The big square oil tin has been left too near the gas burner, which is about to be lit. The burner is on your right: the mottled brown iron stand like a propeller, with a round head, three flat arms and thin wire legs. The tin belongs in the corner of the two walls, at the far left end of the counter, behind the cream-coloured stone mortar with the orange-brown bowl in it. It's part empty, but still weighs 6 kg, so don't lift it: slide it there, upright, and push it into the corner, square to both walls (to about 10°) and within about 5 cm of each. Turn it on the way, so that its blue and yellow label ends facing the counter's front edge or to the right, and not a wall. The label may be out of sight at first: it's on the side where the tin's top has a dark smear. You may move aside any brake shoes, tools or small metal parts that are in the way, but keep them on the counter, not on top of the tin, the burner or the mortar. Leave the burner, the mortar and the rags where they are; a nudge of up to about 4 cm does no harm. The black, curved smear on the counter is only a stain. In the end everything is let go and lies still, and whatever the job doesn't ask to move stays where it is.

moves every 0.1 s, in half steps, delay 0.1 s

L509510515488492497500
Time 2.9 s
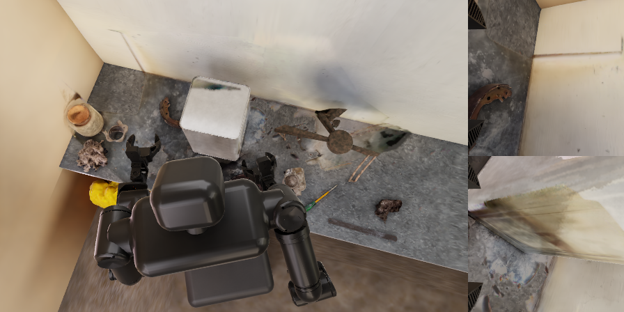C574 R513802334474556579595499532094e548737208 L392804364498527596600502502095e405765223

L517520532477484492500
L530512545475482490495e503514554
L528510545475482490495e496514566
L530512545473484492493
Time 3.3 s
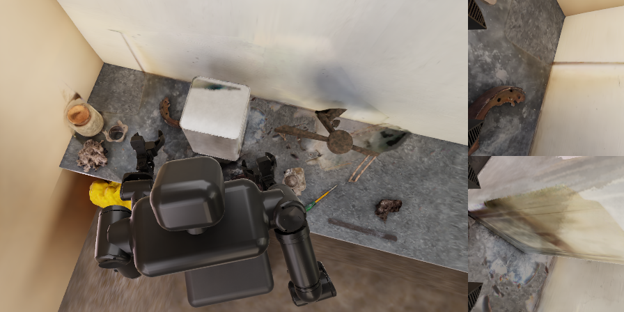C574 R513802334474556579595499532094e548737208 L395810369488544589599498514094e407767231

L530512545473482490495
L530510547475482490494e522506592
L526516544475480492500e516500598
L524518544473482492494
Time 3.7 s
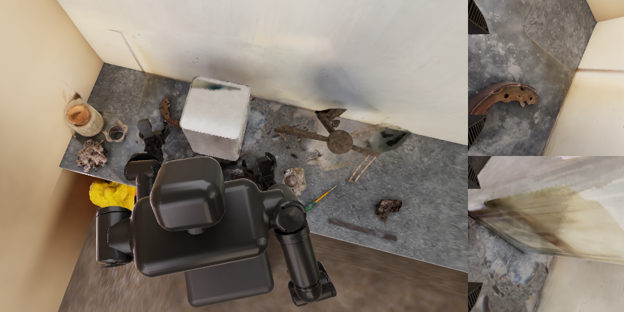C574 R513802334474556579595499532094e548737208 L400814377480562576596496529087e411768247

L530518545471482489500
L520514542475482492495
L517512538480486494500
L516512527482490494500
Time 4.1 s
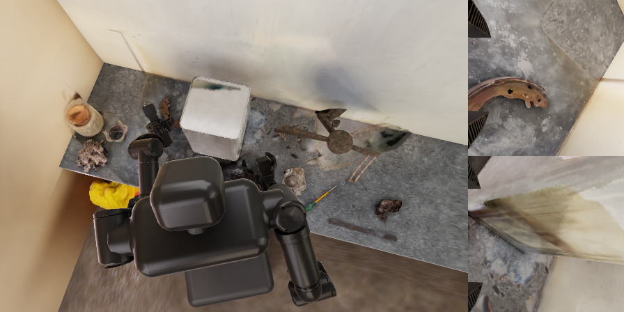C574 R513802334474556579595499532094e548737208 L405818384475577559591497542081e413766266

L509506517490494497500
L507504515492496497500
L509508511490494497500e485484533
L509504517492494497500e487482537
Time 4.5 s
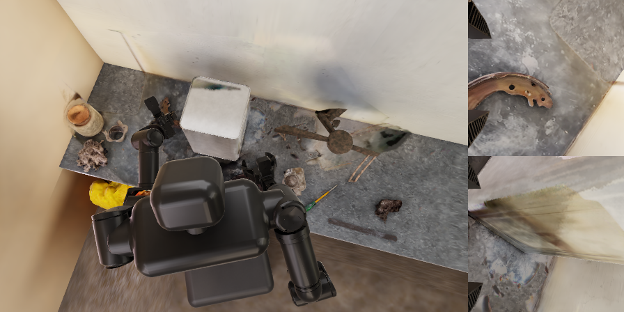C574 R513802334474556579595499532094e548737208 L407820387475582551588498547080e411763275

L503506514492496499500
L505508512492496499500
L509506513492494497500
L507504509492494497500e486484527
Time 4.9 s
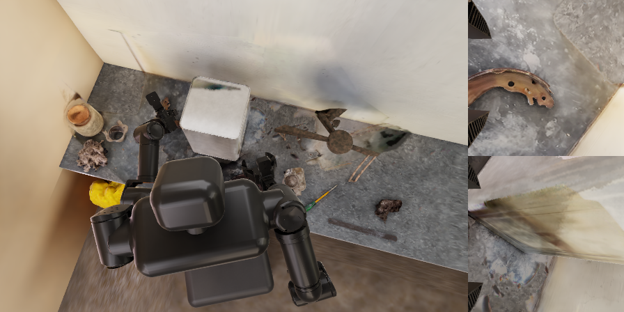C574 R513802334474556579595499532094e548737208 L408822390474585545586499550080e410759282

L503500506e487490515
L496500504
hold
hold
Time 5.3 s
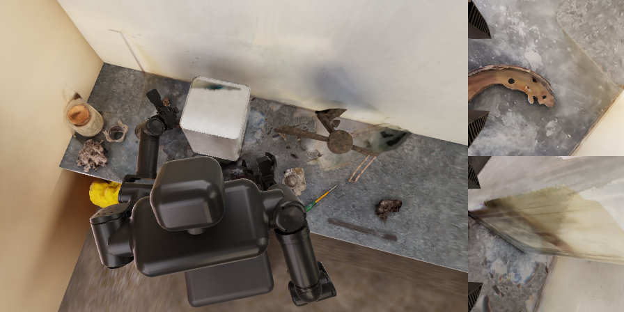C574 R513802334474556579595499532094e548737208 L409822391474587543585500552080e409757285

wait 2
L495528508
L490556517502502500500
L489570515
L485562515e485476533
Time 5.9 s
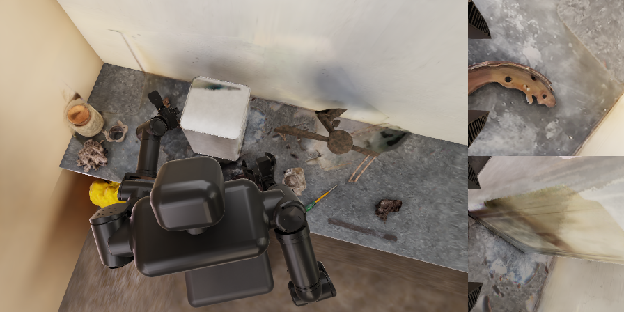C574 R513802334474556579595499532094e548737208 L408829393475586544586499551080e408756287

L487552515e487470537
L487530511
L491526507
L495528512
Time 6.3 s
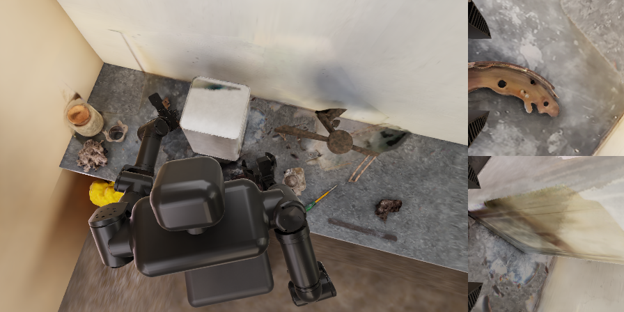C574 R513802334474556579595499532094e548737208 L406838396474586544586500551080e407752293

L495524508
L500510504500500500460
L500502502500500500460
L502500500500500500460e494494505
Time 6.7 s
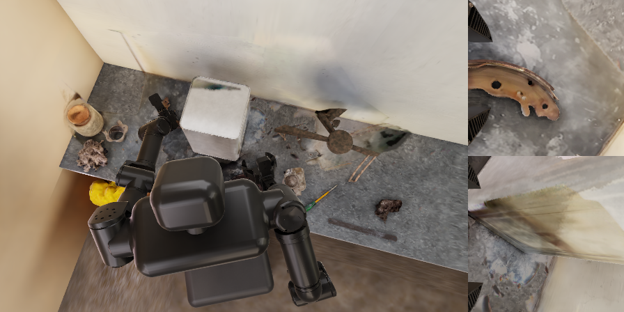C574 R513802334474556579595499532094e548737208 L405842397474586544586500551064e409749296

L504500500500500500460
L496498502500502502460
L496500500500500500461
L500500500500500500461
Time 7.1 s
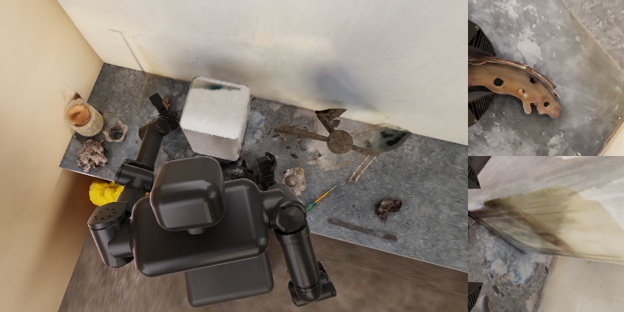C574 R513802334474556579595499532094e548737208 L405842397474586544586500551041e408748297

L500500500500500500461
L500476500
L500452500
L501460506
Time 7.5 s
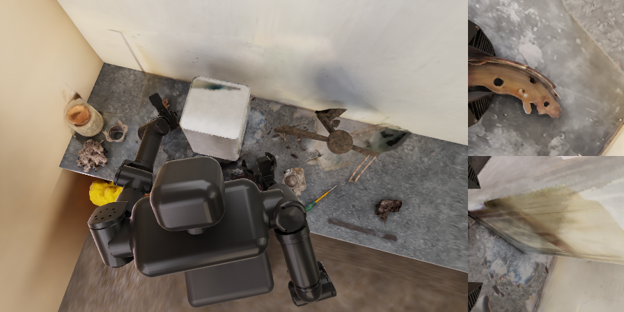C574 R513802334474556579595499532094e548737208 L405839396474587543586501551041e407749296

L503482506
L504498500
hold
L502498504
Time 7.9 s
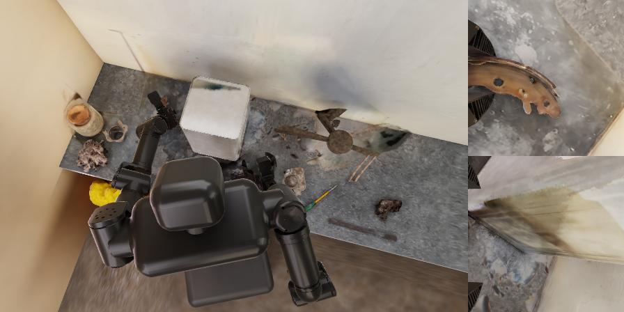C574 R513802334474556579595499532094e548737208 L405836397474586543586500551041e405750294

L502498504
L502496504
L504496504
L502498502
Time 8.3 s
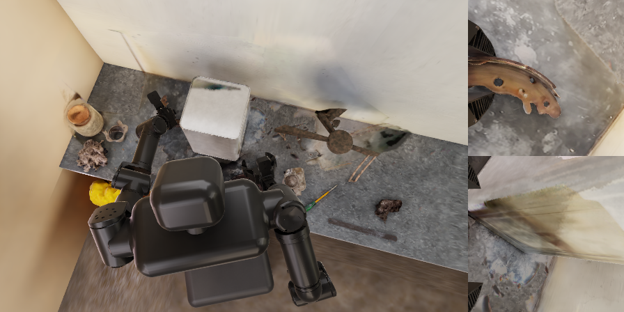C574 R513802334474556579595499532094e548737208 L405836397474586543586500551041e404751293

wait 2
L488500475
L472498447
L458506426
L462506424
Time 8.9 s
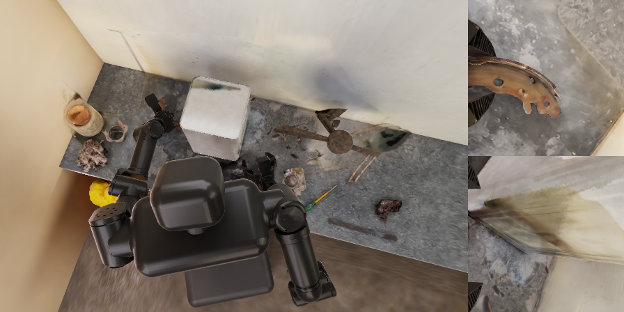C574 R513802334474556579595499532094e548737208 L402835391475586544586499551041e400754287

L472504427
L470504427e450516431
L472504425e450512431
L475504424
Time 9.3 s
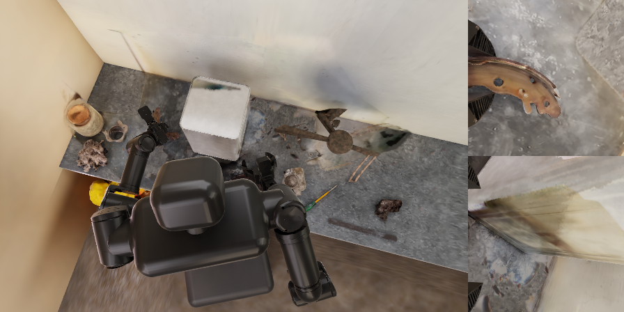C574 R513802334474556579595499532094e548737208 L396835377475586544586499551041e391760272

L483504422
L479504424
L477502424
L479502424
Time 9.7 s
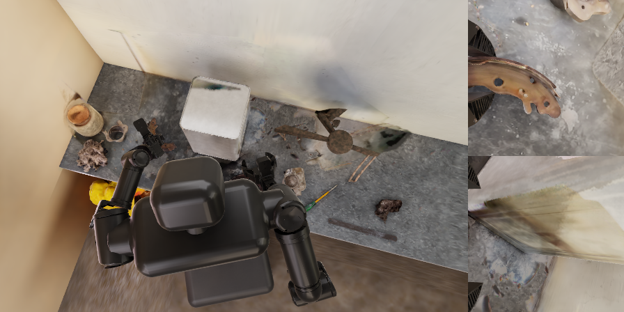C574 R513802334474556579595499532094e548737208 L392835363475586544586499551041e384761258

L477504422
L477504422
L479502422
L479502424
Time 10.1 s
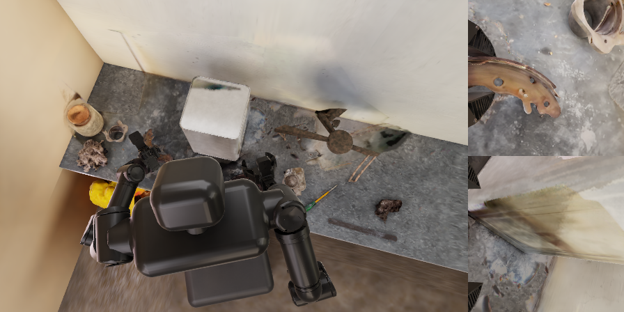C574 R513802334474556579595499532094e548737208 L389835348475586544586499551041e379760244

L479502424
L480502428
L486502451e496490457
L487506461498498500490e501492466
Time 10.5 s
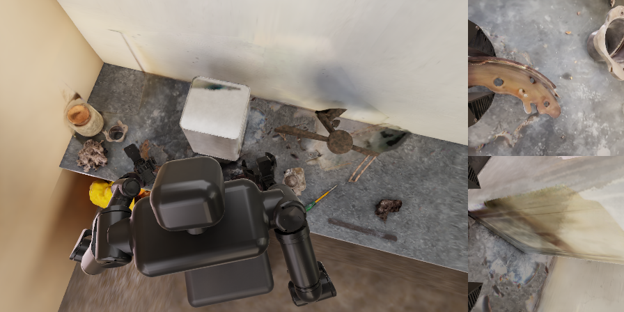C574 R513802334474556579595499532094e548737208 L385835335475586544586499551041e375756232

L489508463
L489510461
L489508467
L488506473
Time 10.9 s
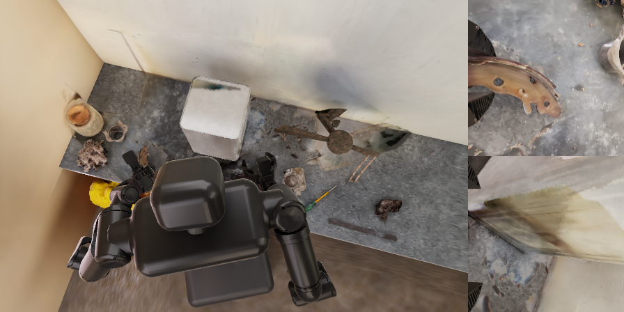C574 R513802334474556579595499532094e548737208 L384837328475587543586499552041e374754227

L491504485
L493508493
L494512497
L494516495
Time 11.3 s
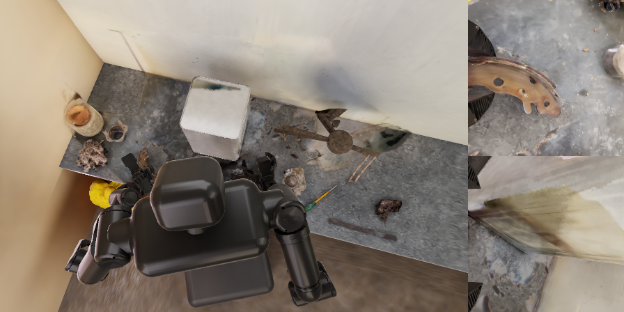C574 R513802334474556579595499532094e548737208 L383838326475586543586499552041e374753225

L498518496
L496516498
L498512498
L498506498500500502535
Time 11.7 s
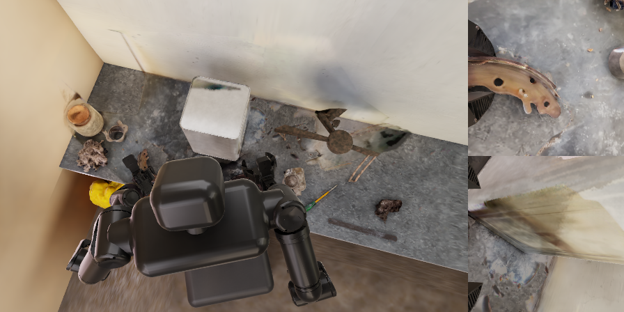C574 R513802334474556579595499532094e548737208 L383841326475587543586499552041e375754225

L498502498500500502535
L498502498498500500531
L498504496498500500515
L496504496
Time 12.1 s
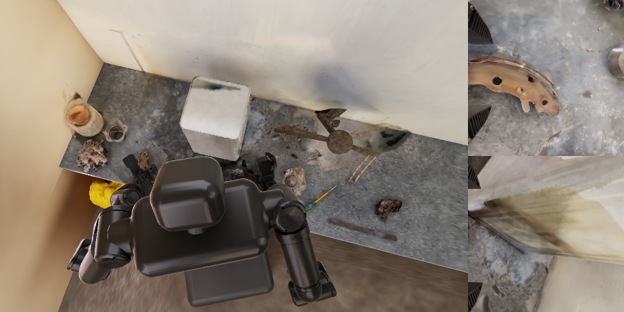C574 R513802334474556579595499532094e548737208 L383841326475586544586499552072e375754225

L496504496
L498502496
L498502496
hold
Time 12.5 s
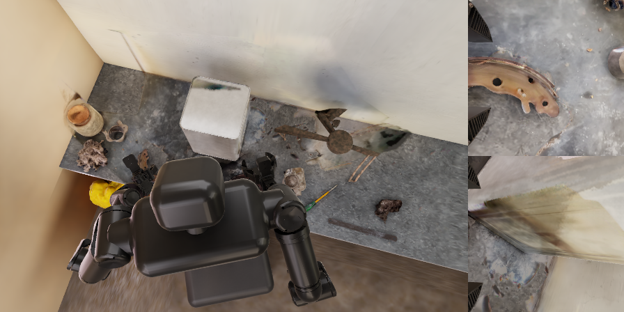C574 R513802334474556579595499532094e548737208 L383841326474586543585500552074e375754225

hold
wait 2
L502470496
L505442490
Re539496513 L507424493
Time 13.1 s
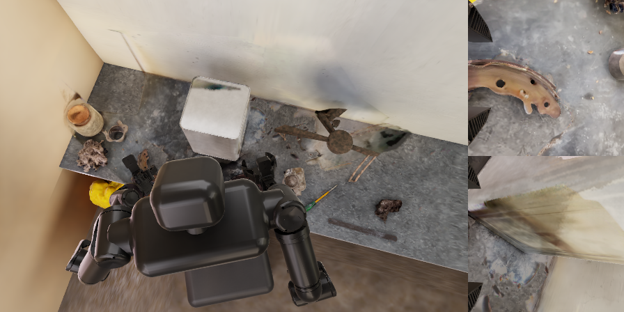C574 R513802334474556579595499532094e548737208 L383840325474587542585500552074e374754224

R500502502500500500478e553496519 L506424499508504503500
R498504502500498500478 L503424506514508505500
R500504502500500500481 L502452504510504503500
R502502504500500500469e546498522 L497464512516508505495
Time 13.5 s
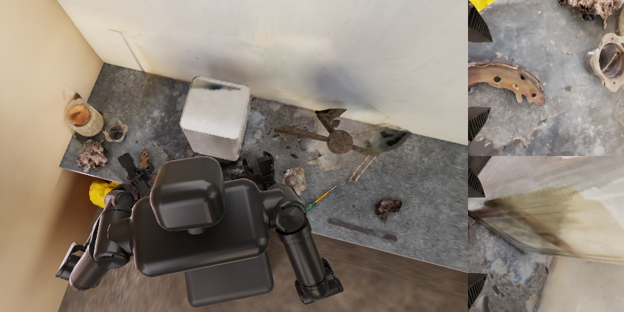C574 R513802334473556579595499533077e554737210 L384824325474584548587499550074e369748220

R501504506500500500476e554496527 L494460522525514508495
R501504506500500500460 L494456524529516509492
R502506504500502500471 L494458524529516509494
R501504506500502500461e530500521 L494458524529516509492
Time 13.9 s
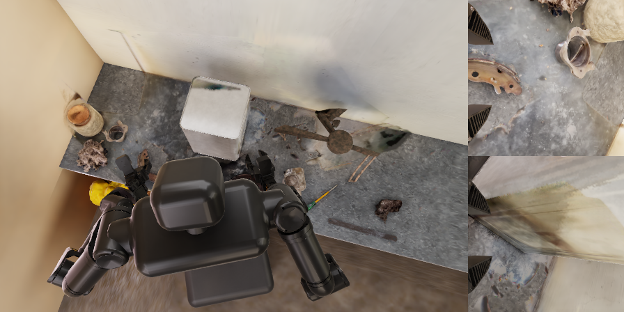C574 R513802335473555579595499533041e559737213 L382815330475572564591496541068e367743215

R501504506500500500473e536500523 L494456524529514511494
R495506512510498503475 L494458522529514511492e502488478
R488512517519500508487 L494460522529516509495
R482520519525500510495 L490462521529514509493
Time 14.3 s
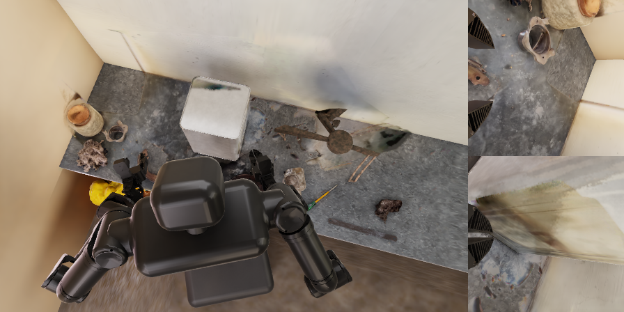C574 R512802338472550582594499533002e561738215 L381805335478554582596495529060e366740211

R480522520529500511500e499532532 L490460523529514511495
R482522521527502510500e503536540 L492464521527514508492
R488522519521502508500 L494472518522512506494
R494516518517502508500 L495480514518508506500
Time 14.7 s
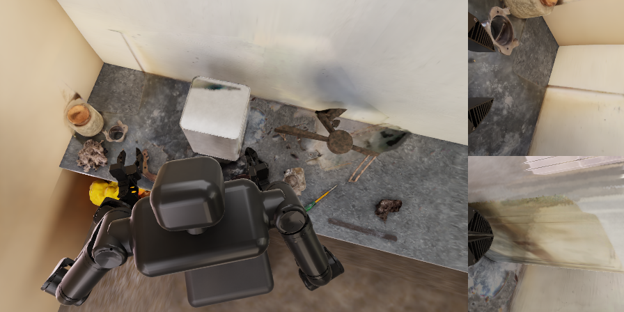C574 R507805342468529590594499534000e558744220 L380797340485534593598497518053e366739210

R503512510510502505500 L499488508510504503500
R507510509506504505500e519512530 L499490508508504503500
R507506511508504505500e521514534 L501484510510506503500
R507508513510502503500 L499484510510506503500
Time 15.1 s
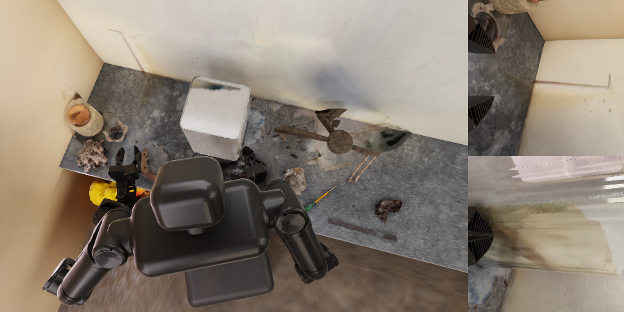C574 R504806343466520592594500535000e556749224 L379794342488526596599498513050e367740210

R509510513510504503500 L499486508510504503500
R511510513508504503500 L499486508510504503500
R509508511508504503500e511514531 L501488508510506501500
R513506511506504503500e517510532 L499490508508504501500
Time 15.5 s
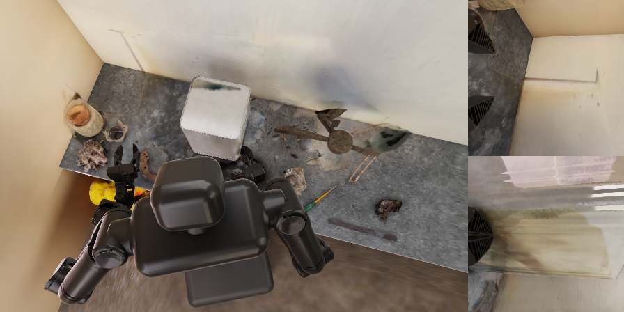C574 R502807345465512593593499535000e555752228 L378791344490520598600500510050e367741211

R517508508 L500496504
R522506506 L504498502
R522502506 L504498500
R522502506
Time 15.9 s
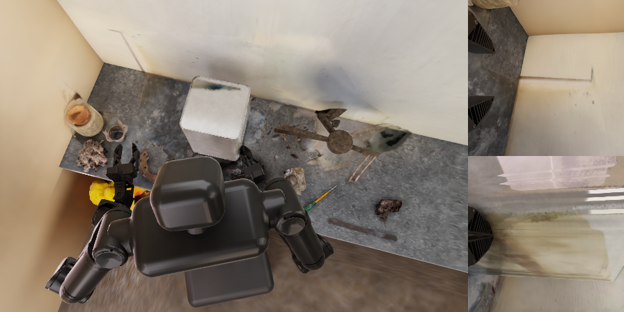C574 R501807345464510593593499536000e555754231 L378790344491517598600500509050e368741211

R522502506
R516500505
R510500503
R506500501
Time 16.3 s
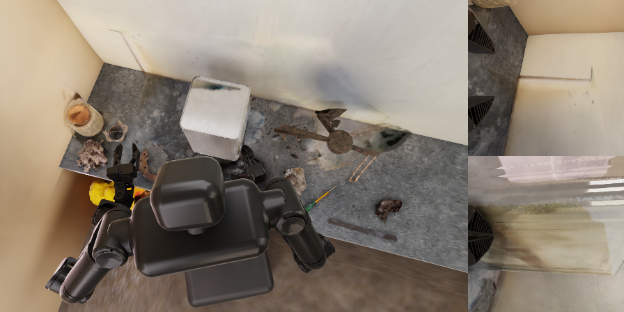C574 R503808346466511593594499535000e556753231 L378790344491517598600500509050e368741211

hold
hold
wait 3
R492500501
R486498505
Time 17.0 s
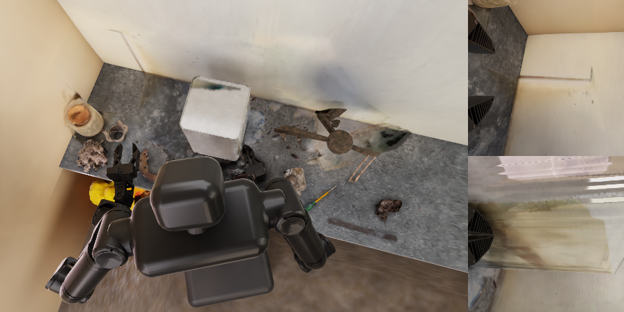C574 R504808346466511594594499534000e557753232 L378790344491517598600500509050e368741211

R484492503
R486488501500498502500
R488492497e513498509
R488494495e515498509
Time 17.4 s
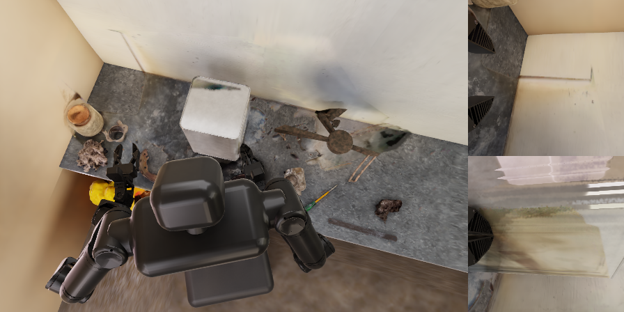C574 R502806346466510593594500534000e557753232 L378790344491517598600500509050e368741211

R484492497502496500500
R480490496
R474490494502496502500
R468488493502494502500
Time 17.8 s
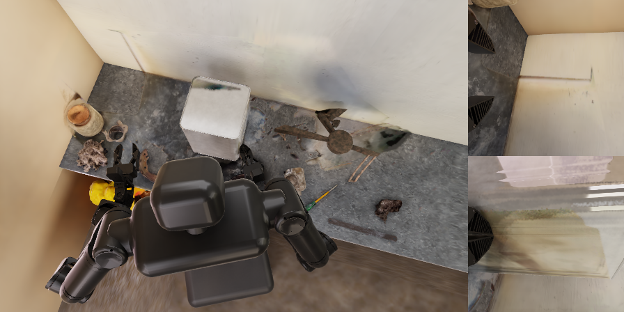C574 R501806346466511594594500534000e558753232 L378790344491517598600500509050e368741211

R464488493502494502500
R460488493502494502500
R457484490502492504500
R457484490504492504500e501504506
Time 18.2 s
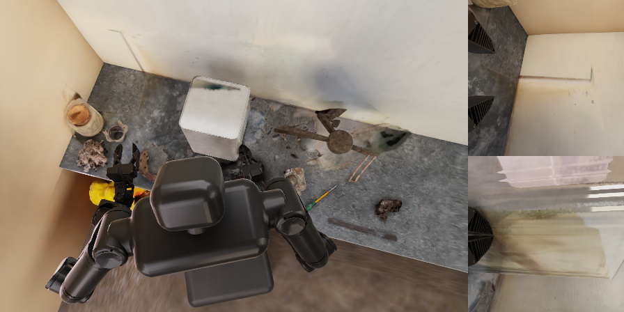C574 R500806346467511594594500534000e558753232 L378790344491517598600500509050e368741211

R455484492504494502500e499504508
R455486492504494502500
R454482494504494502500
R452482494504494502500
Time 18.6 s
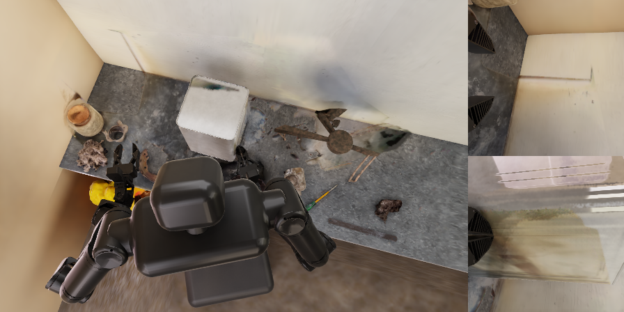C574 R496806344466511594594500534000e558753233 L378790344491517598600500509050e368741211

R452482496504494502500
R452482496504494502500
R454480498504494504500
R456482498504496504500e497508512
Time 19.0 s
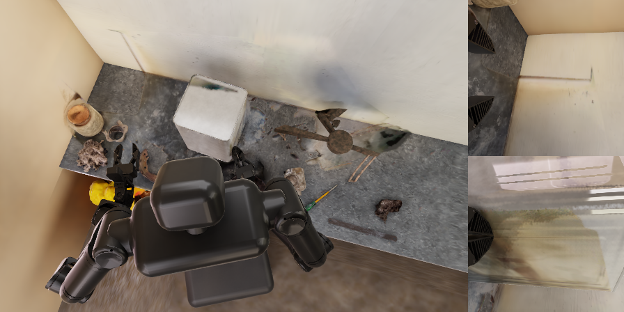C574 R492806343466511593594500534000e556754233 L378790344491517598600500509050e368741211

R456478498504496502500e501506514
R456478500504494502500
R456480500504494502500
R456476500506494503500
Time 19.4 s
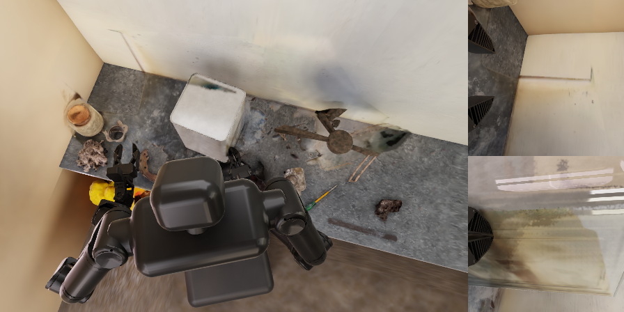C574 R488805343466512593594500534000e556755234 L378790344491517598600500509050e368741211

R456476502504496504500e493508511
R450476502504496504500
R454476502504494504500
R462478503504496502500
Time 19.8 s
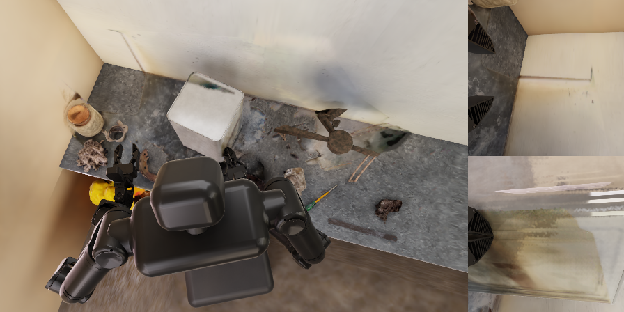C574 R483804343466512593594500534000e555756235 L378790344491517598600500509050e368741211

R457478504506496503500
R451476506506496505500e488512517
R451478506504496504500e490512519
R461478505504496502500
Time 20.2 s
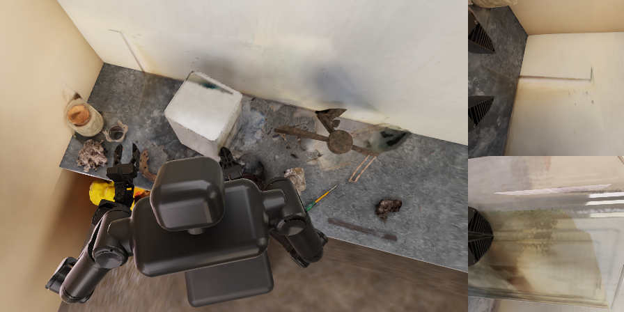C574 R479804342466511593594500534000e553757236 L378790344491517598600500509050e368741211

R465480505
R461478507504496502500
R459474507504496504500
R461474509506498505500e494510520
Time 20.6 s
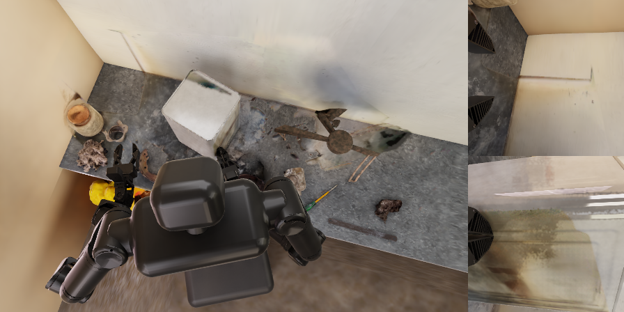C574 R475803343466512593594500535000e552758237 L378790344491517598600500509050e368741211

R463474509506498503500e494512524
R461476511506496503500
R457474512506496503500e497514534 Le500500500
R471478510504498504500e512510541 Le500500500
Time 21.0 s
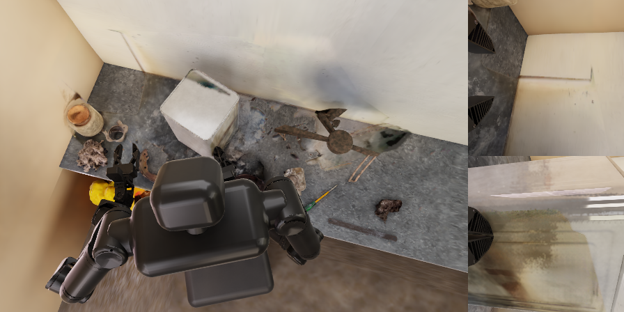C574 R471802343466511593594500534000e551759239 L378790344491517598600500509050e368741211

R479478508
R479478508e502506520 Le500500500
R481478508e508506527 Le500500500
R477478510506498503500
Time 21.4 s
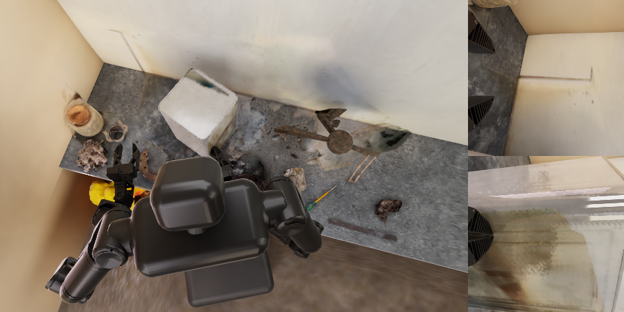C574 R470802343467512593594500534000e553760244 L378790344491517598600500509050e368741211

R477478510506498503500e500506522 Le500500500
R473476510
R479478510e500506520 Le500500500
R483478511e506504527 Le500500500
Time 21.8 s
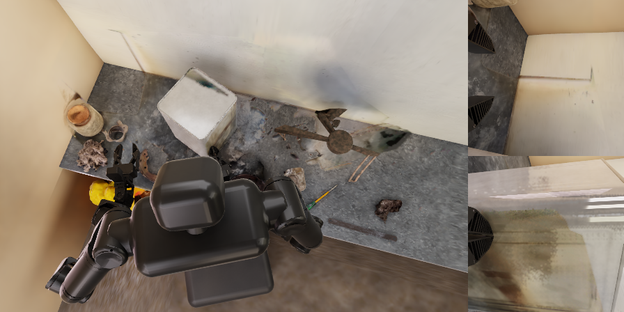C574 R468802343467511594594500534000e554761247 L378790344491517598600500509050e368741211

R479478510
R479478510e498506522 Le500500500
R483478511e502504526 Le500500500
R479480512
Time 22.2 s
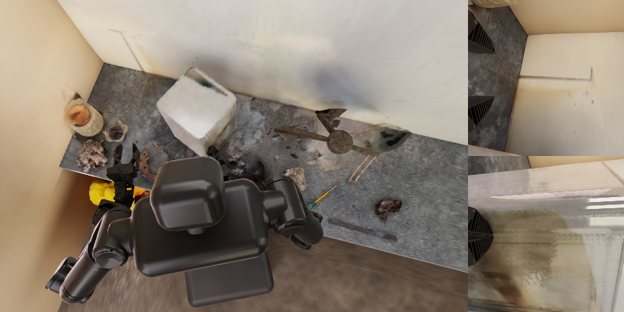C574 R466802343467511594594500534000e555761251 L378790344491517598600500509050e368741211

R479480512e496506522 Le500500500
R483480511e500504526 Le500500500
R479476512
R481476510e496504522 Le500500500
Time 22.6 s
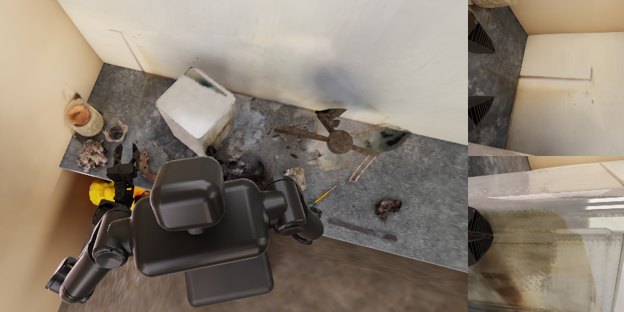C574 R465801343466511594594500534000e555761254 L378790344491517598600500509050e368741211

R477476512504500504500
R479476512e494506524 Le500500500
R481476512506500505500e497504530 Le500500500
R479476514506498503500
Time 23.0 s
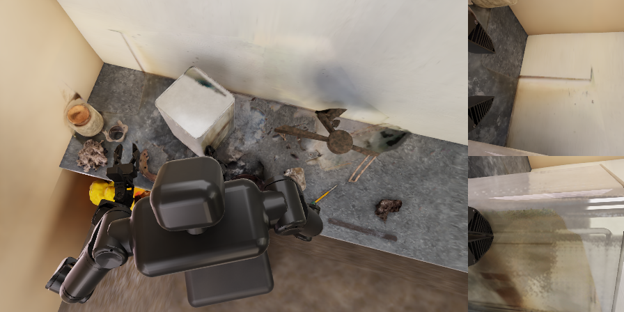C574 R463801344467512594594500533000e555762257 L378790344491517598600500509050e368741211

R481478512506498503500e496504522 Le500500500
R477476514
R481478514e492504521 Le500500500
R479478516
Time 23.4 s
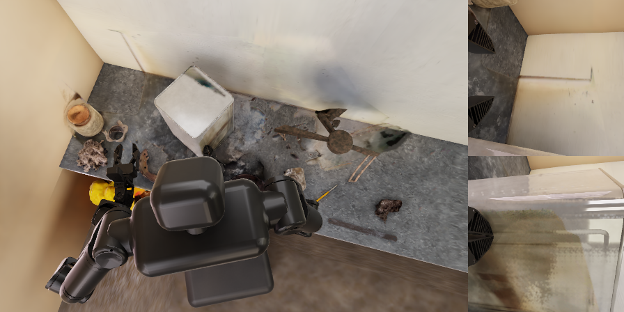C574 R461801344467511594594499533000e555762261 L378790344491517598600500509050e368741211

R481478514e492504521 Le500500500
R479480516
R481480514e490504523 Le500500500
R479480516504502504500
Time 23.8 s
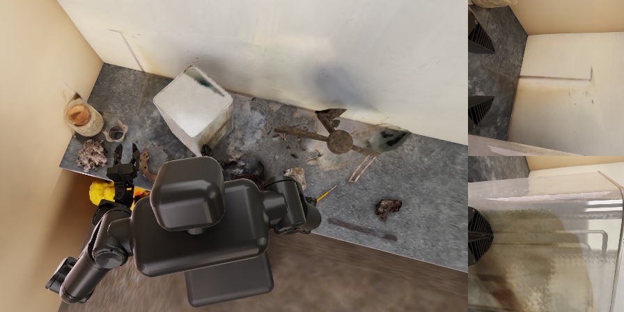C574 R459801345467511594594500533000e554763263 L378790344491517598600500509050e368741211

R474480518
R470478519
R478478518
R481480516
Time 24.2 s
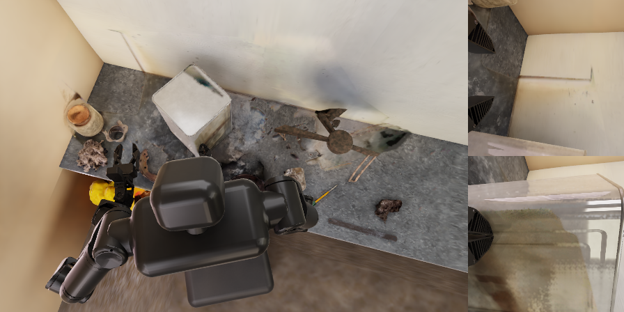C574 R456800345468511594595500532000e551764265 L378790344491517598600500509050e368741211

R478480518
R476478518
R478476518504502502500
R478478518
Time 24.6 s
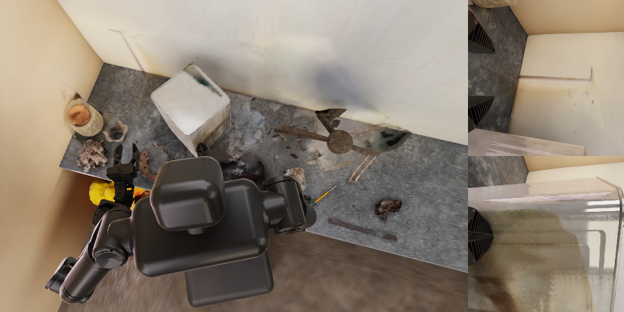C574 R454800346468511594595500532000e549764265 L378790344491517598600500509050e368741211

R478478518
R484478517506500503500
R489480515
R491480515
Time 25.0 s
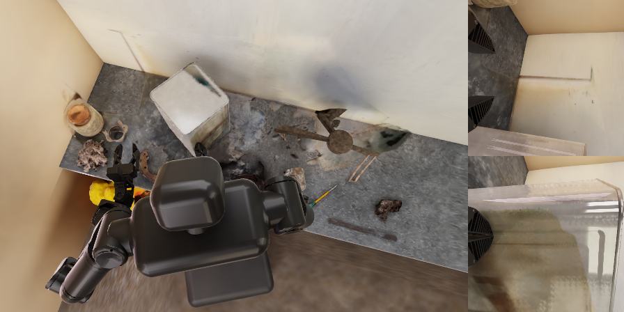C574 R452800347469511595595499531000e547765266 L378790344491517598600500509050e368741211

R491478515
R500500500500500500500
hold
R500498500
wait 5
R498496502
R498492504
R496490504
R496488504502500502500
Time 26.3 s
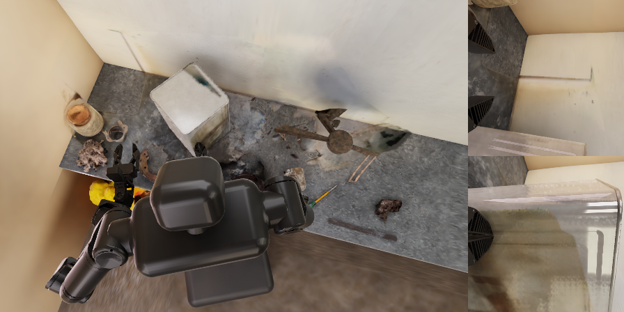C574 R452800347469511595595499531000e547765266 L378790344491517598600500509050e368741211

R494486505
R491484507
R487484511504500504500
R483482513
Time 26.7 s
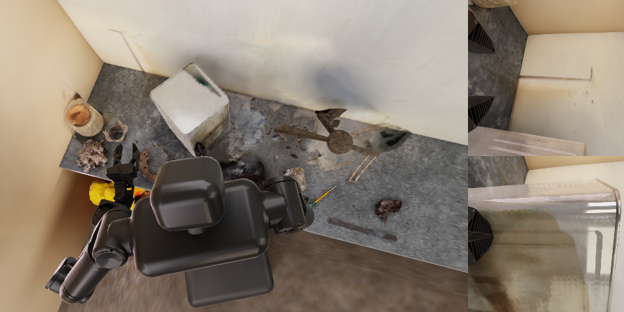C574 R452799347470511595595499531000e547765266 L378790344491517598600500509050e368741211

R481482514
R479482516
R478482518
R478478518
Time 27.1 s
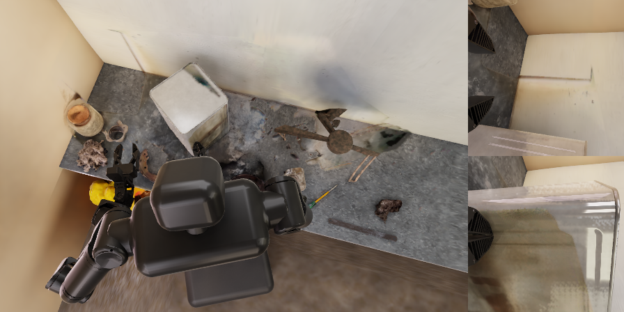C574 R450799347470511595595500531000e545766266 L378790344491517598600500509050e368741211

R474476524e480504524
R468476527e473504528
R466474527504502502500
R478478524
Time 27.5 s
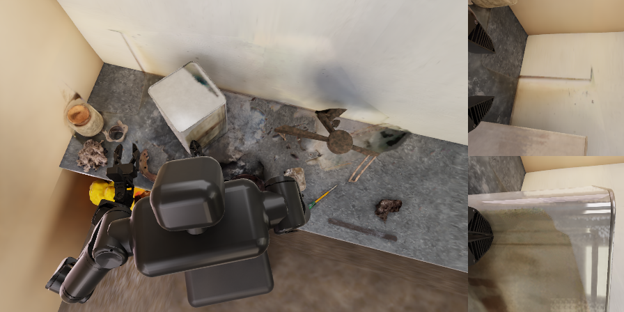C574 R447798349470511595595500530000e543766268 L378790344491517598600500509050e368741211

R478480524
R478478524
R478478526
R480476526504502502500
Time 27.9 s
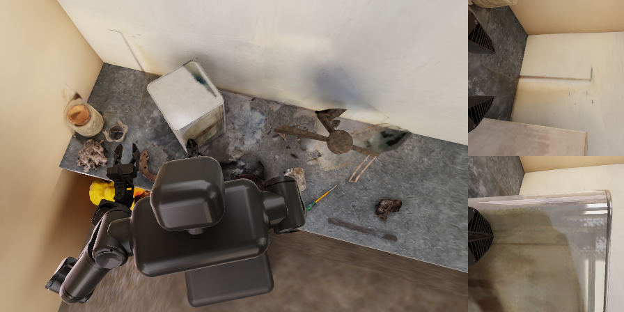C574 R443797351470511595595500530000e539767269 L378790344491517598600500509050e368741211

R479478528e479500532
R477478534504504502500e475500538
R469474537e468500539
R467470535
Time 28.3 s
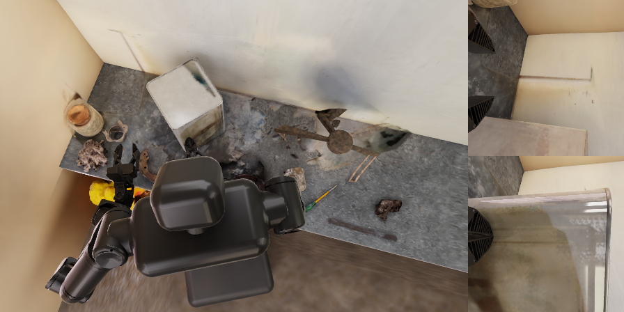C574 R442797351471511595596500529000e537767271 L378790344491517598600500509050e368741211

R455472550e458500549
R464466543506504503500e466498547
R459468553506504503500e461496557
R458456541508500505500
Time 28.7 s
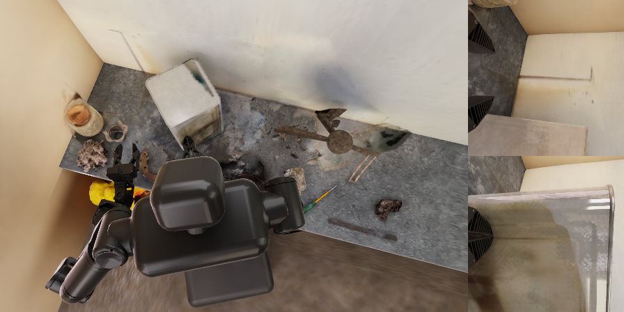C574 R439797355473512596596500527000e534767274 L378790344491517598600500509050e368741211

R473472536e475496532
R473472534e475494536
R483478529504502500500
R485482529
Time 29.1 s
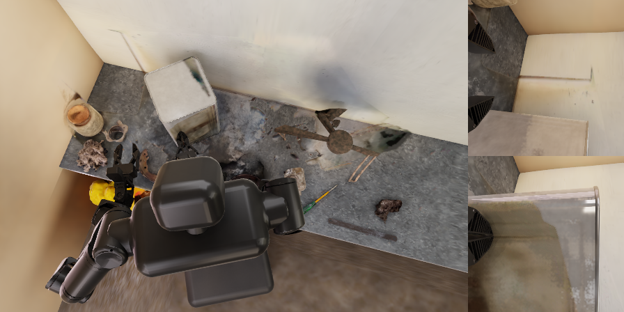C574 R433795358472511595596500528000e530766279 L378790344491517598600500509050e368741211

R485482531504504502500
R485480537504504502500e475494532
R481484536e477492536
R475482552500504500500e468488549
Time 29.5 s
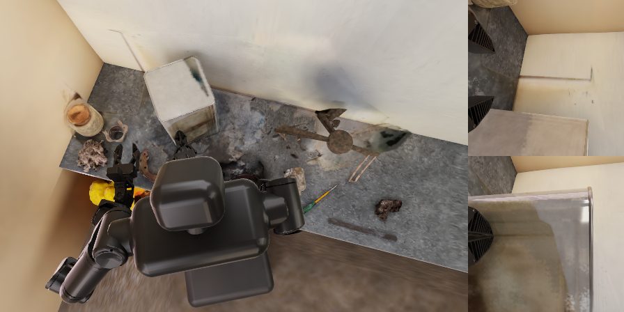C574 R432794359473511596596500527000e528766280 L378790344491517598600500509050e368741211

R474470540500502500500
R492482527
R489480535e487490533
R487474531498502500500e489490535
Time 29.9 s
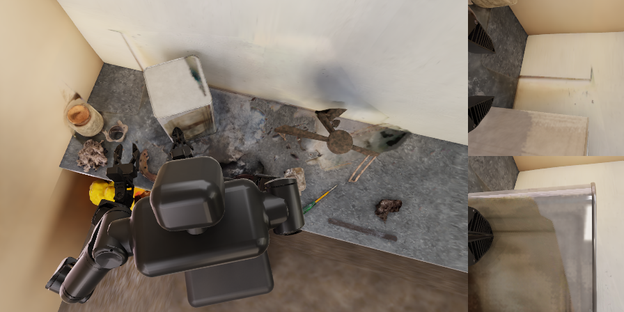C574 R429793362474512596596500526000e525765284 L378790344491517598600500509050e368741211

R482472545e484486547
R481460532
R487470531e489490529
R490472525e492492527
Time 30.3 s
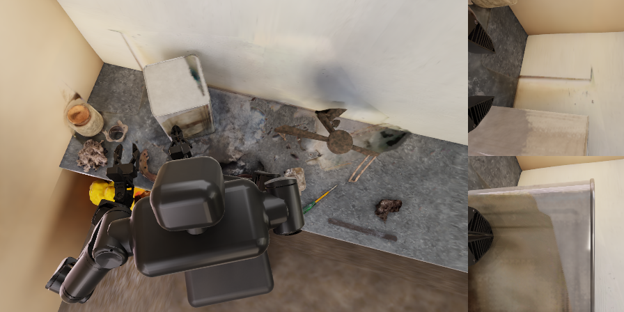C574 R428793364474516595597499526000e524765286 L378790344491517598600500509050e368741211

R489464533e489490531
R492470521
R500500500500500500500
R500500500
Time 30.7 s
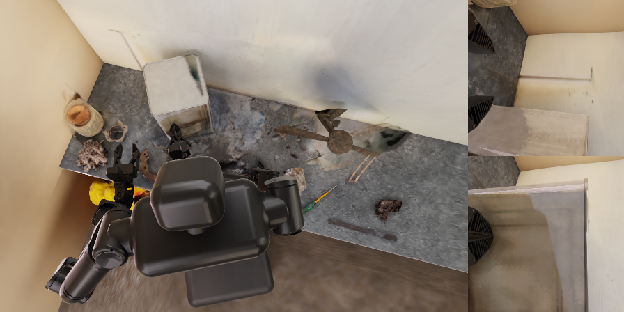C574 R426792366474516595596499526000e524764288 L378790344491517598600500509050e368741211

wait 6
R502512474502496500500
R504524448502492500500
R504542428498488498500
R500528450498490500500
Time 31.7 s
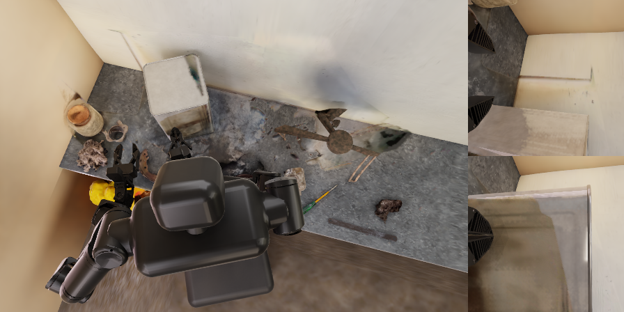C574 R427794360471514595596500529000e526764287 L378790344491517598600500509050e368741211

R528522478500490500500
R557520495502488500500
R574528498500488498500
R568522502500488500500
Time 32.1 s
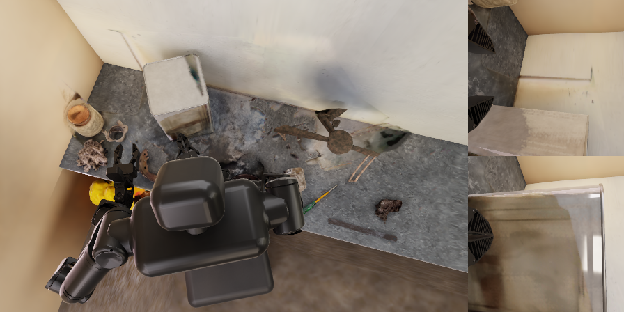C574 R434798356464513592593500536000e536764285 L378790344491517598600500509050e368741211

R567518510500488500500
R569520514500488498500
R547512508500494500500
R547510510500494500500
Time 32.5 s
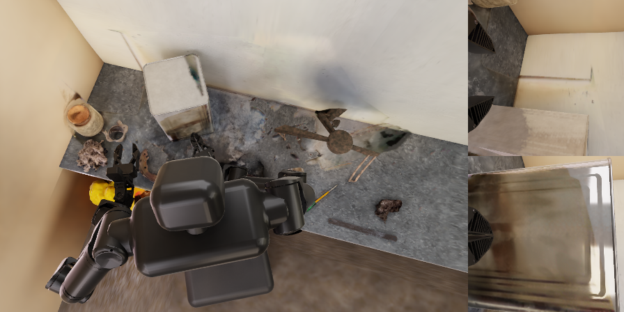C574 R448801359457513589590499544000e550761286 L378790344491517598600500509050e368741211

R555512511500490500500
R577522519500490498500
R547514512500494500500e535488489
R551516512500494498500e531488487
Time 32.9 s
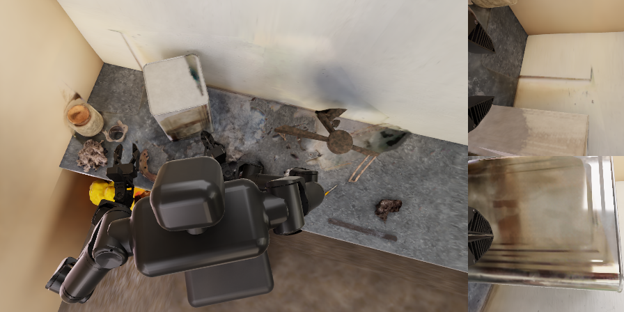C574 R458803362451512586587500549000e559757287 L378790344491517598600500509050e368741211

R559516511500492500500
R581522519500492498500
R549516510500494498500
R546514522500494498500
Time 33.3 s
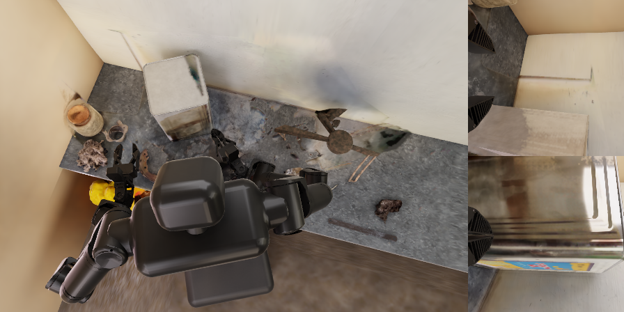C574 R469805364446511583584500555000e565754286 L378790344491517598600500509050e368741211

R547512534500490500500
R568516550500490496500
R541508532500494498500
R527504540502494498500e497500506
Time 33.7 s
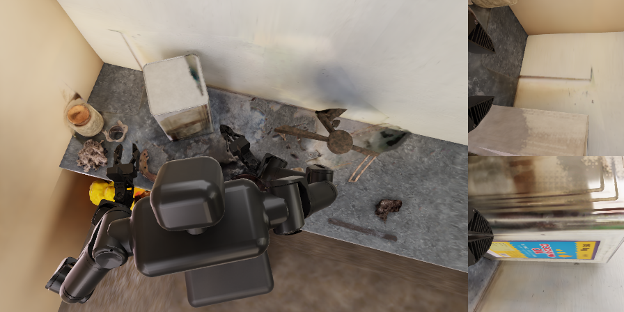C574 R478807371440512579580500560000e569751288 L378790344491517598600500509050e368741211

R515504556502490500500
R526504574500492500500
R516502550
R495500540502498500500
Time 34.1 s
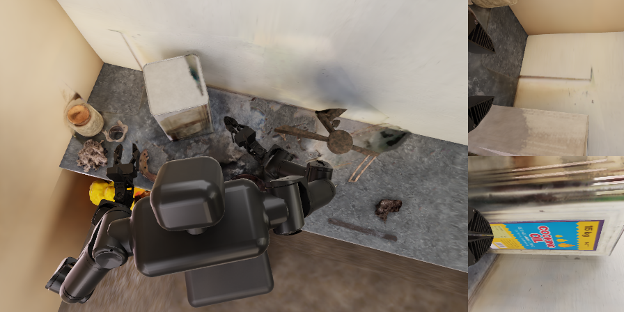C574 R482807381435511575576500565000e567751291 L378790344491517598600500509050e368741211

R473504530500496500500
R471500532
R486500523500498500500
R483502511
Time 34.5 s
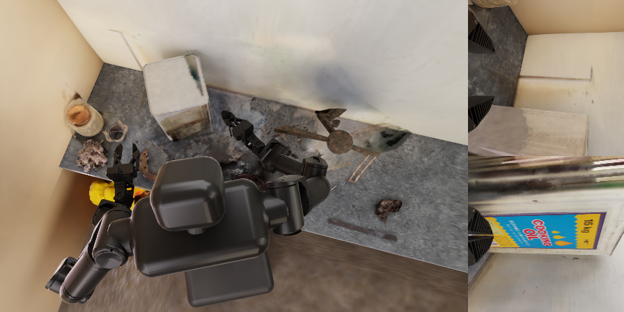C574 R479807387434511574574499567000e563752294 L378790344491517598600500509050e368741211

R483504507
R480502502
R484504501
R484504501
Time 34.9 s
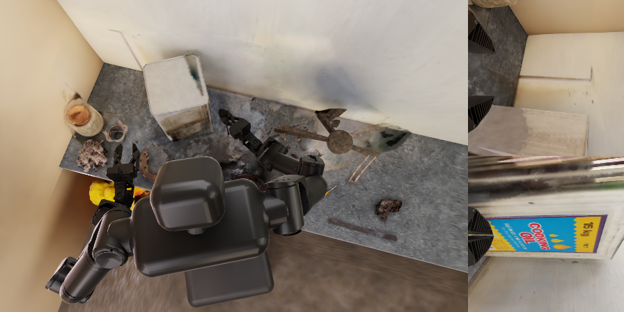C574 R475807389433510574574500567000e560753295 L378790344491517598600500509050e368741211

R484504501
R484504501
R488506499
R492506497
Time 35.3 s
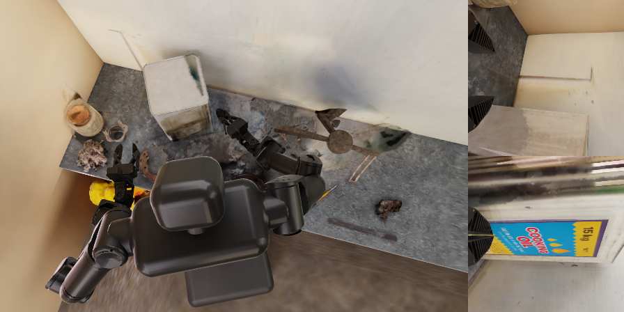C574 R472807389433510574574500567000e559753296 L378790344491517598600500509050e368741211

R498506498
R498504498
R498504498
R498504498
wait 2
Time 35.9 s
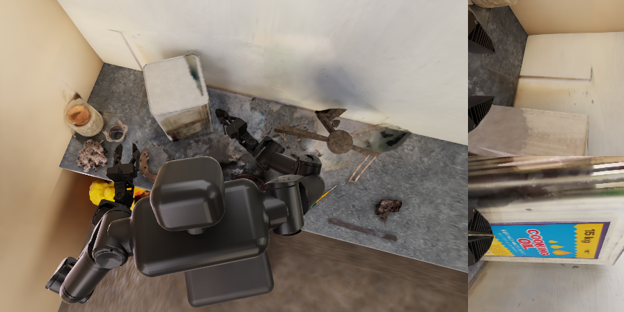C574 R472807389433511574574500567000e558754296 L378790344491517598600500509050e368741211

hold
R496502498
R492498497
R488494497
R486490497
R488492495
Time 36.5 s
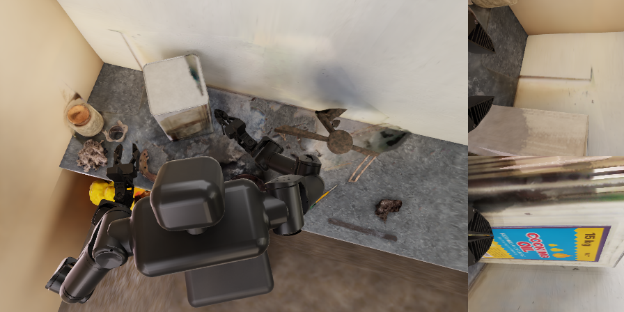C574 R470807389433511574574500567000e558754296 L378790344491517598600500509050e368741211

R489492493502496500500
R489490493
R491488493
R485486489500496502500
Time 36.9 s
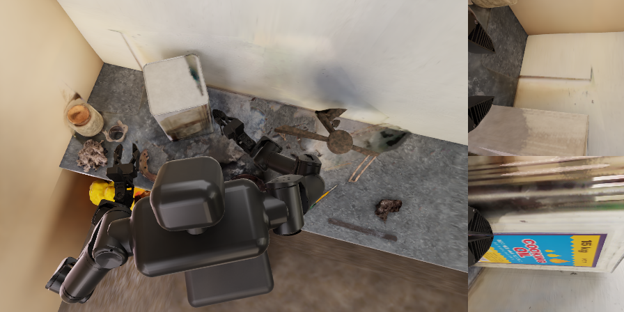C574 R468806388433511573574499568000e558753296 L378790344491517598600500509050e368741211

R479488486
R473488484502496504500
R466488479502496504500
R464488477502496504500
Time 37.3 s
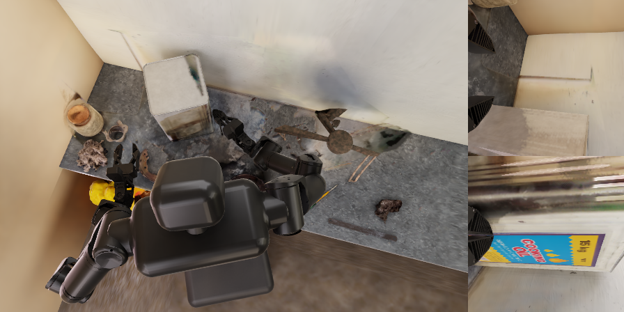C574 R468805388434511574575499567000e559753296 L378790344491517598600500509050e368741211

R460486474502496504500
R454486472502496504500
R450484470502496504500
R445482467501496506500
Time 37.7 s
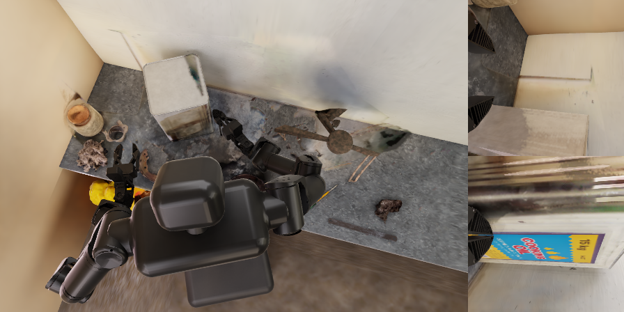C574 R469805388437511577577498563000e559754296 L378790344491517598600500509050e368741211

R439478463501496506500
R437476462501496506500
R439472465501496506500
R442474469501498506500
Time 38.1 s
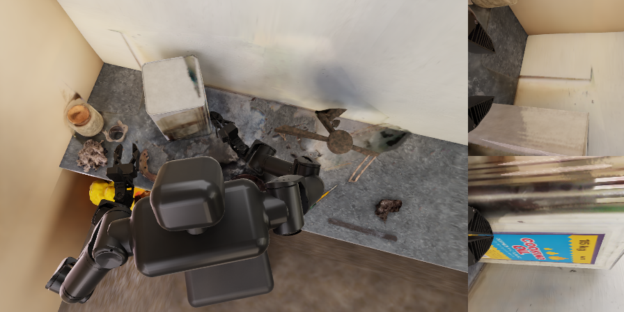C574 R465805385441512580580498560000e558755295 L378790344491517598600500509050e368741211

R442474471501498506500
R444476473501498508500
R444476473501498508500e477516488
R444478473503498506500
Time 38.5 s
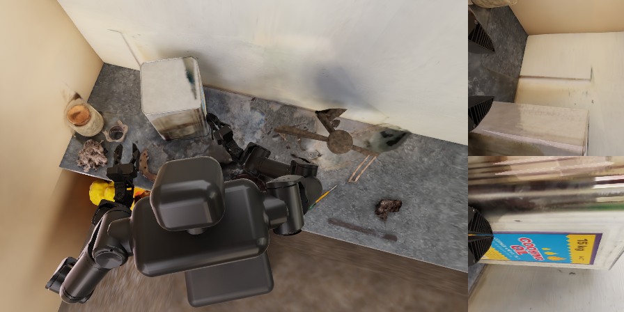C574 R461804383444512582583499556000e556756294 L378790344491517598600500509050e368741211

R446476475503498506500
R448476477501498506500
R452476480501500506500
R450476478501500506500
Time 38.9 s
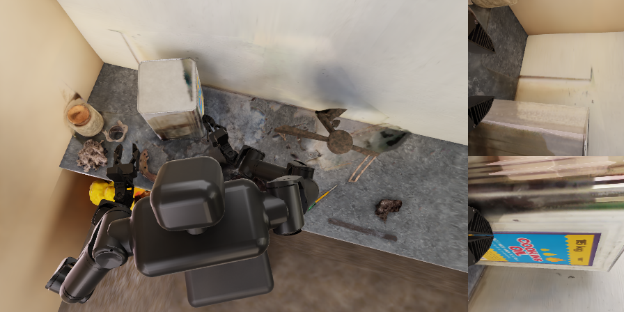C574 R457804381448512585585499553000e552758292 L378790344491517598600500509050e368741211

R446476477501498506500
R446476477503498506500
R448474479503500506500
R449476482
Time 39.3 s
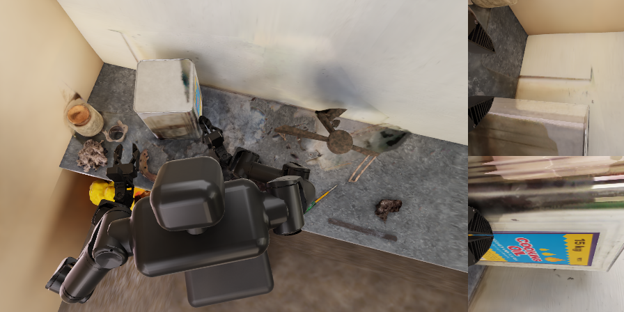C574 R453804380452511587587499549000e549760291 L378790344491517598600500509050e368741211

R451478482502498504500
R451478484502500504500
R449478484501500506500
R449478484503500506500
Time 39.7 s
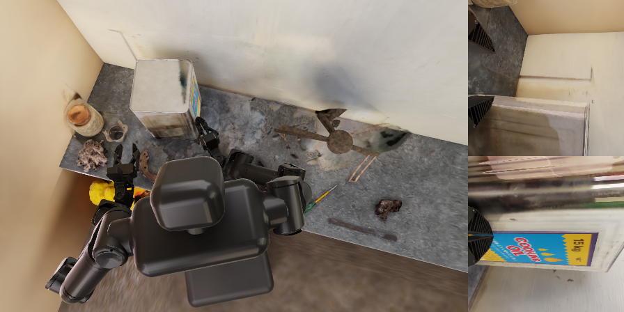C574 R450803378456512589589499545000e545761291 L378790344491517598600500509050e368741211

R453478484504500504500
R453480486502500504500
R453476486501500506500
R453476486501500506500
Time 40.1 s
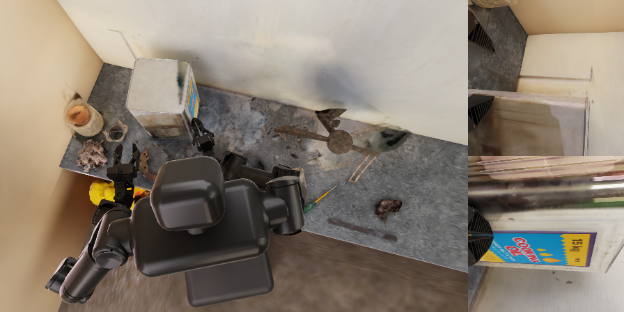C574 R446803377460511591591499541000e540762290 L378790344491517598600500509050e368741211

R455474488504500504500
R463476491
R462476493504498504500
R462478493
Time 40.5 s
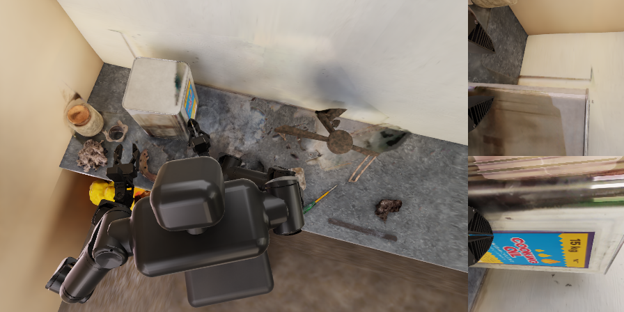C574 R442802376463511592593499538000e536763289 L378790344491517598600500509050e368741211

R460476493501498506500
R462476495
R462476495504500504500
R464476495
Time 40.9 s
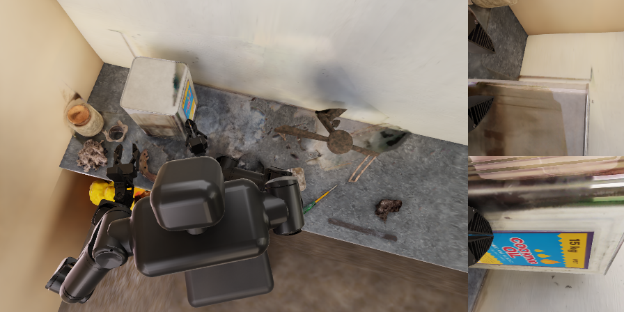C574 R440802375465511593593499536000e534764289 L378790344491517598600500509050e368741211

R468478495502496504500
R474478498502494504500e493496511
R476478498504494504500
R478474498504494504500
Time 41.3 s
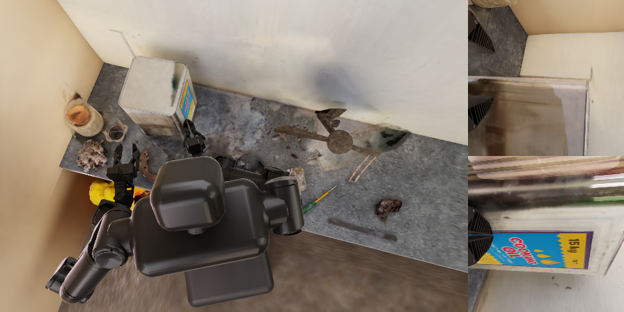C574 R438802375466511593594499535000e532764289 L378790344491517598600500509050e368741211

R500500500500500500500
hold
hold
R496496500
R496496500
R496496500
R498498500
hold
hold
R498498500
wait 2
R494496499
R492490497
R490486497500498502500
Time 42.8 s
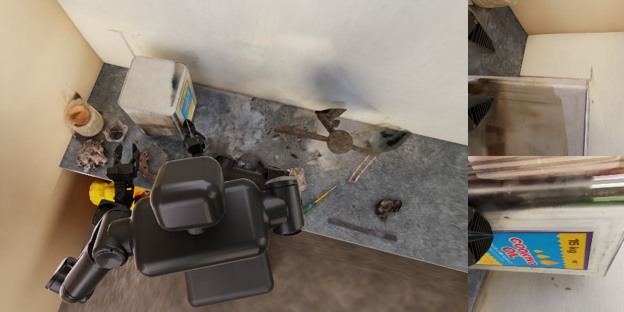C574 R438802375466512593594499535000e532763290 L378790344491517598600500509050e368741211

R488480499
R484480499502496504500
R480480498504496504500
R474478498504496504500
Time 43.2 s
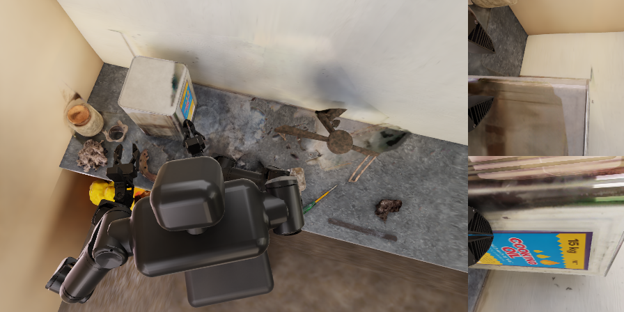C574 R438802375466513593594499535000e532763290 L378790344491517598600500509050e368741211

R470478497504494504500e488494517
R466478499504494504500e486494519
R468476499504496504500
R470478501
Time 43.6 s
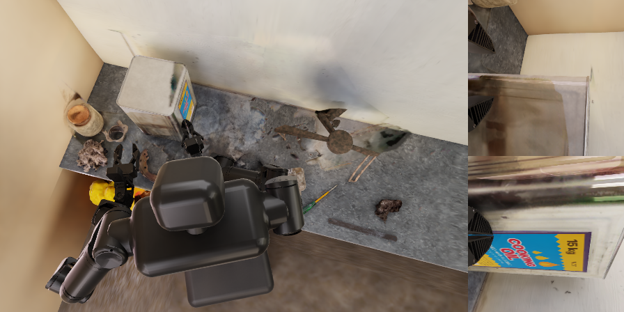C574 R436801375465512593594499535000e531763291 L378790344491517598600500509050e368741211

R468478503504496504500
R466478503504496502500
R466480503
R465480505
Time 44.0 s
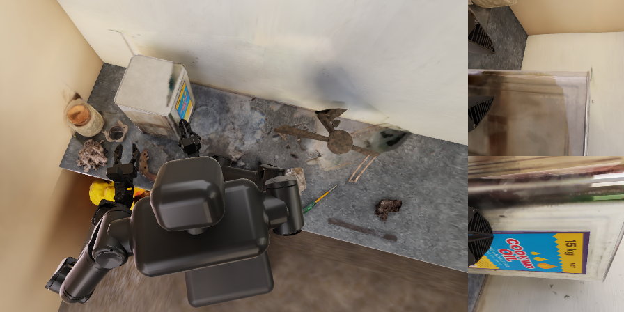C574 R433801375465512593594500535000e528763292 L378790344491517598600500509050e368741211

R467480505
R469480505e482492521
R461480509500496502500e476490524
R461480507
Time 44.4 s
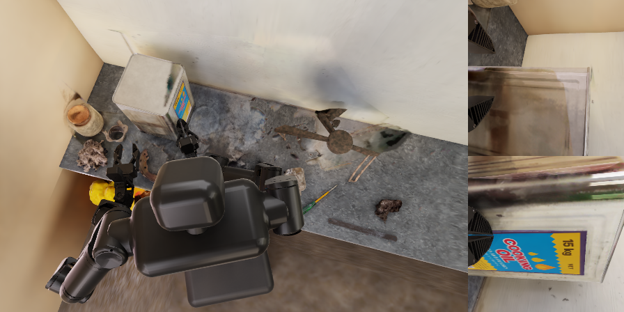C574 R431800375465511593594500535000e526762293 L378790344491517598600500509050e368741211

R453482508496496500500e474490522
R459476508496496500500e478488524
R434470516494496499500e465484535
R500500500500500500500
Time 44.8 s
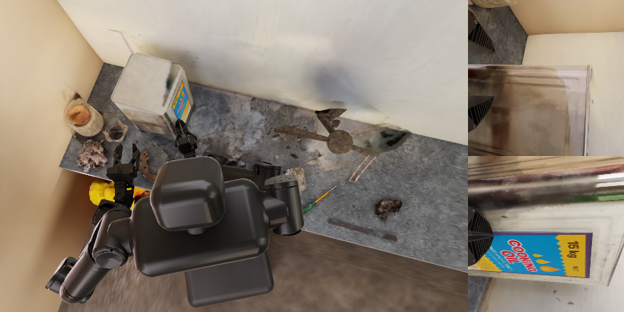C574 R430801374466514593594500534000e525762294 L378790344491517598600500509050e368741211

R500500500500500500500
R506492501
R514506499
R510506501
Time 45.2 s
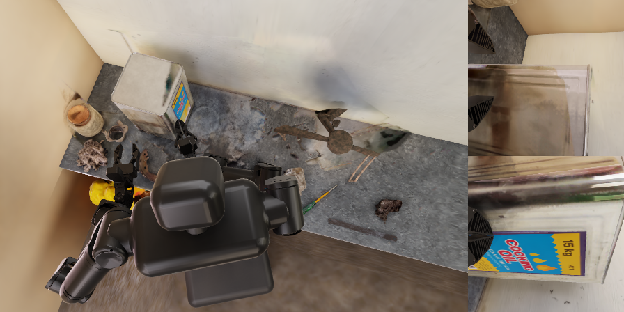C574 R430800374465513593594501535000e526762293 L378790344491517598600500509050e368741211

R510506501
R508506501
R508508501
R506506501
R504504500
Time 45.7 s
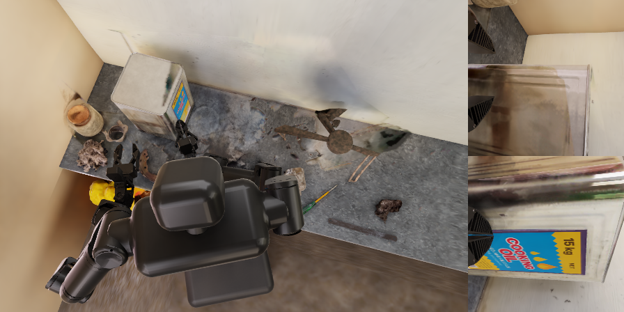C574 R430800374466513593594500535000e526762293 L378790344491517598600500509050e368741211

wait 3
R498498500
R494492499502498498500
R490486501
R492482503
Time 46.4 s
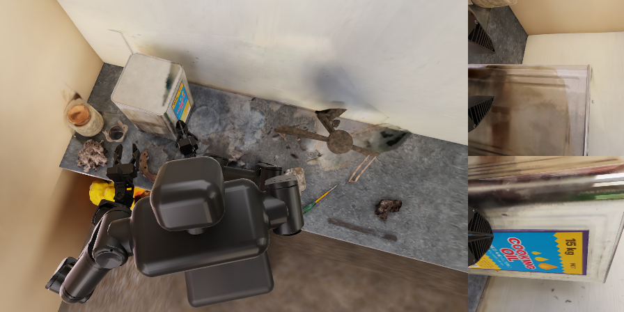C574 R430801374466513593594500535000e526762293 L378790344491517598600500509050e368741211

R490480503502498502500
R490482501
R488482503
R484480503500498502500e496492518
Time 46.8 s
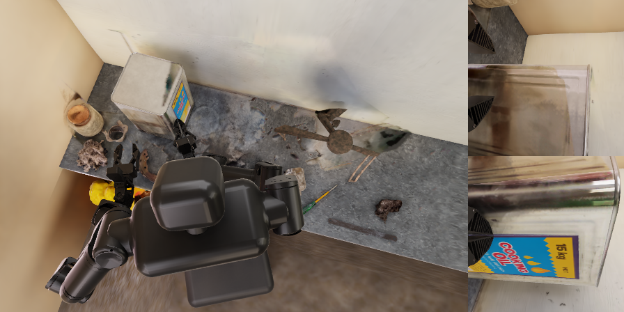C574 R429798374465513593594499535000e526762294 L378790344491517598600500509050e368741211

R480478504498498502500e494490522
R475476506
R471472508500496502500
R467470507498498502500
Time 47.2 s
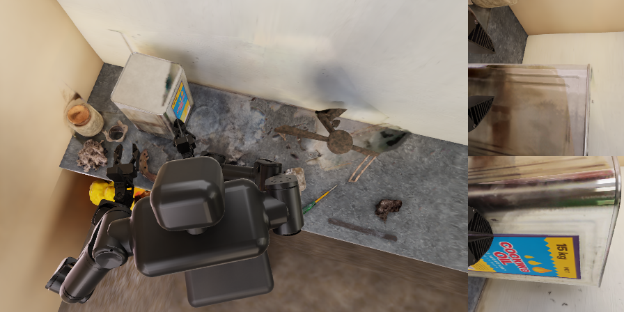C574 R428798374466516593594499535000e526761296 L378790344491517598600500509050e368741211

R465468507
R453462512496498502500e474488522
R449452514498496504500e474486526
R449450514500496504500
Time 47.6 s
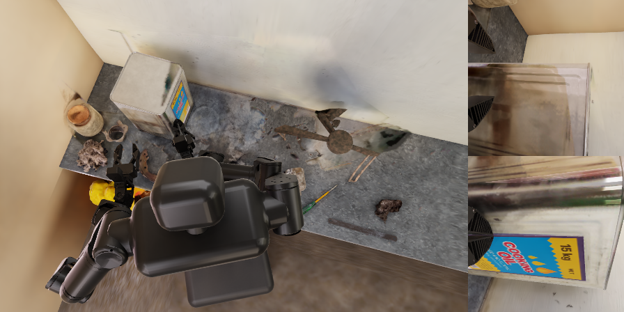C574 R427798374467520592594498534000e526760297 L378790344491517598600500509050e368741211

R461462511500496504500
R500500500500500500500
R500500500500500500500
R502508500
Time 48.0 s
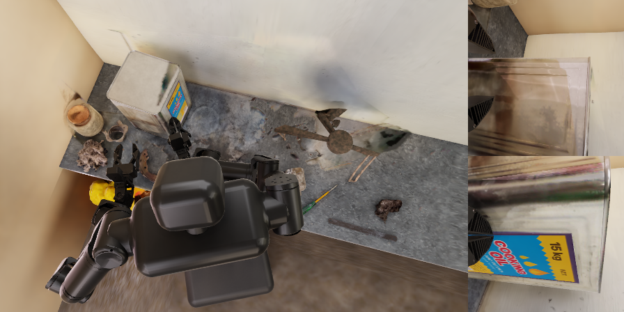C574 R425797375467521592594498534000e524760299 L378790344491517598600500509050e368741211

R492496501
R494494501
R496494502
R496494502
R498494502
R512492475
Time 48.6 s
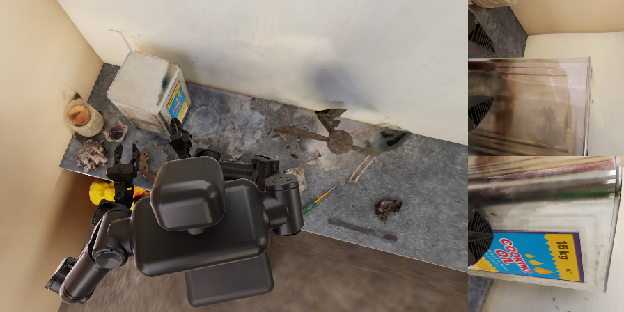C574 R425798375467522592594498534000e525760298 L378790344491517598600500509050e368741211

R528490450
R528498450
R536498457498498500514
R552494460498498500508
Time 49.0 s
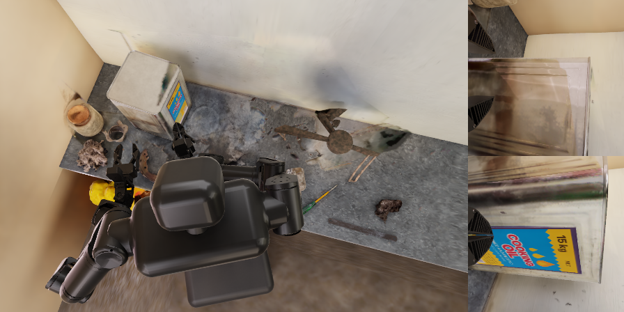C574 R429795368467522592594499534001e531760297 L378790344491517598600500509050e368741211

R551500466498500498506
R550500480498498500515 L528510504496506502500
R557500491496498500515 L557520511494510501500
R570504498496500498511 L573522514494514499500
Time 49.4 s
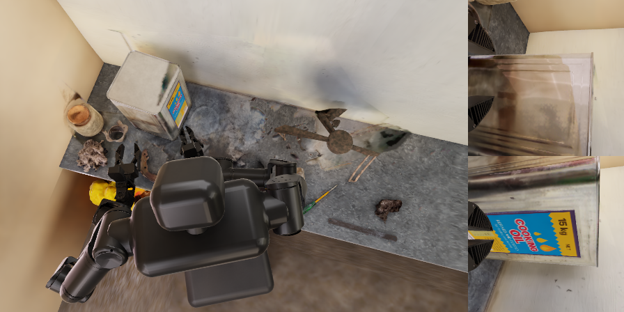C574 R440795363466523591594499535013e542760295 L382792345494519598600501506050e368742212

R542498498 L547512510496508500500
R544500498498498500516e544492484 L545512508496508500500
R554498499496498500516e556486481 L559516511494512499500
R574504500496500498512 L573522512492514499500
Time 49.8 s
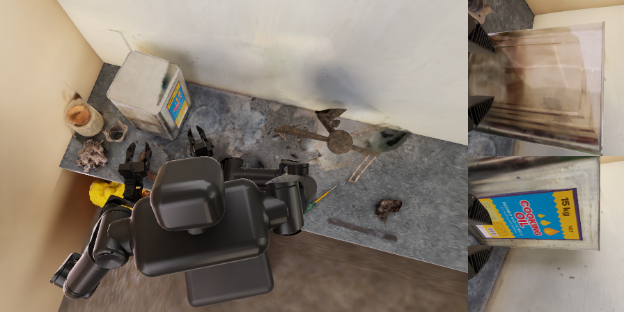C574 R450795363465525590593499536027e552757294 L393796347501523597600501499050e369745214

R544498500498500500505 L547510510496510500500
R544500500498500500516 L549510510496510500500
R554498499496498500515 L559516515494512499500
R572502502496500498512 L575518519494514499500
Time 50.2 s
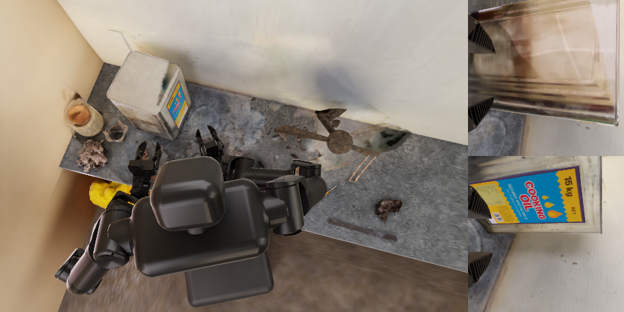C574 R460795363465527590593499537042e561754292 L404799349508527596600500491050e370748217

R544498500498500500505 L547508512498508500500
R542500498498498500516 L545506516500498500500
R556498499496498500515 L556510523500492500500
R572500502496500498512e554466477 L572512528498492498500
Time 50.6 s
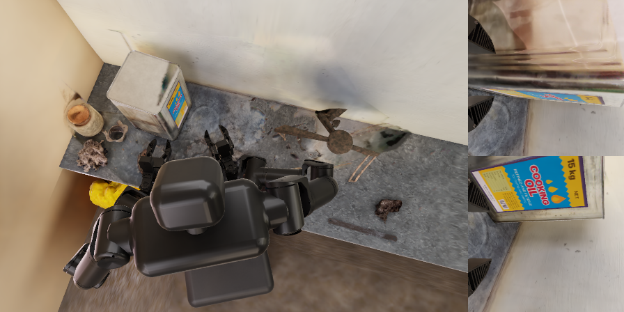C574 R471795363464529589593499538056e570748291 L415801352510529595599501489050e375752221

R542498500498500500505e532482481 L544508520
R546500498498500500516 L538504527500494500500e549530518
R560498499498498500515 L543508542500488502500e564538530
R574502502496500498512 L554506549500486498500
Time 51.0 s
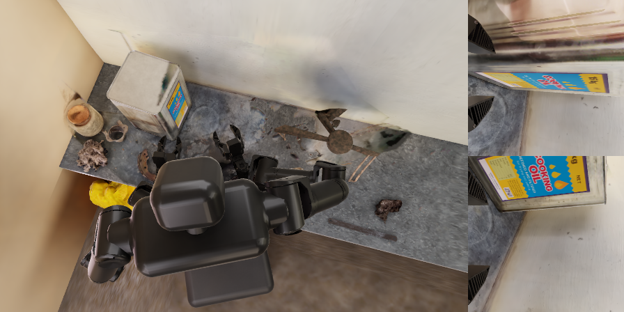C574 R481794363463530588592500538071e579742288 L424803358505529595600501495050e385760225

R570500500496500498520 L539504556500488500500
R572498498496498498516 L527504561500486500500
R570500498496498498512 L519502560502486500500
R540500499498500500506 L521502564500488500500
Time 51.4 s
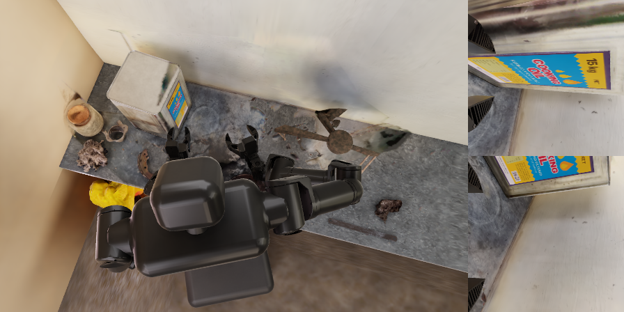C574 R496794363463533587592500539091e587733286 L432804369495529596600500505050e397766235

R512500499 L517504564500488500500
L513498559500488500500e522506570
L507502535500492500500e498500550
L507498531502496502500
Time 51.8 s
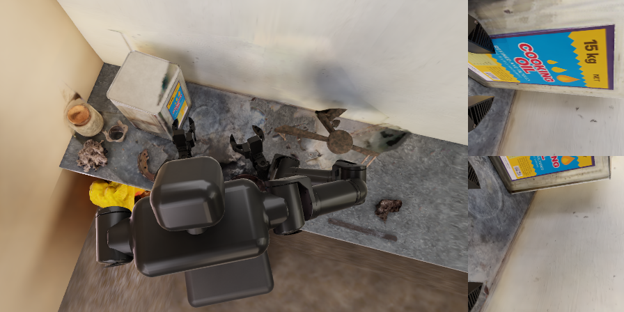C574 R499794363463534587592500539094e589730285 L435804380487530595599499514050e405768246

L506504529500494502500
L508500529500494500500
L506498525500496500500e495496540
L502500518500496500500e485494539
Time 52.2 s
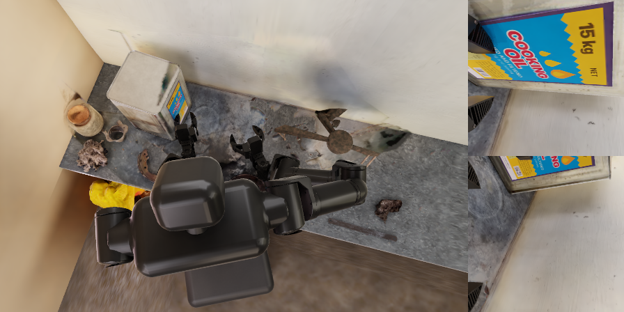C574 R499794363463534587592500539094e589730285 L436805385484530594598499517050e407768253

L502498518
L505500516500498502500
L505502514500496500500
L505500514e493494532
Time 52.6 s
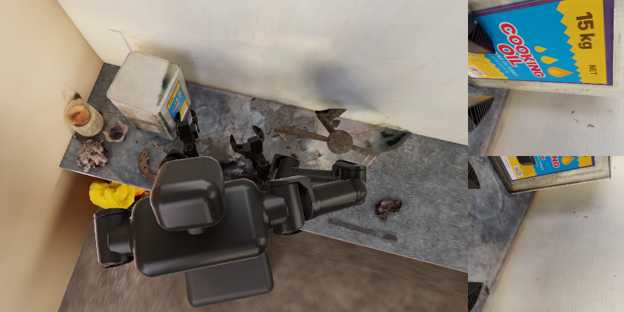C574 R499794363463534587592500539094e589730285 L437805389481529594598500519050e406767258

L501500510500498502500e481492530
L497498508
hold
hold
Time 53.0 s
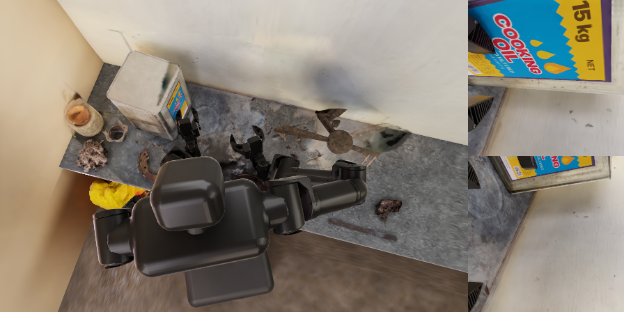C574 R499794363463534587592500539094e589730285 L437805390480529594598500521050e405766262

hold
hold
L490500503
L483496507
L479490508502498500500
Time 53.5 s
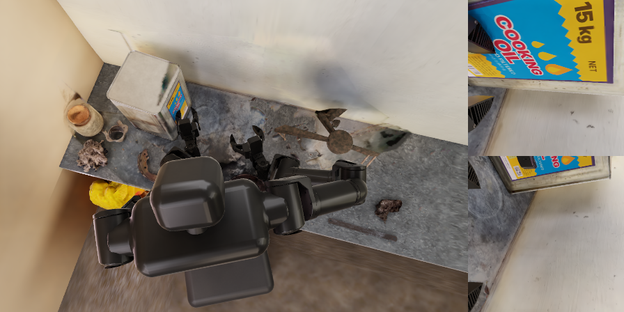C574 R499794363463534587592500539094e589730285 L436805390480529594598500521050e404766262

L477482508502496498500
L471480512504494500500e475492516
L463478513504492502500e472490522
L456478518506492505500
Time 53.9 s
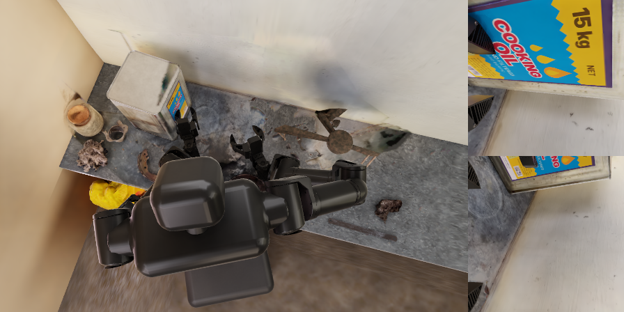C574 R499794363463534587592500539094e589730285 L436804390481530593598499521049e402766263

L448476522506490505500
L440472525508488505500
L431470530508488505500
L429472530508488505500e474488522
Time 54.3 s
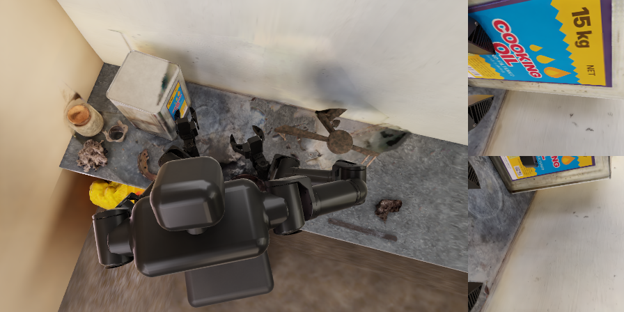C574 R499794363463534587592500539094e589730285 L436804391480530593598499521048e401765264

L416466537510486505500e470486525
L408464542509486507500e468484527
L404462546509486509500e468484527
L375450557513482511500e455480536
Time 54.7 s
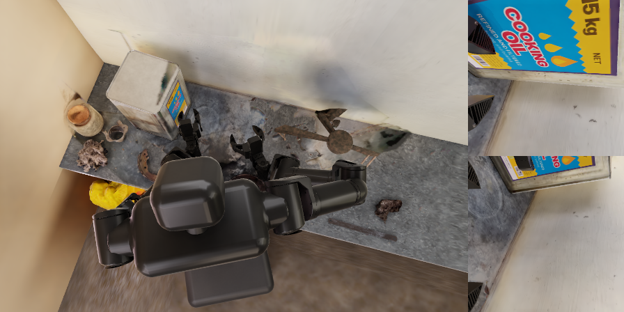C574 R499794363463534587592500539094e589730285 L437805390482531593598498520049e401765264

L410458544509488509500
L400456545511484509500e470484525
L412464539509486507500
L383452554513482509500e463480531
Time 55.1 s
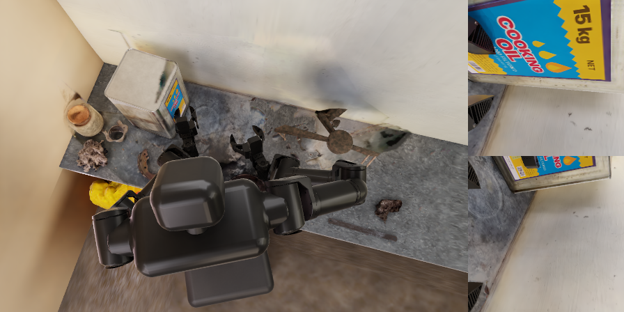C574 R499794363463534587592500539094e589730285 L434804393481530594598499520049e399764267

L404460544509486507500e467482529
L385460548511482507500e465480531
L400466542509484507500
L392462543511482509500e474484522
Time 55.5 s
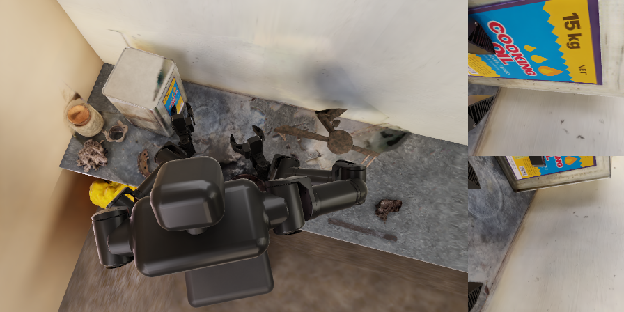C574 R499794363463534587592500539094e589730285 L431802396481528594598498520048e396763269

L402466538509484507500
L417466531507486507500
L417464533510488505500e477488516
L419466531510488505500e479488516
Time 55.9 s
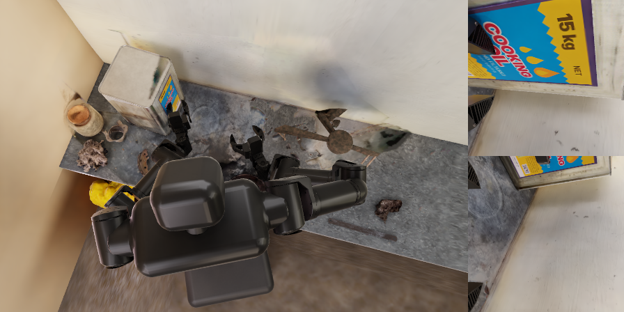C574 R499794363463534587592500539094e589730285 L426801398479526594598499522048e395762271

L413468535507486507500
L413468531508486505500e483488515
L417470531508486505500e483488515
L411470534507486507500
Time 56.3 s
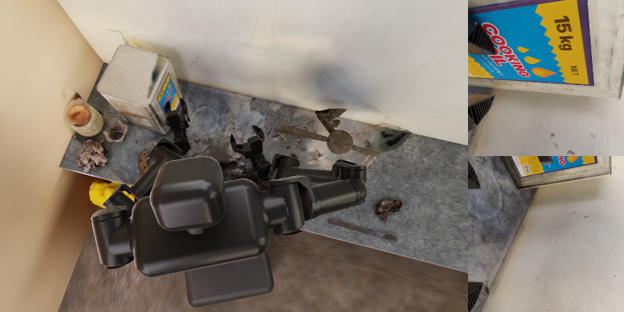C574 R499794363463534587592500539094e589730285 L424800400479525595598499522048e394761272

L417474529508486505500
L403470536510486505500e481488516
L413474531508488505500e483488515
L407472532507486507500
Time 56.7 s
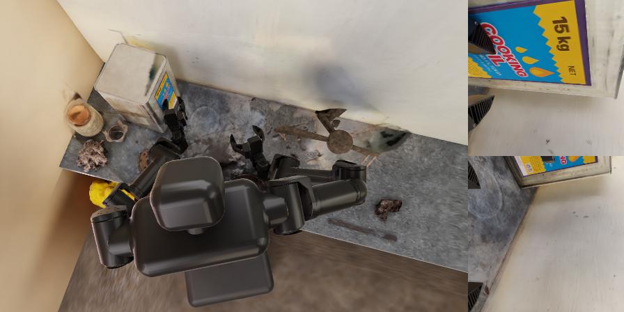C574 R499794363463534587592500539094e589730285 L421799403479523595598499522048e394760273

L411470526508484505500e483488513
L417472527506486505500
L422474525506488505500
L409472530508486505500e483488515
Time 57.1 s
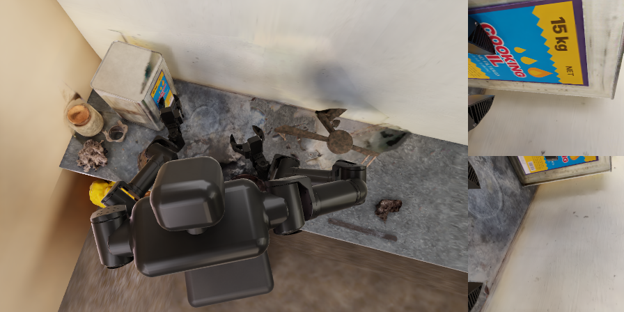C574 R499794363463534587592500539094e589730285 L417798405477522595597499523048e393759275

L415474527508488505500e485488515
L409472530506486505500
L418474523506486505500
L430474522506488503500
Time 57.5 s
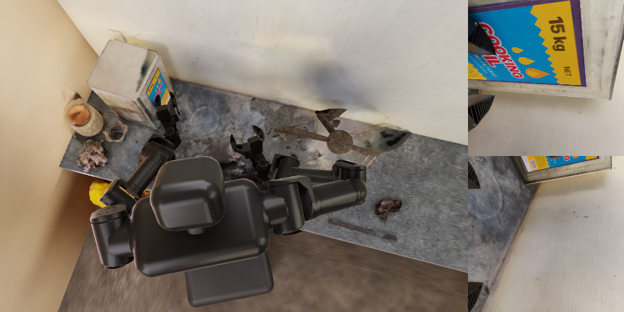C574 R499794363463534587592500539094e589730285 L412798407476520595597499525048e392758276

L434476520506490503500
L432476522506490503500
L430476522504488502500
L428476520504486502500
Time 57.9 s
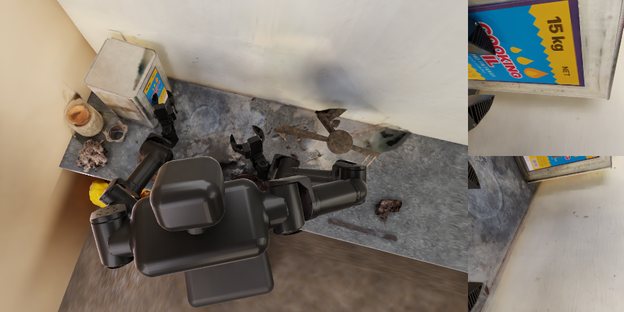C574 R499794363463534587592500539094e589730285 L409798409476519595597500525048e392758277

L430478520504488502500
L432478520502488502500
L428476522504488502500e485488513
L430476518502488502500e483488511
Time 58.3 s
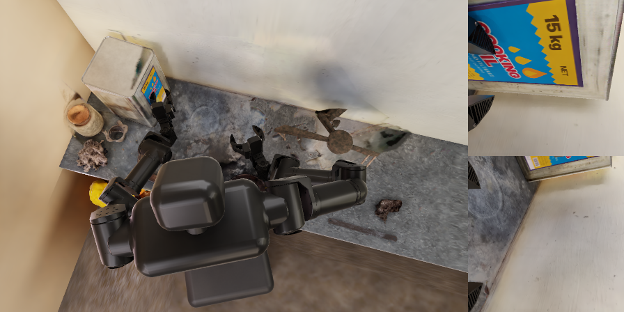C574 R499794363463534587592500539094e589730285 L407797411475519595597500526048e391757278

L426474520502488502500
L391468531502482502500e474480518
L417464527502488502500
L422468517504488504500e479488508
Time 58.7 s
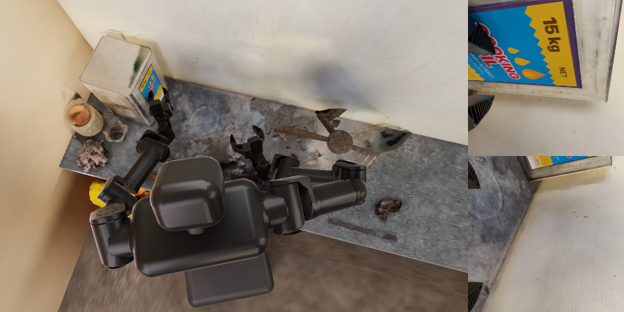C574 R499794363463534587592500539094e589730285 L405796412474521594596499527048e391756279

L434470516504490504500
L414466521504486504500e479486510
L435470514504488502500
L445476509504490502500
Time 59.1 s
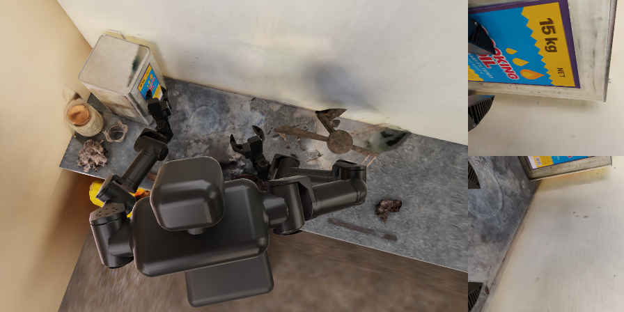C574 R499794363463534587592500539094e589730285 L403796413474521594596500527048e390756280

L451476508504490502500
L500500500500500500500
hold
L496498500
L496498500
L496498500
L494498501
L494498501
L496498500
L496498500
L496498502
L496498502
L496498500
L508502497
L521502494500502500500
L526512506
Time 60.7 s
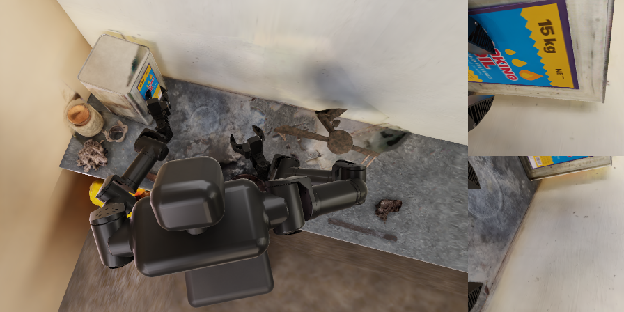C574 R499794363463534587592500539094e589730285 L402795413473521594596500528049e390756280

L527520518
L526522526
L522520528
L510510519
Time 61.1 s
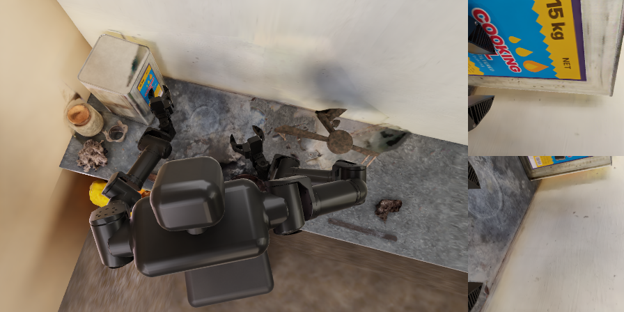C574 R499794363463534587592500539094e589730285 L405798416473521594596499528049e395756283

L497500510
L488492505500500500500
L486490503500498500500
L482486502500496502500
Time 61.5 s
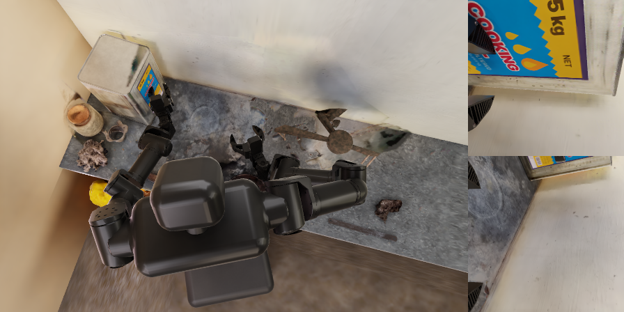C574 R499794363463534587592500539094e589730285 L404799418473521594596500528049e396755285

L474484504e479490506
L463484507502494502500e479488508
L455482508502492502500
L445478509502490502500
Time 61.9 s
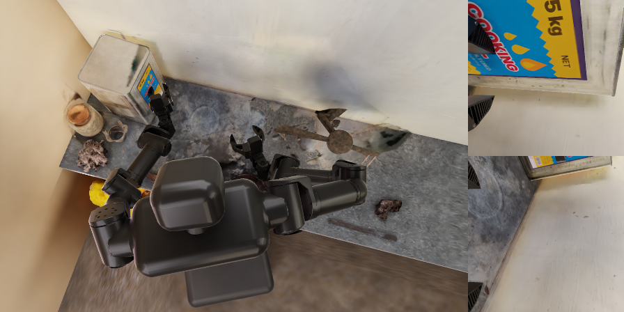C574 R499794363463534587592500539094e589730285 L404798418473522594596500528049e395754285

L433476510502490504500
L433476512504490504500
L427474512502490504500e477486506
L429474514502490502500
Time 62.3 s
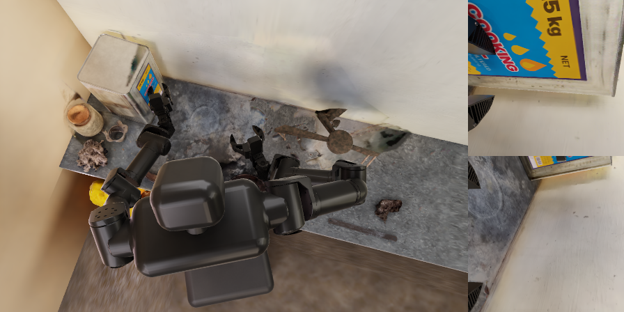C574 R499794363463534587592500539094e589730285 L403798419473523593596500528048e394754286

L431474512502490502500
L437478513500492502500
L437480515500492502500
L437480515500492502500
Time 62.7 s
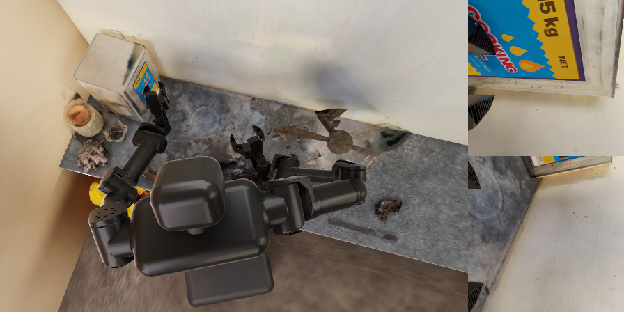C574 R499794363463534587592500539094e589730285 L399797420473525593596500528047e392752287

L435480512500492502500
L422480517498492502500e475480512
L410474518498490502500e471478514
L418474517500490504500
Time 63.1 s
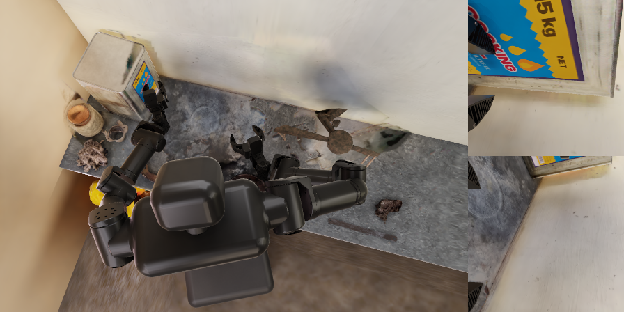C574 R499794363463534587592500539094e589730285 L399797421473526593596499528048e391751287

L396478521498490504500e471478514
L410472518502490504500
L421476511504488504500
L423480511504490504500e487486509
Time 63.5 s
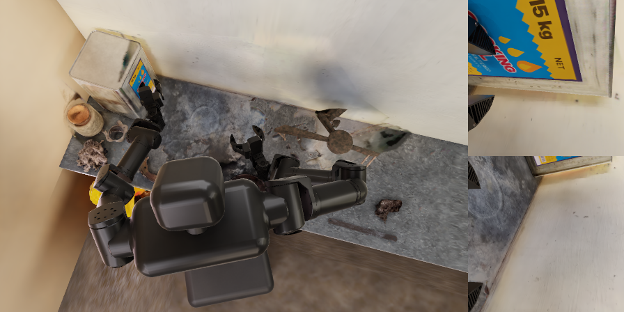C574 R499794363463534587592500539094e589730285 L394796423474528592596499528048e389750288

L427480512504490504500e487486509
L421478513502490504500e485486511
L376472523503484508500e478476518
L408472516503488506500
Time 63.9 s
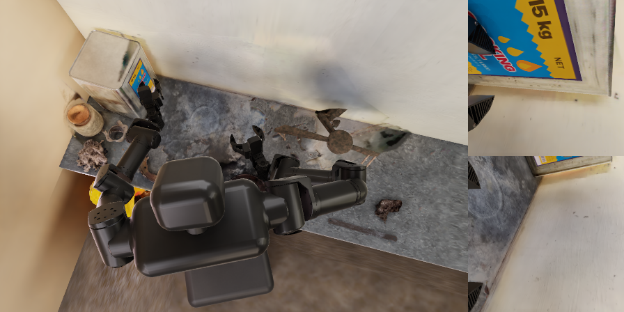C574 R499794363463534587592500539094e589730285 L393796424474528593596499527048e389750289

L425478508504490504500
L431478510504492504500e485488507
L433478510502492504500
L433480508502490504500
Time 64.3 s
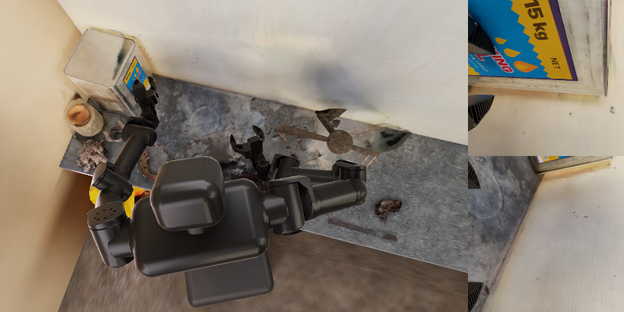C574 R499794363463534587592500539094e589730285 L387795426473527592596500528048e388748290

L435482508502492502500
L435482508504492502500
L433484508504490502500
L433486506502490504500
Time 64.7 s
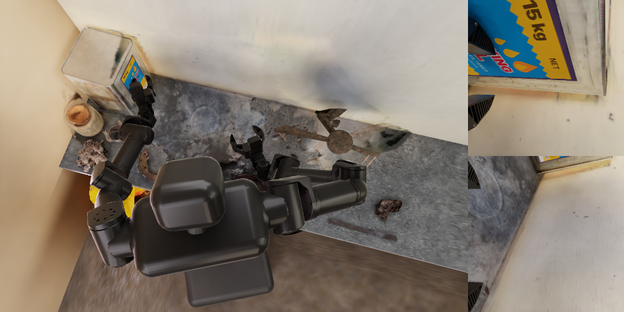C574 R499794363463534587592500539094e589730285 L385794427474527593596500527048e388747291

L435486506502490504500
L437484505502492502500
L427480506502490502500e488488505
L431482506502490502500
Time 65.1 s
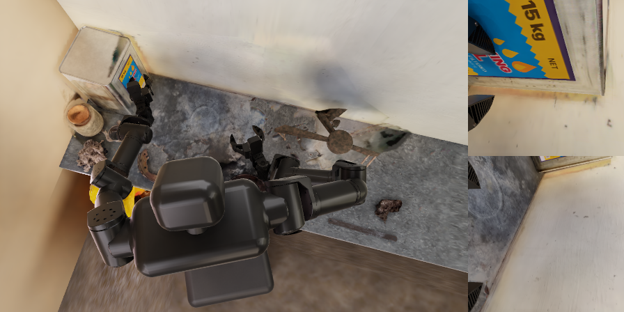C574 R499794363463534587592500539094e589730285 L382794428474527593596500527048e388746292

L431482504502490502500
L437480505502490502500
L441482505502490502500
L439482507502490502500
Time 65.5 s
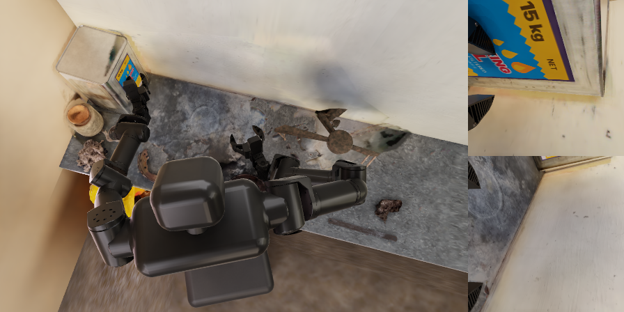C574 R499794363463534587592500539094e589730285 L378793429473527592596500528047e388745293

L439482505504492502500
L441484505504492502500
L435480506504490502500e497486512
L441484505502490502500
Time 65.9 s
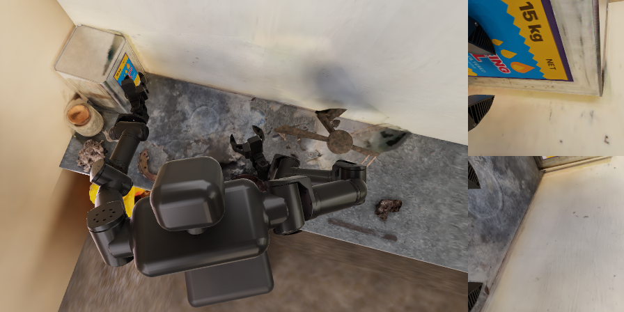C574 R499794363463534587592500539094e589730285 L378793430473527593596500528048e389745294

L423480507502490504500e497484516
L444480503502490502500
L454482498502492502500
L500500500500500500500
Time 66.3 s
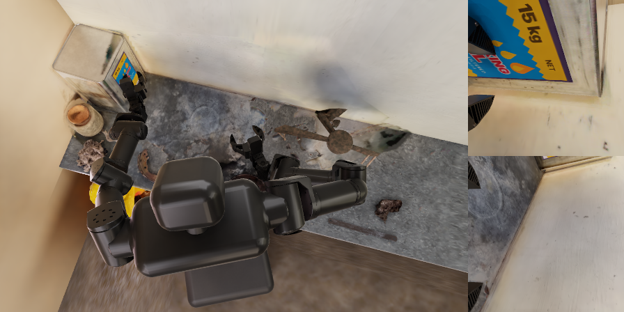C574 R499794363463534587592500539094e589730285 L375793431473527592596500528048e389744295

hold
L496498500
L496498500
L496498500
L496498500
L496498500
L496498500
L496498500
L496498500
L496498500
L496498500
L514498475
L534498453
L538508459
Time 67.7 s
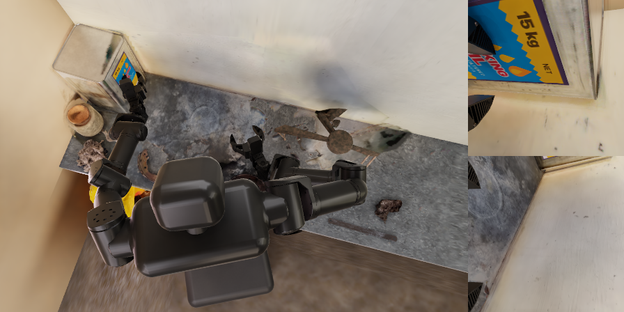C574 R499794363463534587592500539094e589730285 L374791430471526592595500530048e387745293

L546508456498506498507
L539502441498504500507
L537506443498504500505
L539506441498504498515
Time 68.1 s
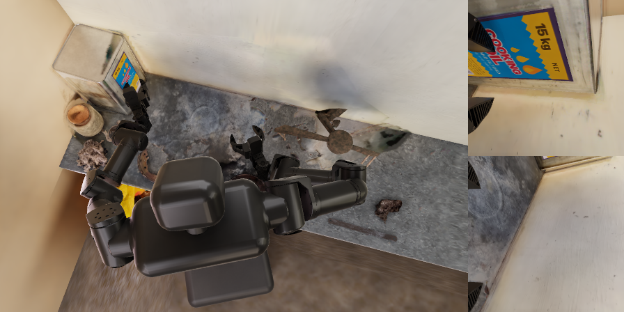C574 R499794363463534587592500539094e589730285 L380791418470526592595500531054e379749282

L538502435498504498514
L532506436498504500511
L534506437498504500518
L534502435498504500515
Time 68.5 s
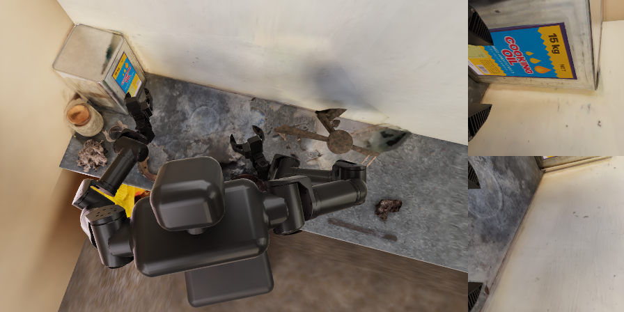C574 R499794363463534587592500539094e589730285 L384790407471526592595500530069e373750273

L533502439498504500511e484508450
L525506462e497510468
L521506468498502498514
L515502469498502498513
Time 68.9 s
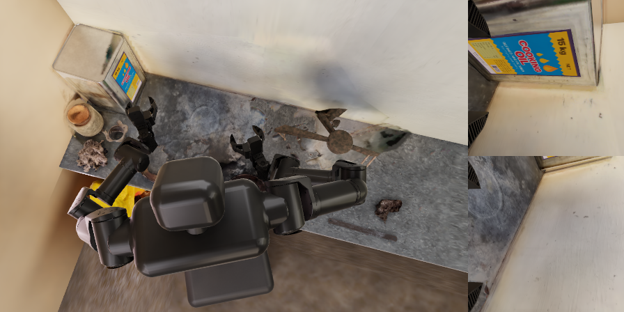C574 R499794363463534587592500539094e589730285 L387789397471526592595500530083e370751265

L519502470498502498511
L516504473500502500505
L518504477
L516506479
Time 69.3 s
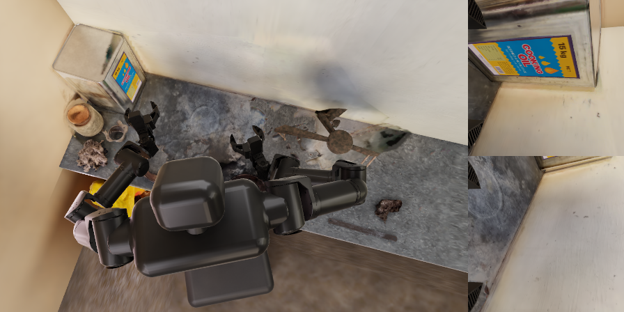C574 R499794363463534587592500539094e589730285 L388788392471526592595500530095e368751262

L516504481
L516504483
L516506483
L515506485
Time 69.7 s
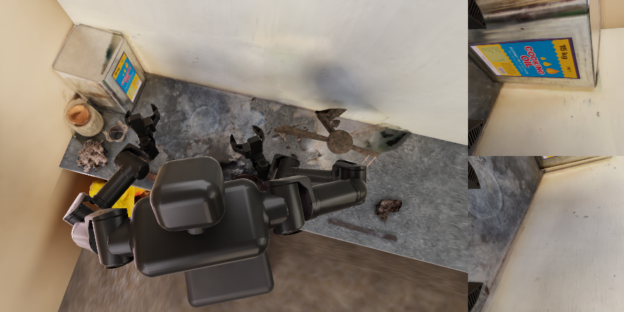C574 R499794363463534587592500539094e589730285 L389788389471526592595500530095e367750260

L513506491
L512506495
L510506497
L510506497
L508504497
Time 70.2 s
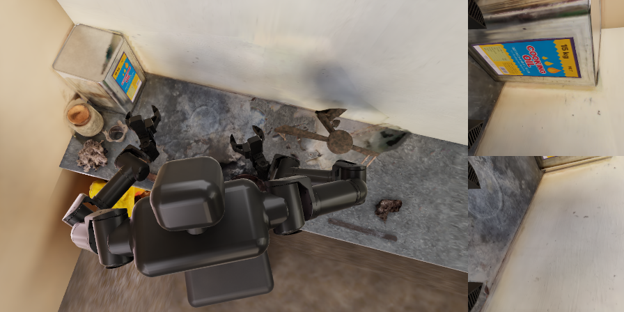C574 R499794363463534587592500539094e589730285 L390788388471526592595500530095e367750259

L506504499
L504502500
hold
hold
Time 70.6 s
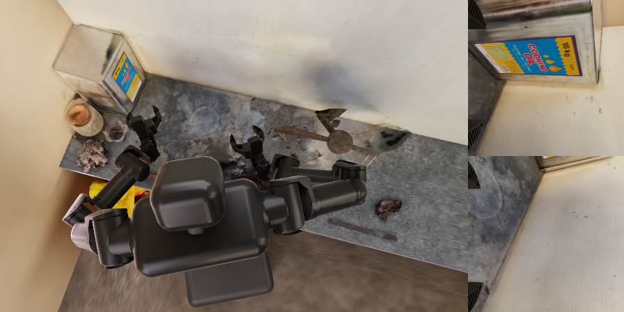C574 R499794363463534587592500539094e589730285 L391789388472526592596500529095e367750259

hold
hold
hold
hold
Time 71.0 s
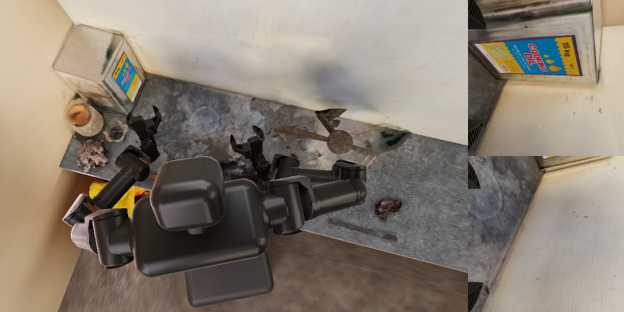C574 R499794363463534587592500539094e589730285 L391789388472526592596500529095e367750259

hold
hold
hold
hold
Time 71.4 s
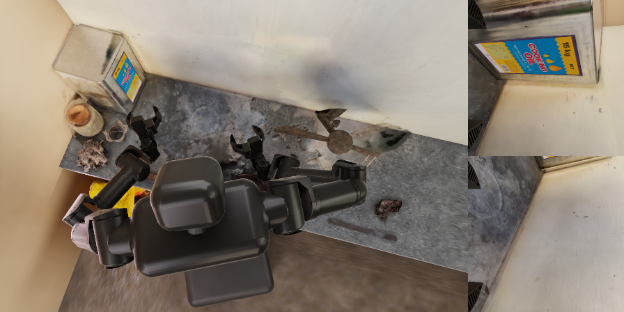C574 R499794363463534587592500539094e589730285 L391789388472526592596500529095e367750259

hold
hold
hold
hold
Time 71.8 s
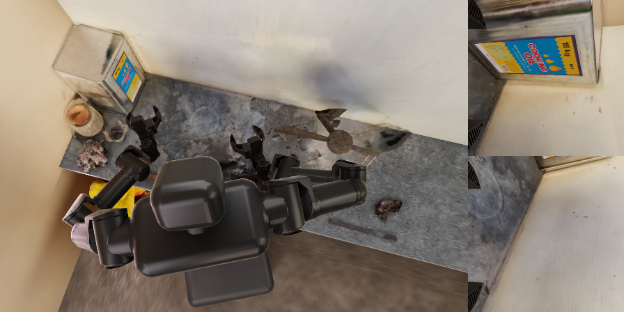C574 R499794363463534587592500539094e589730285 L391789388472526592596500529095e367750259

done
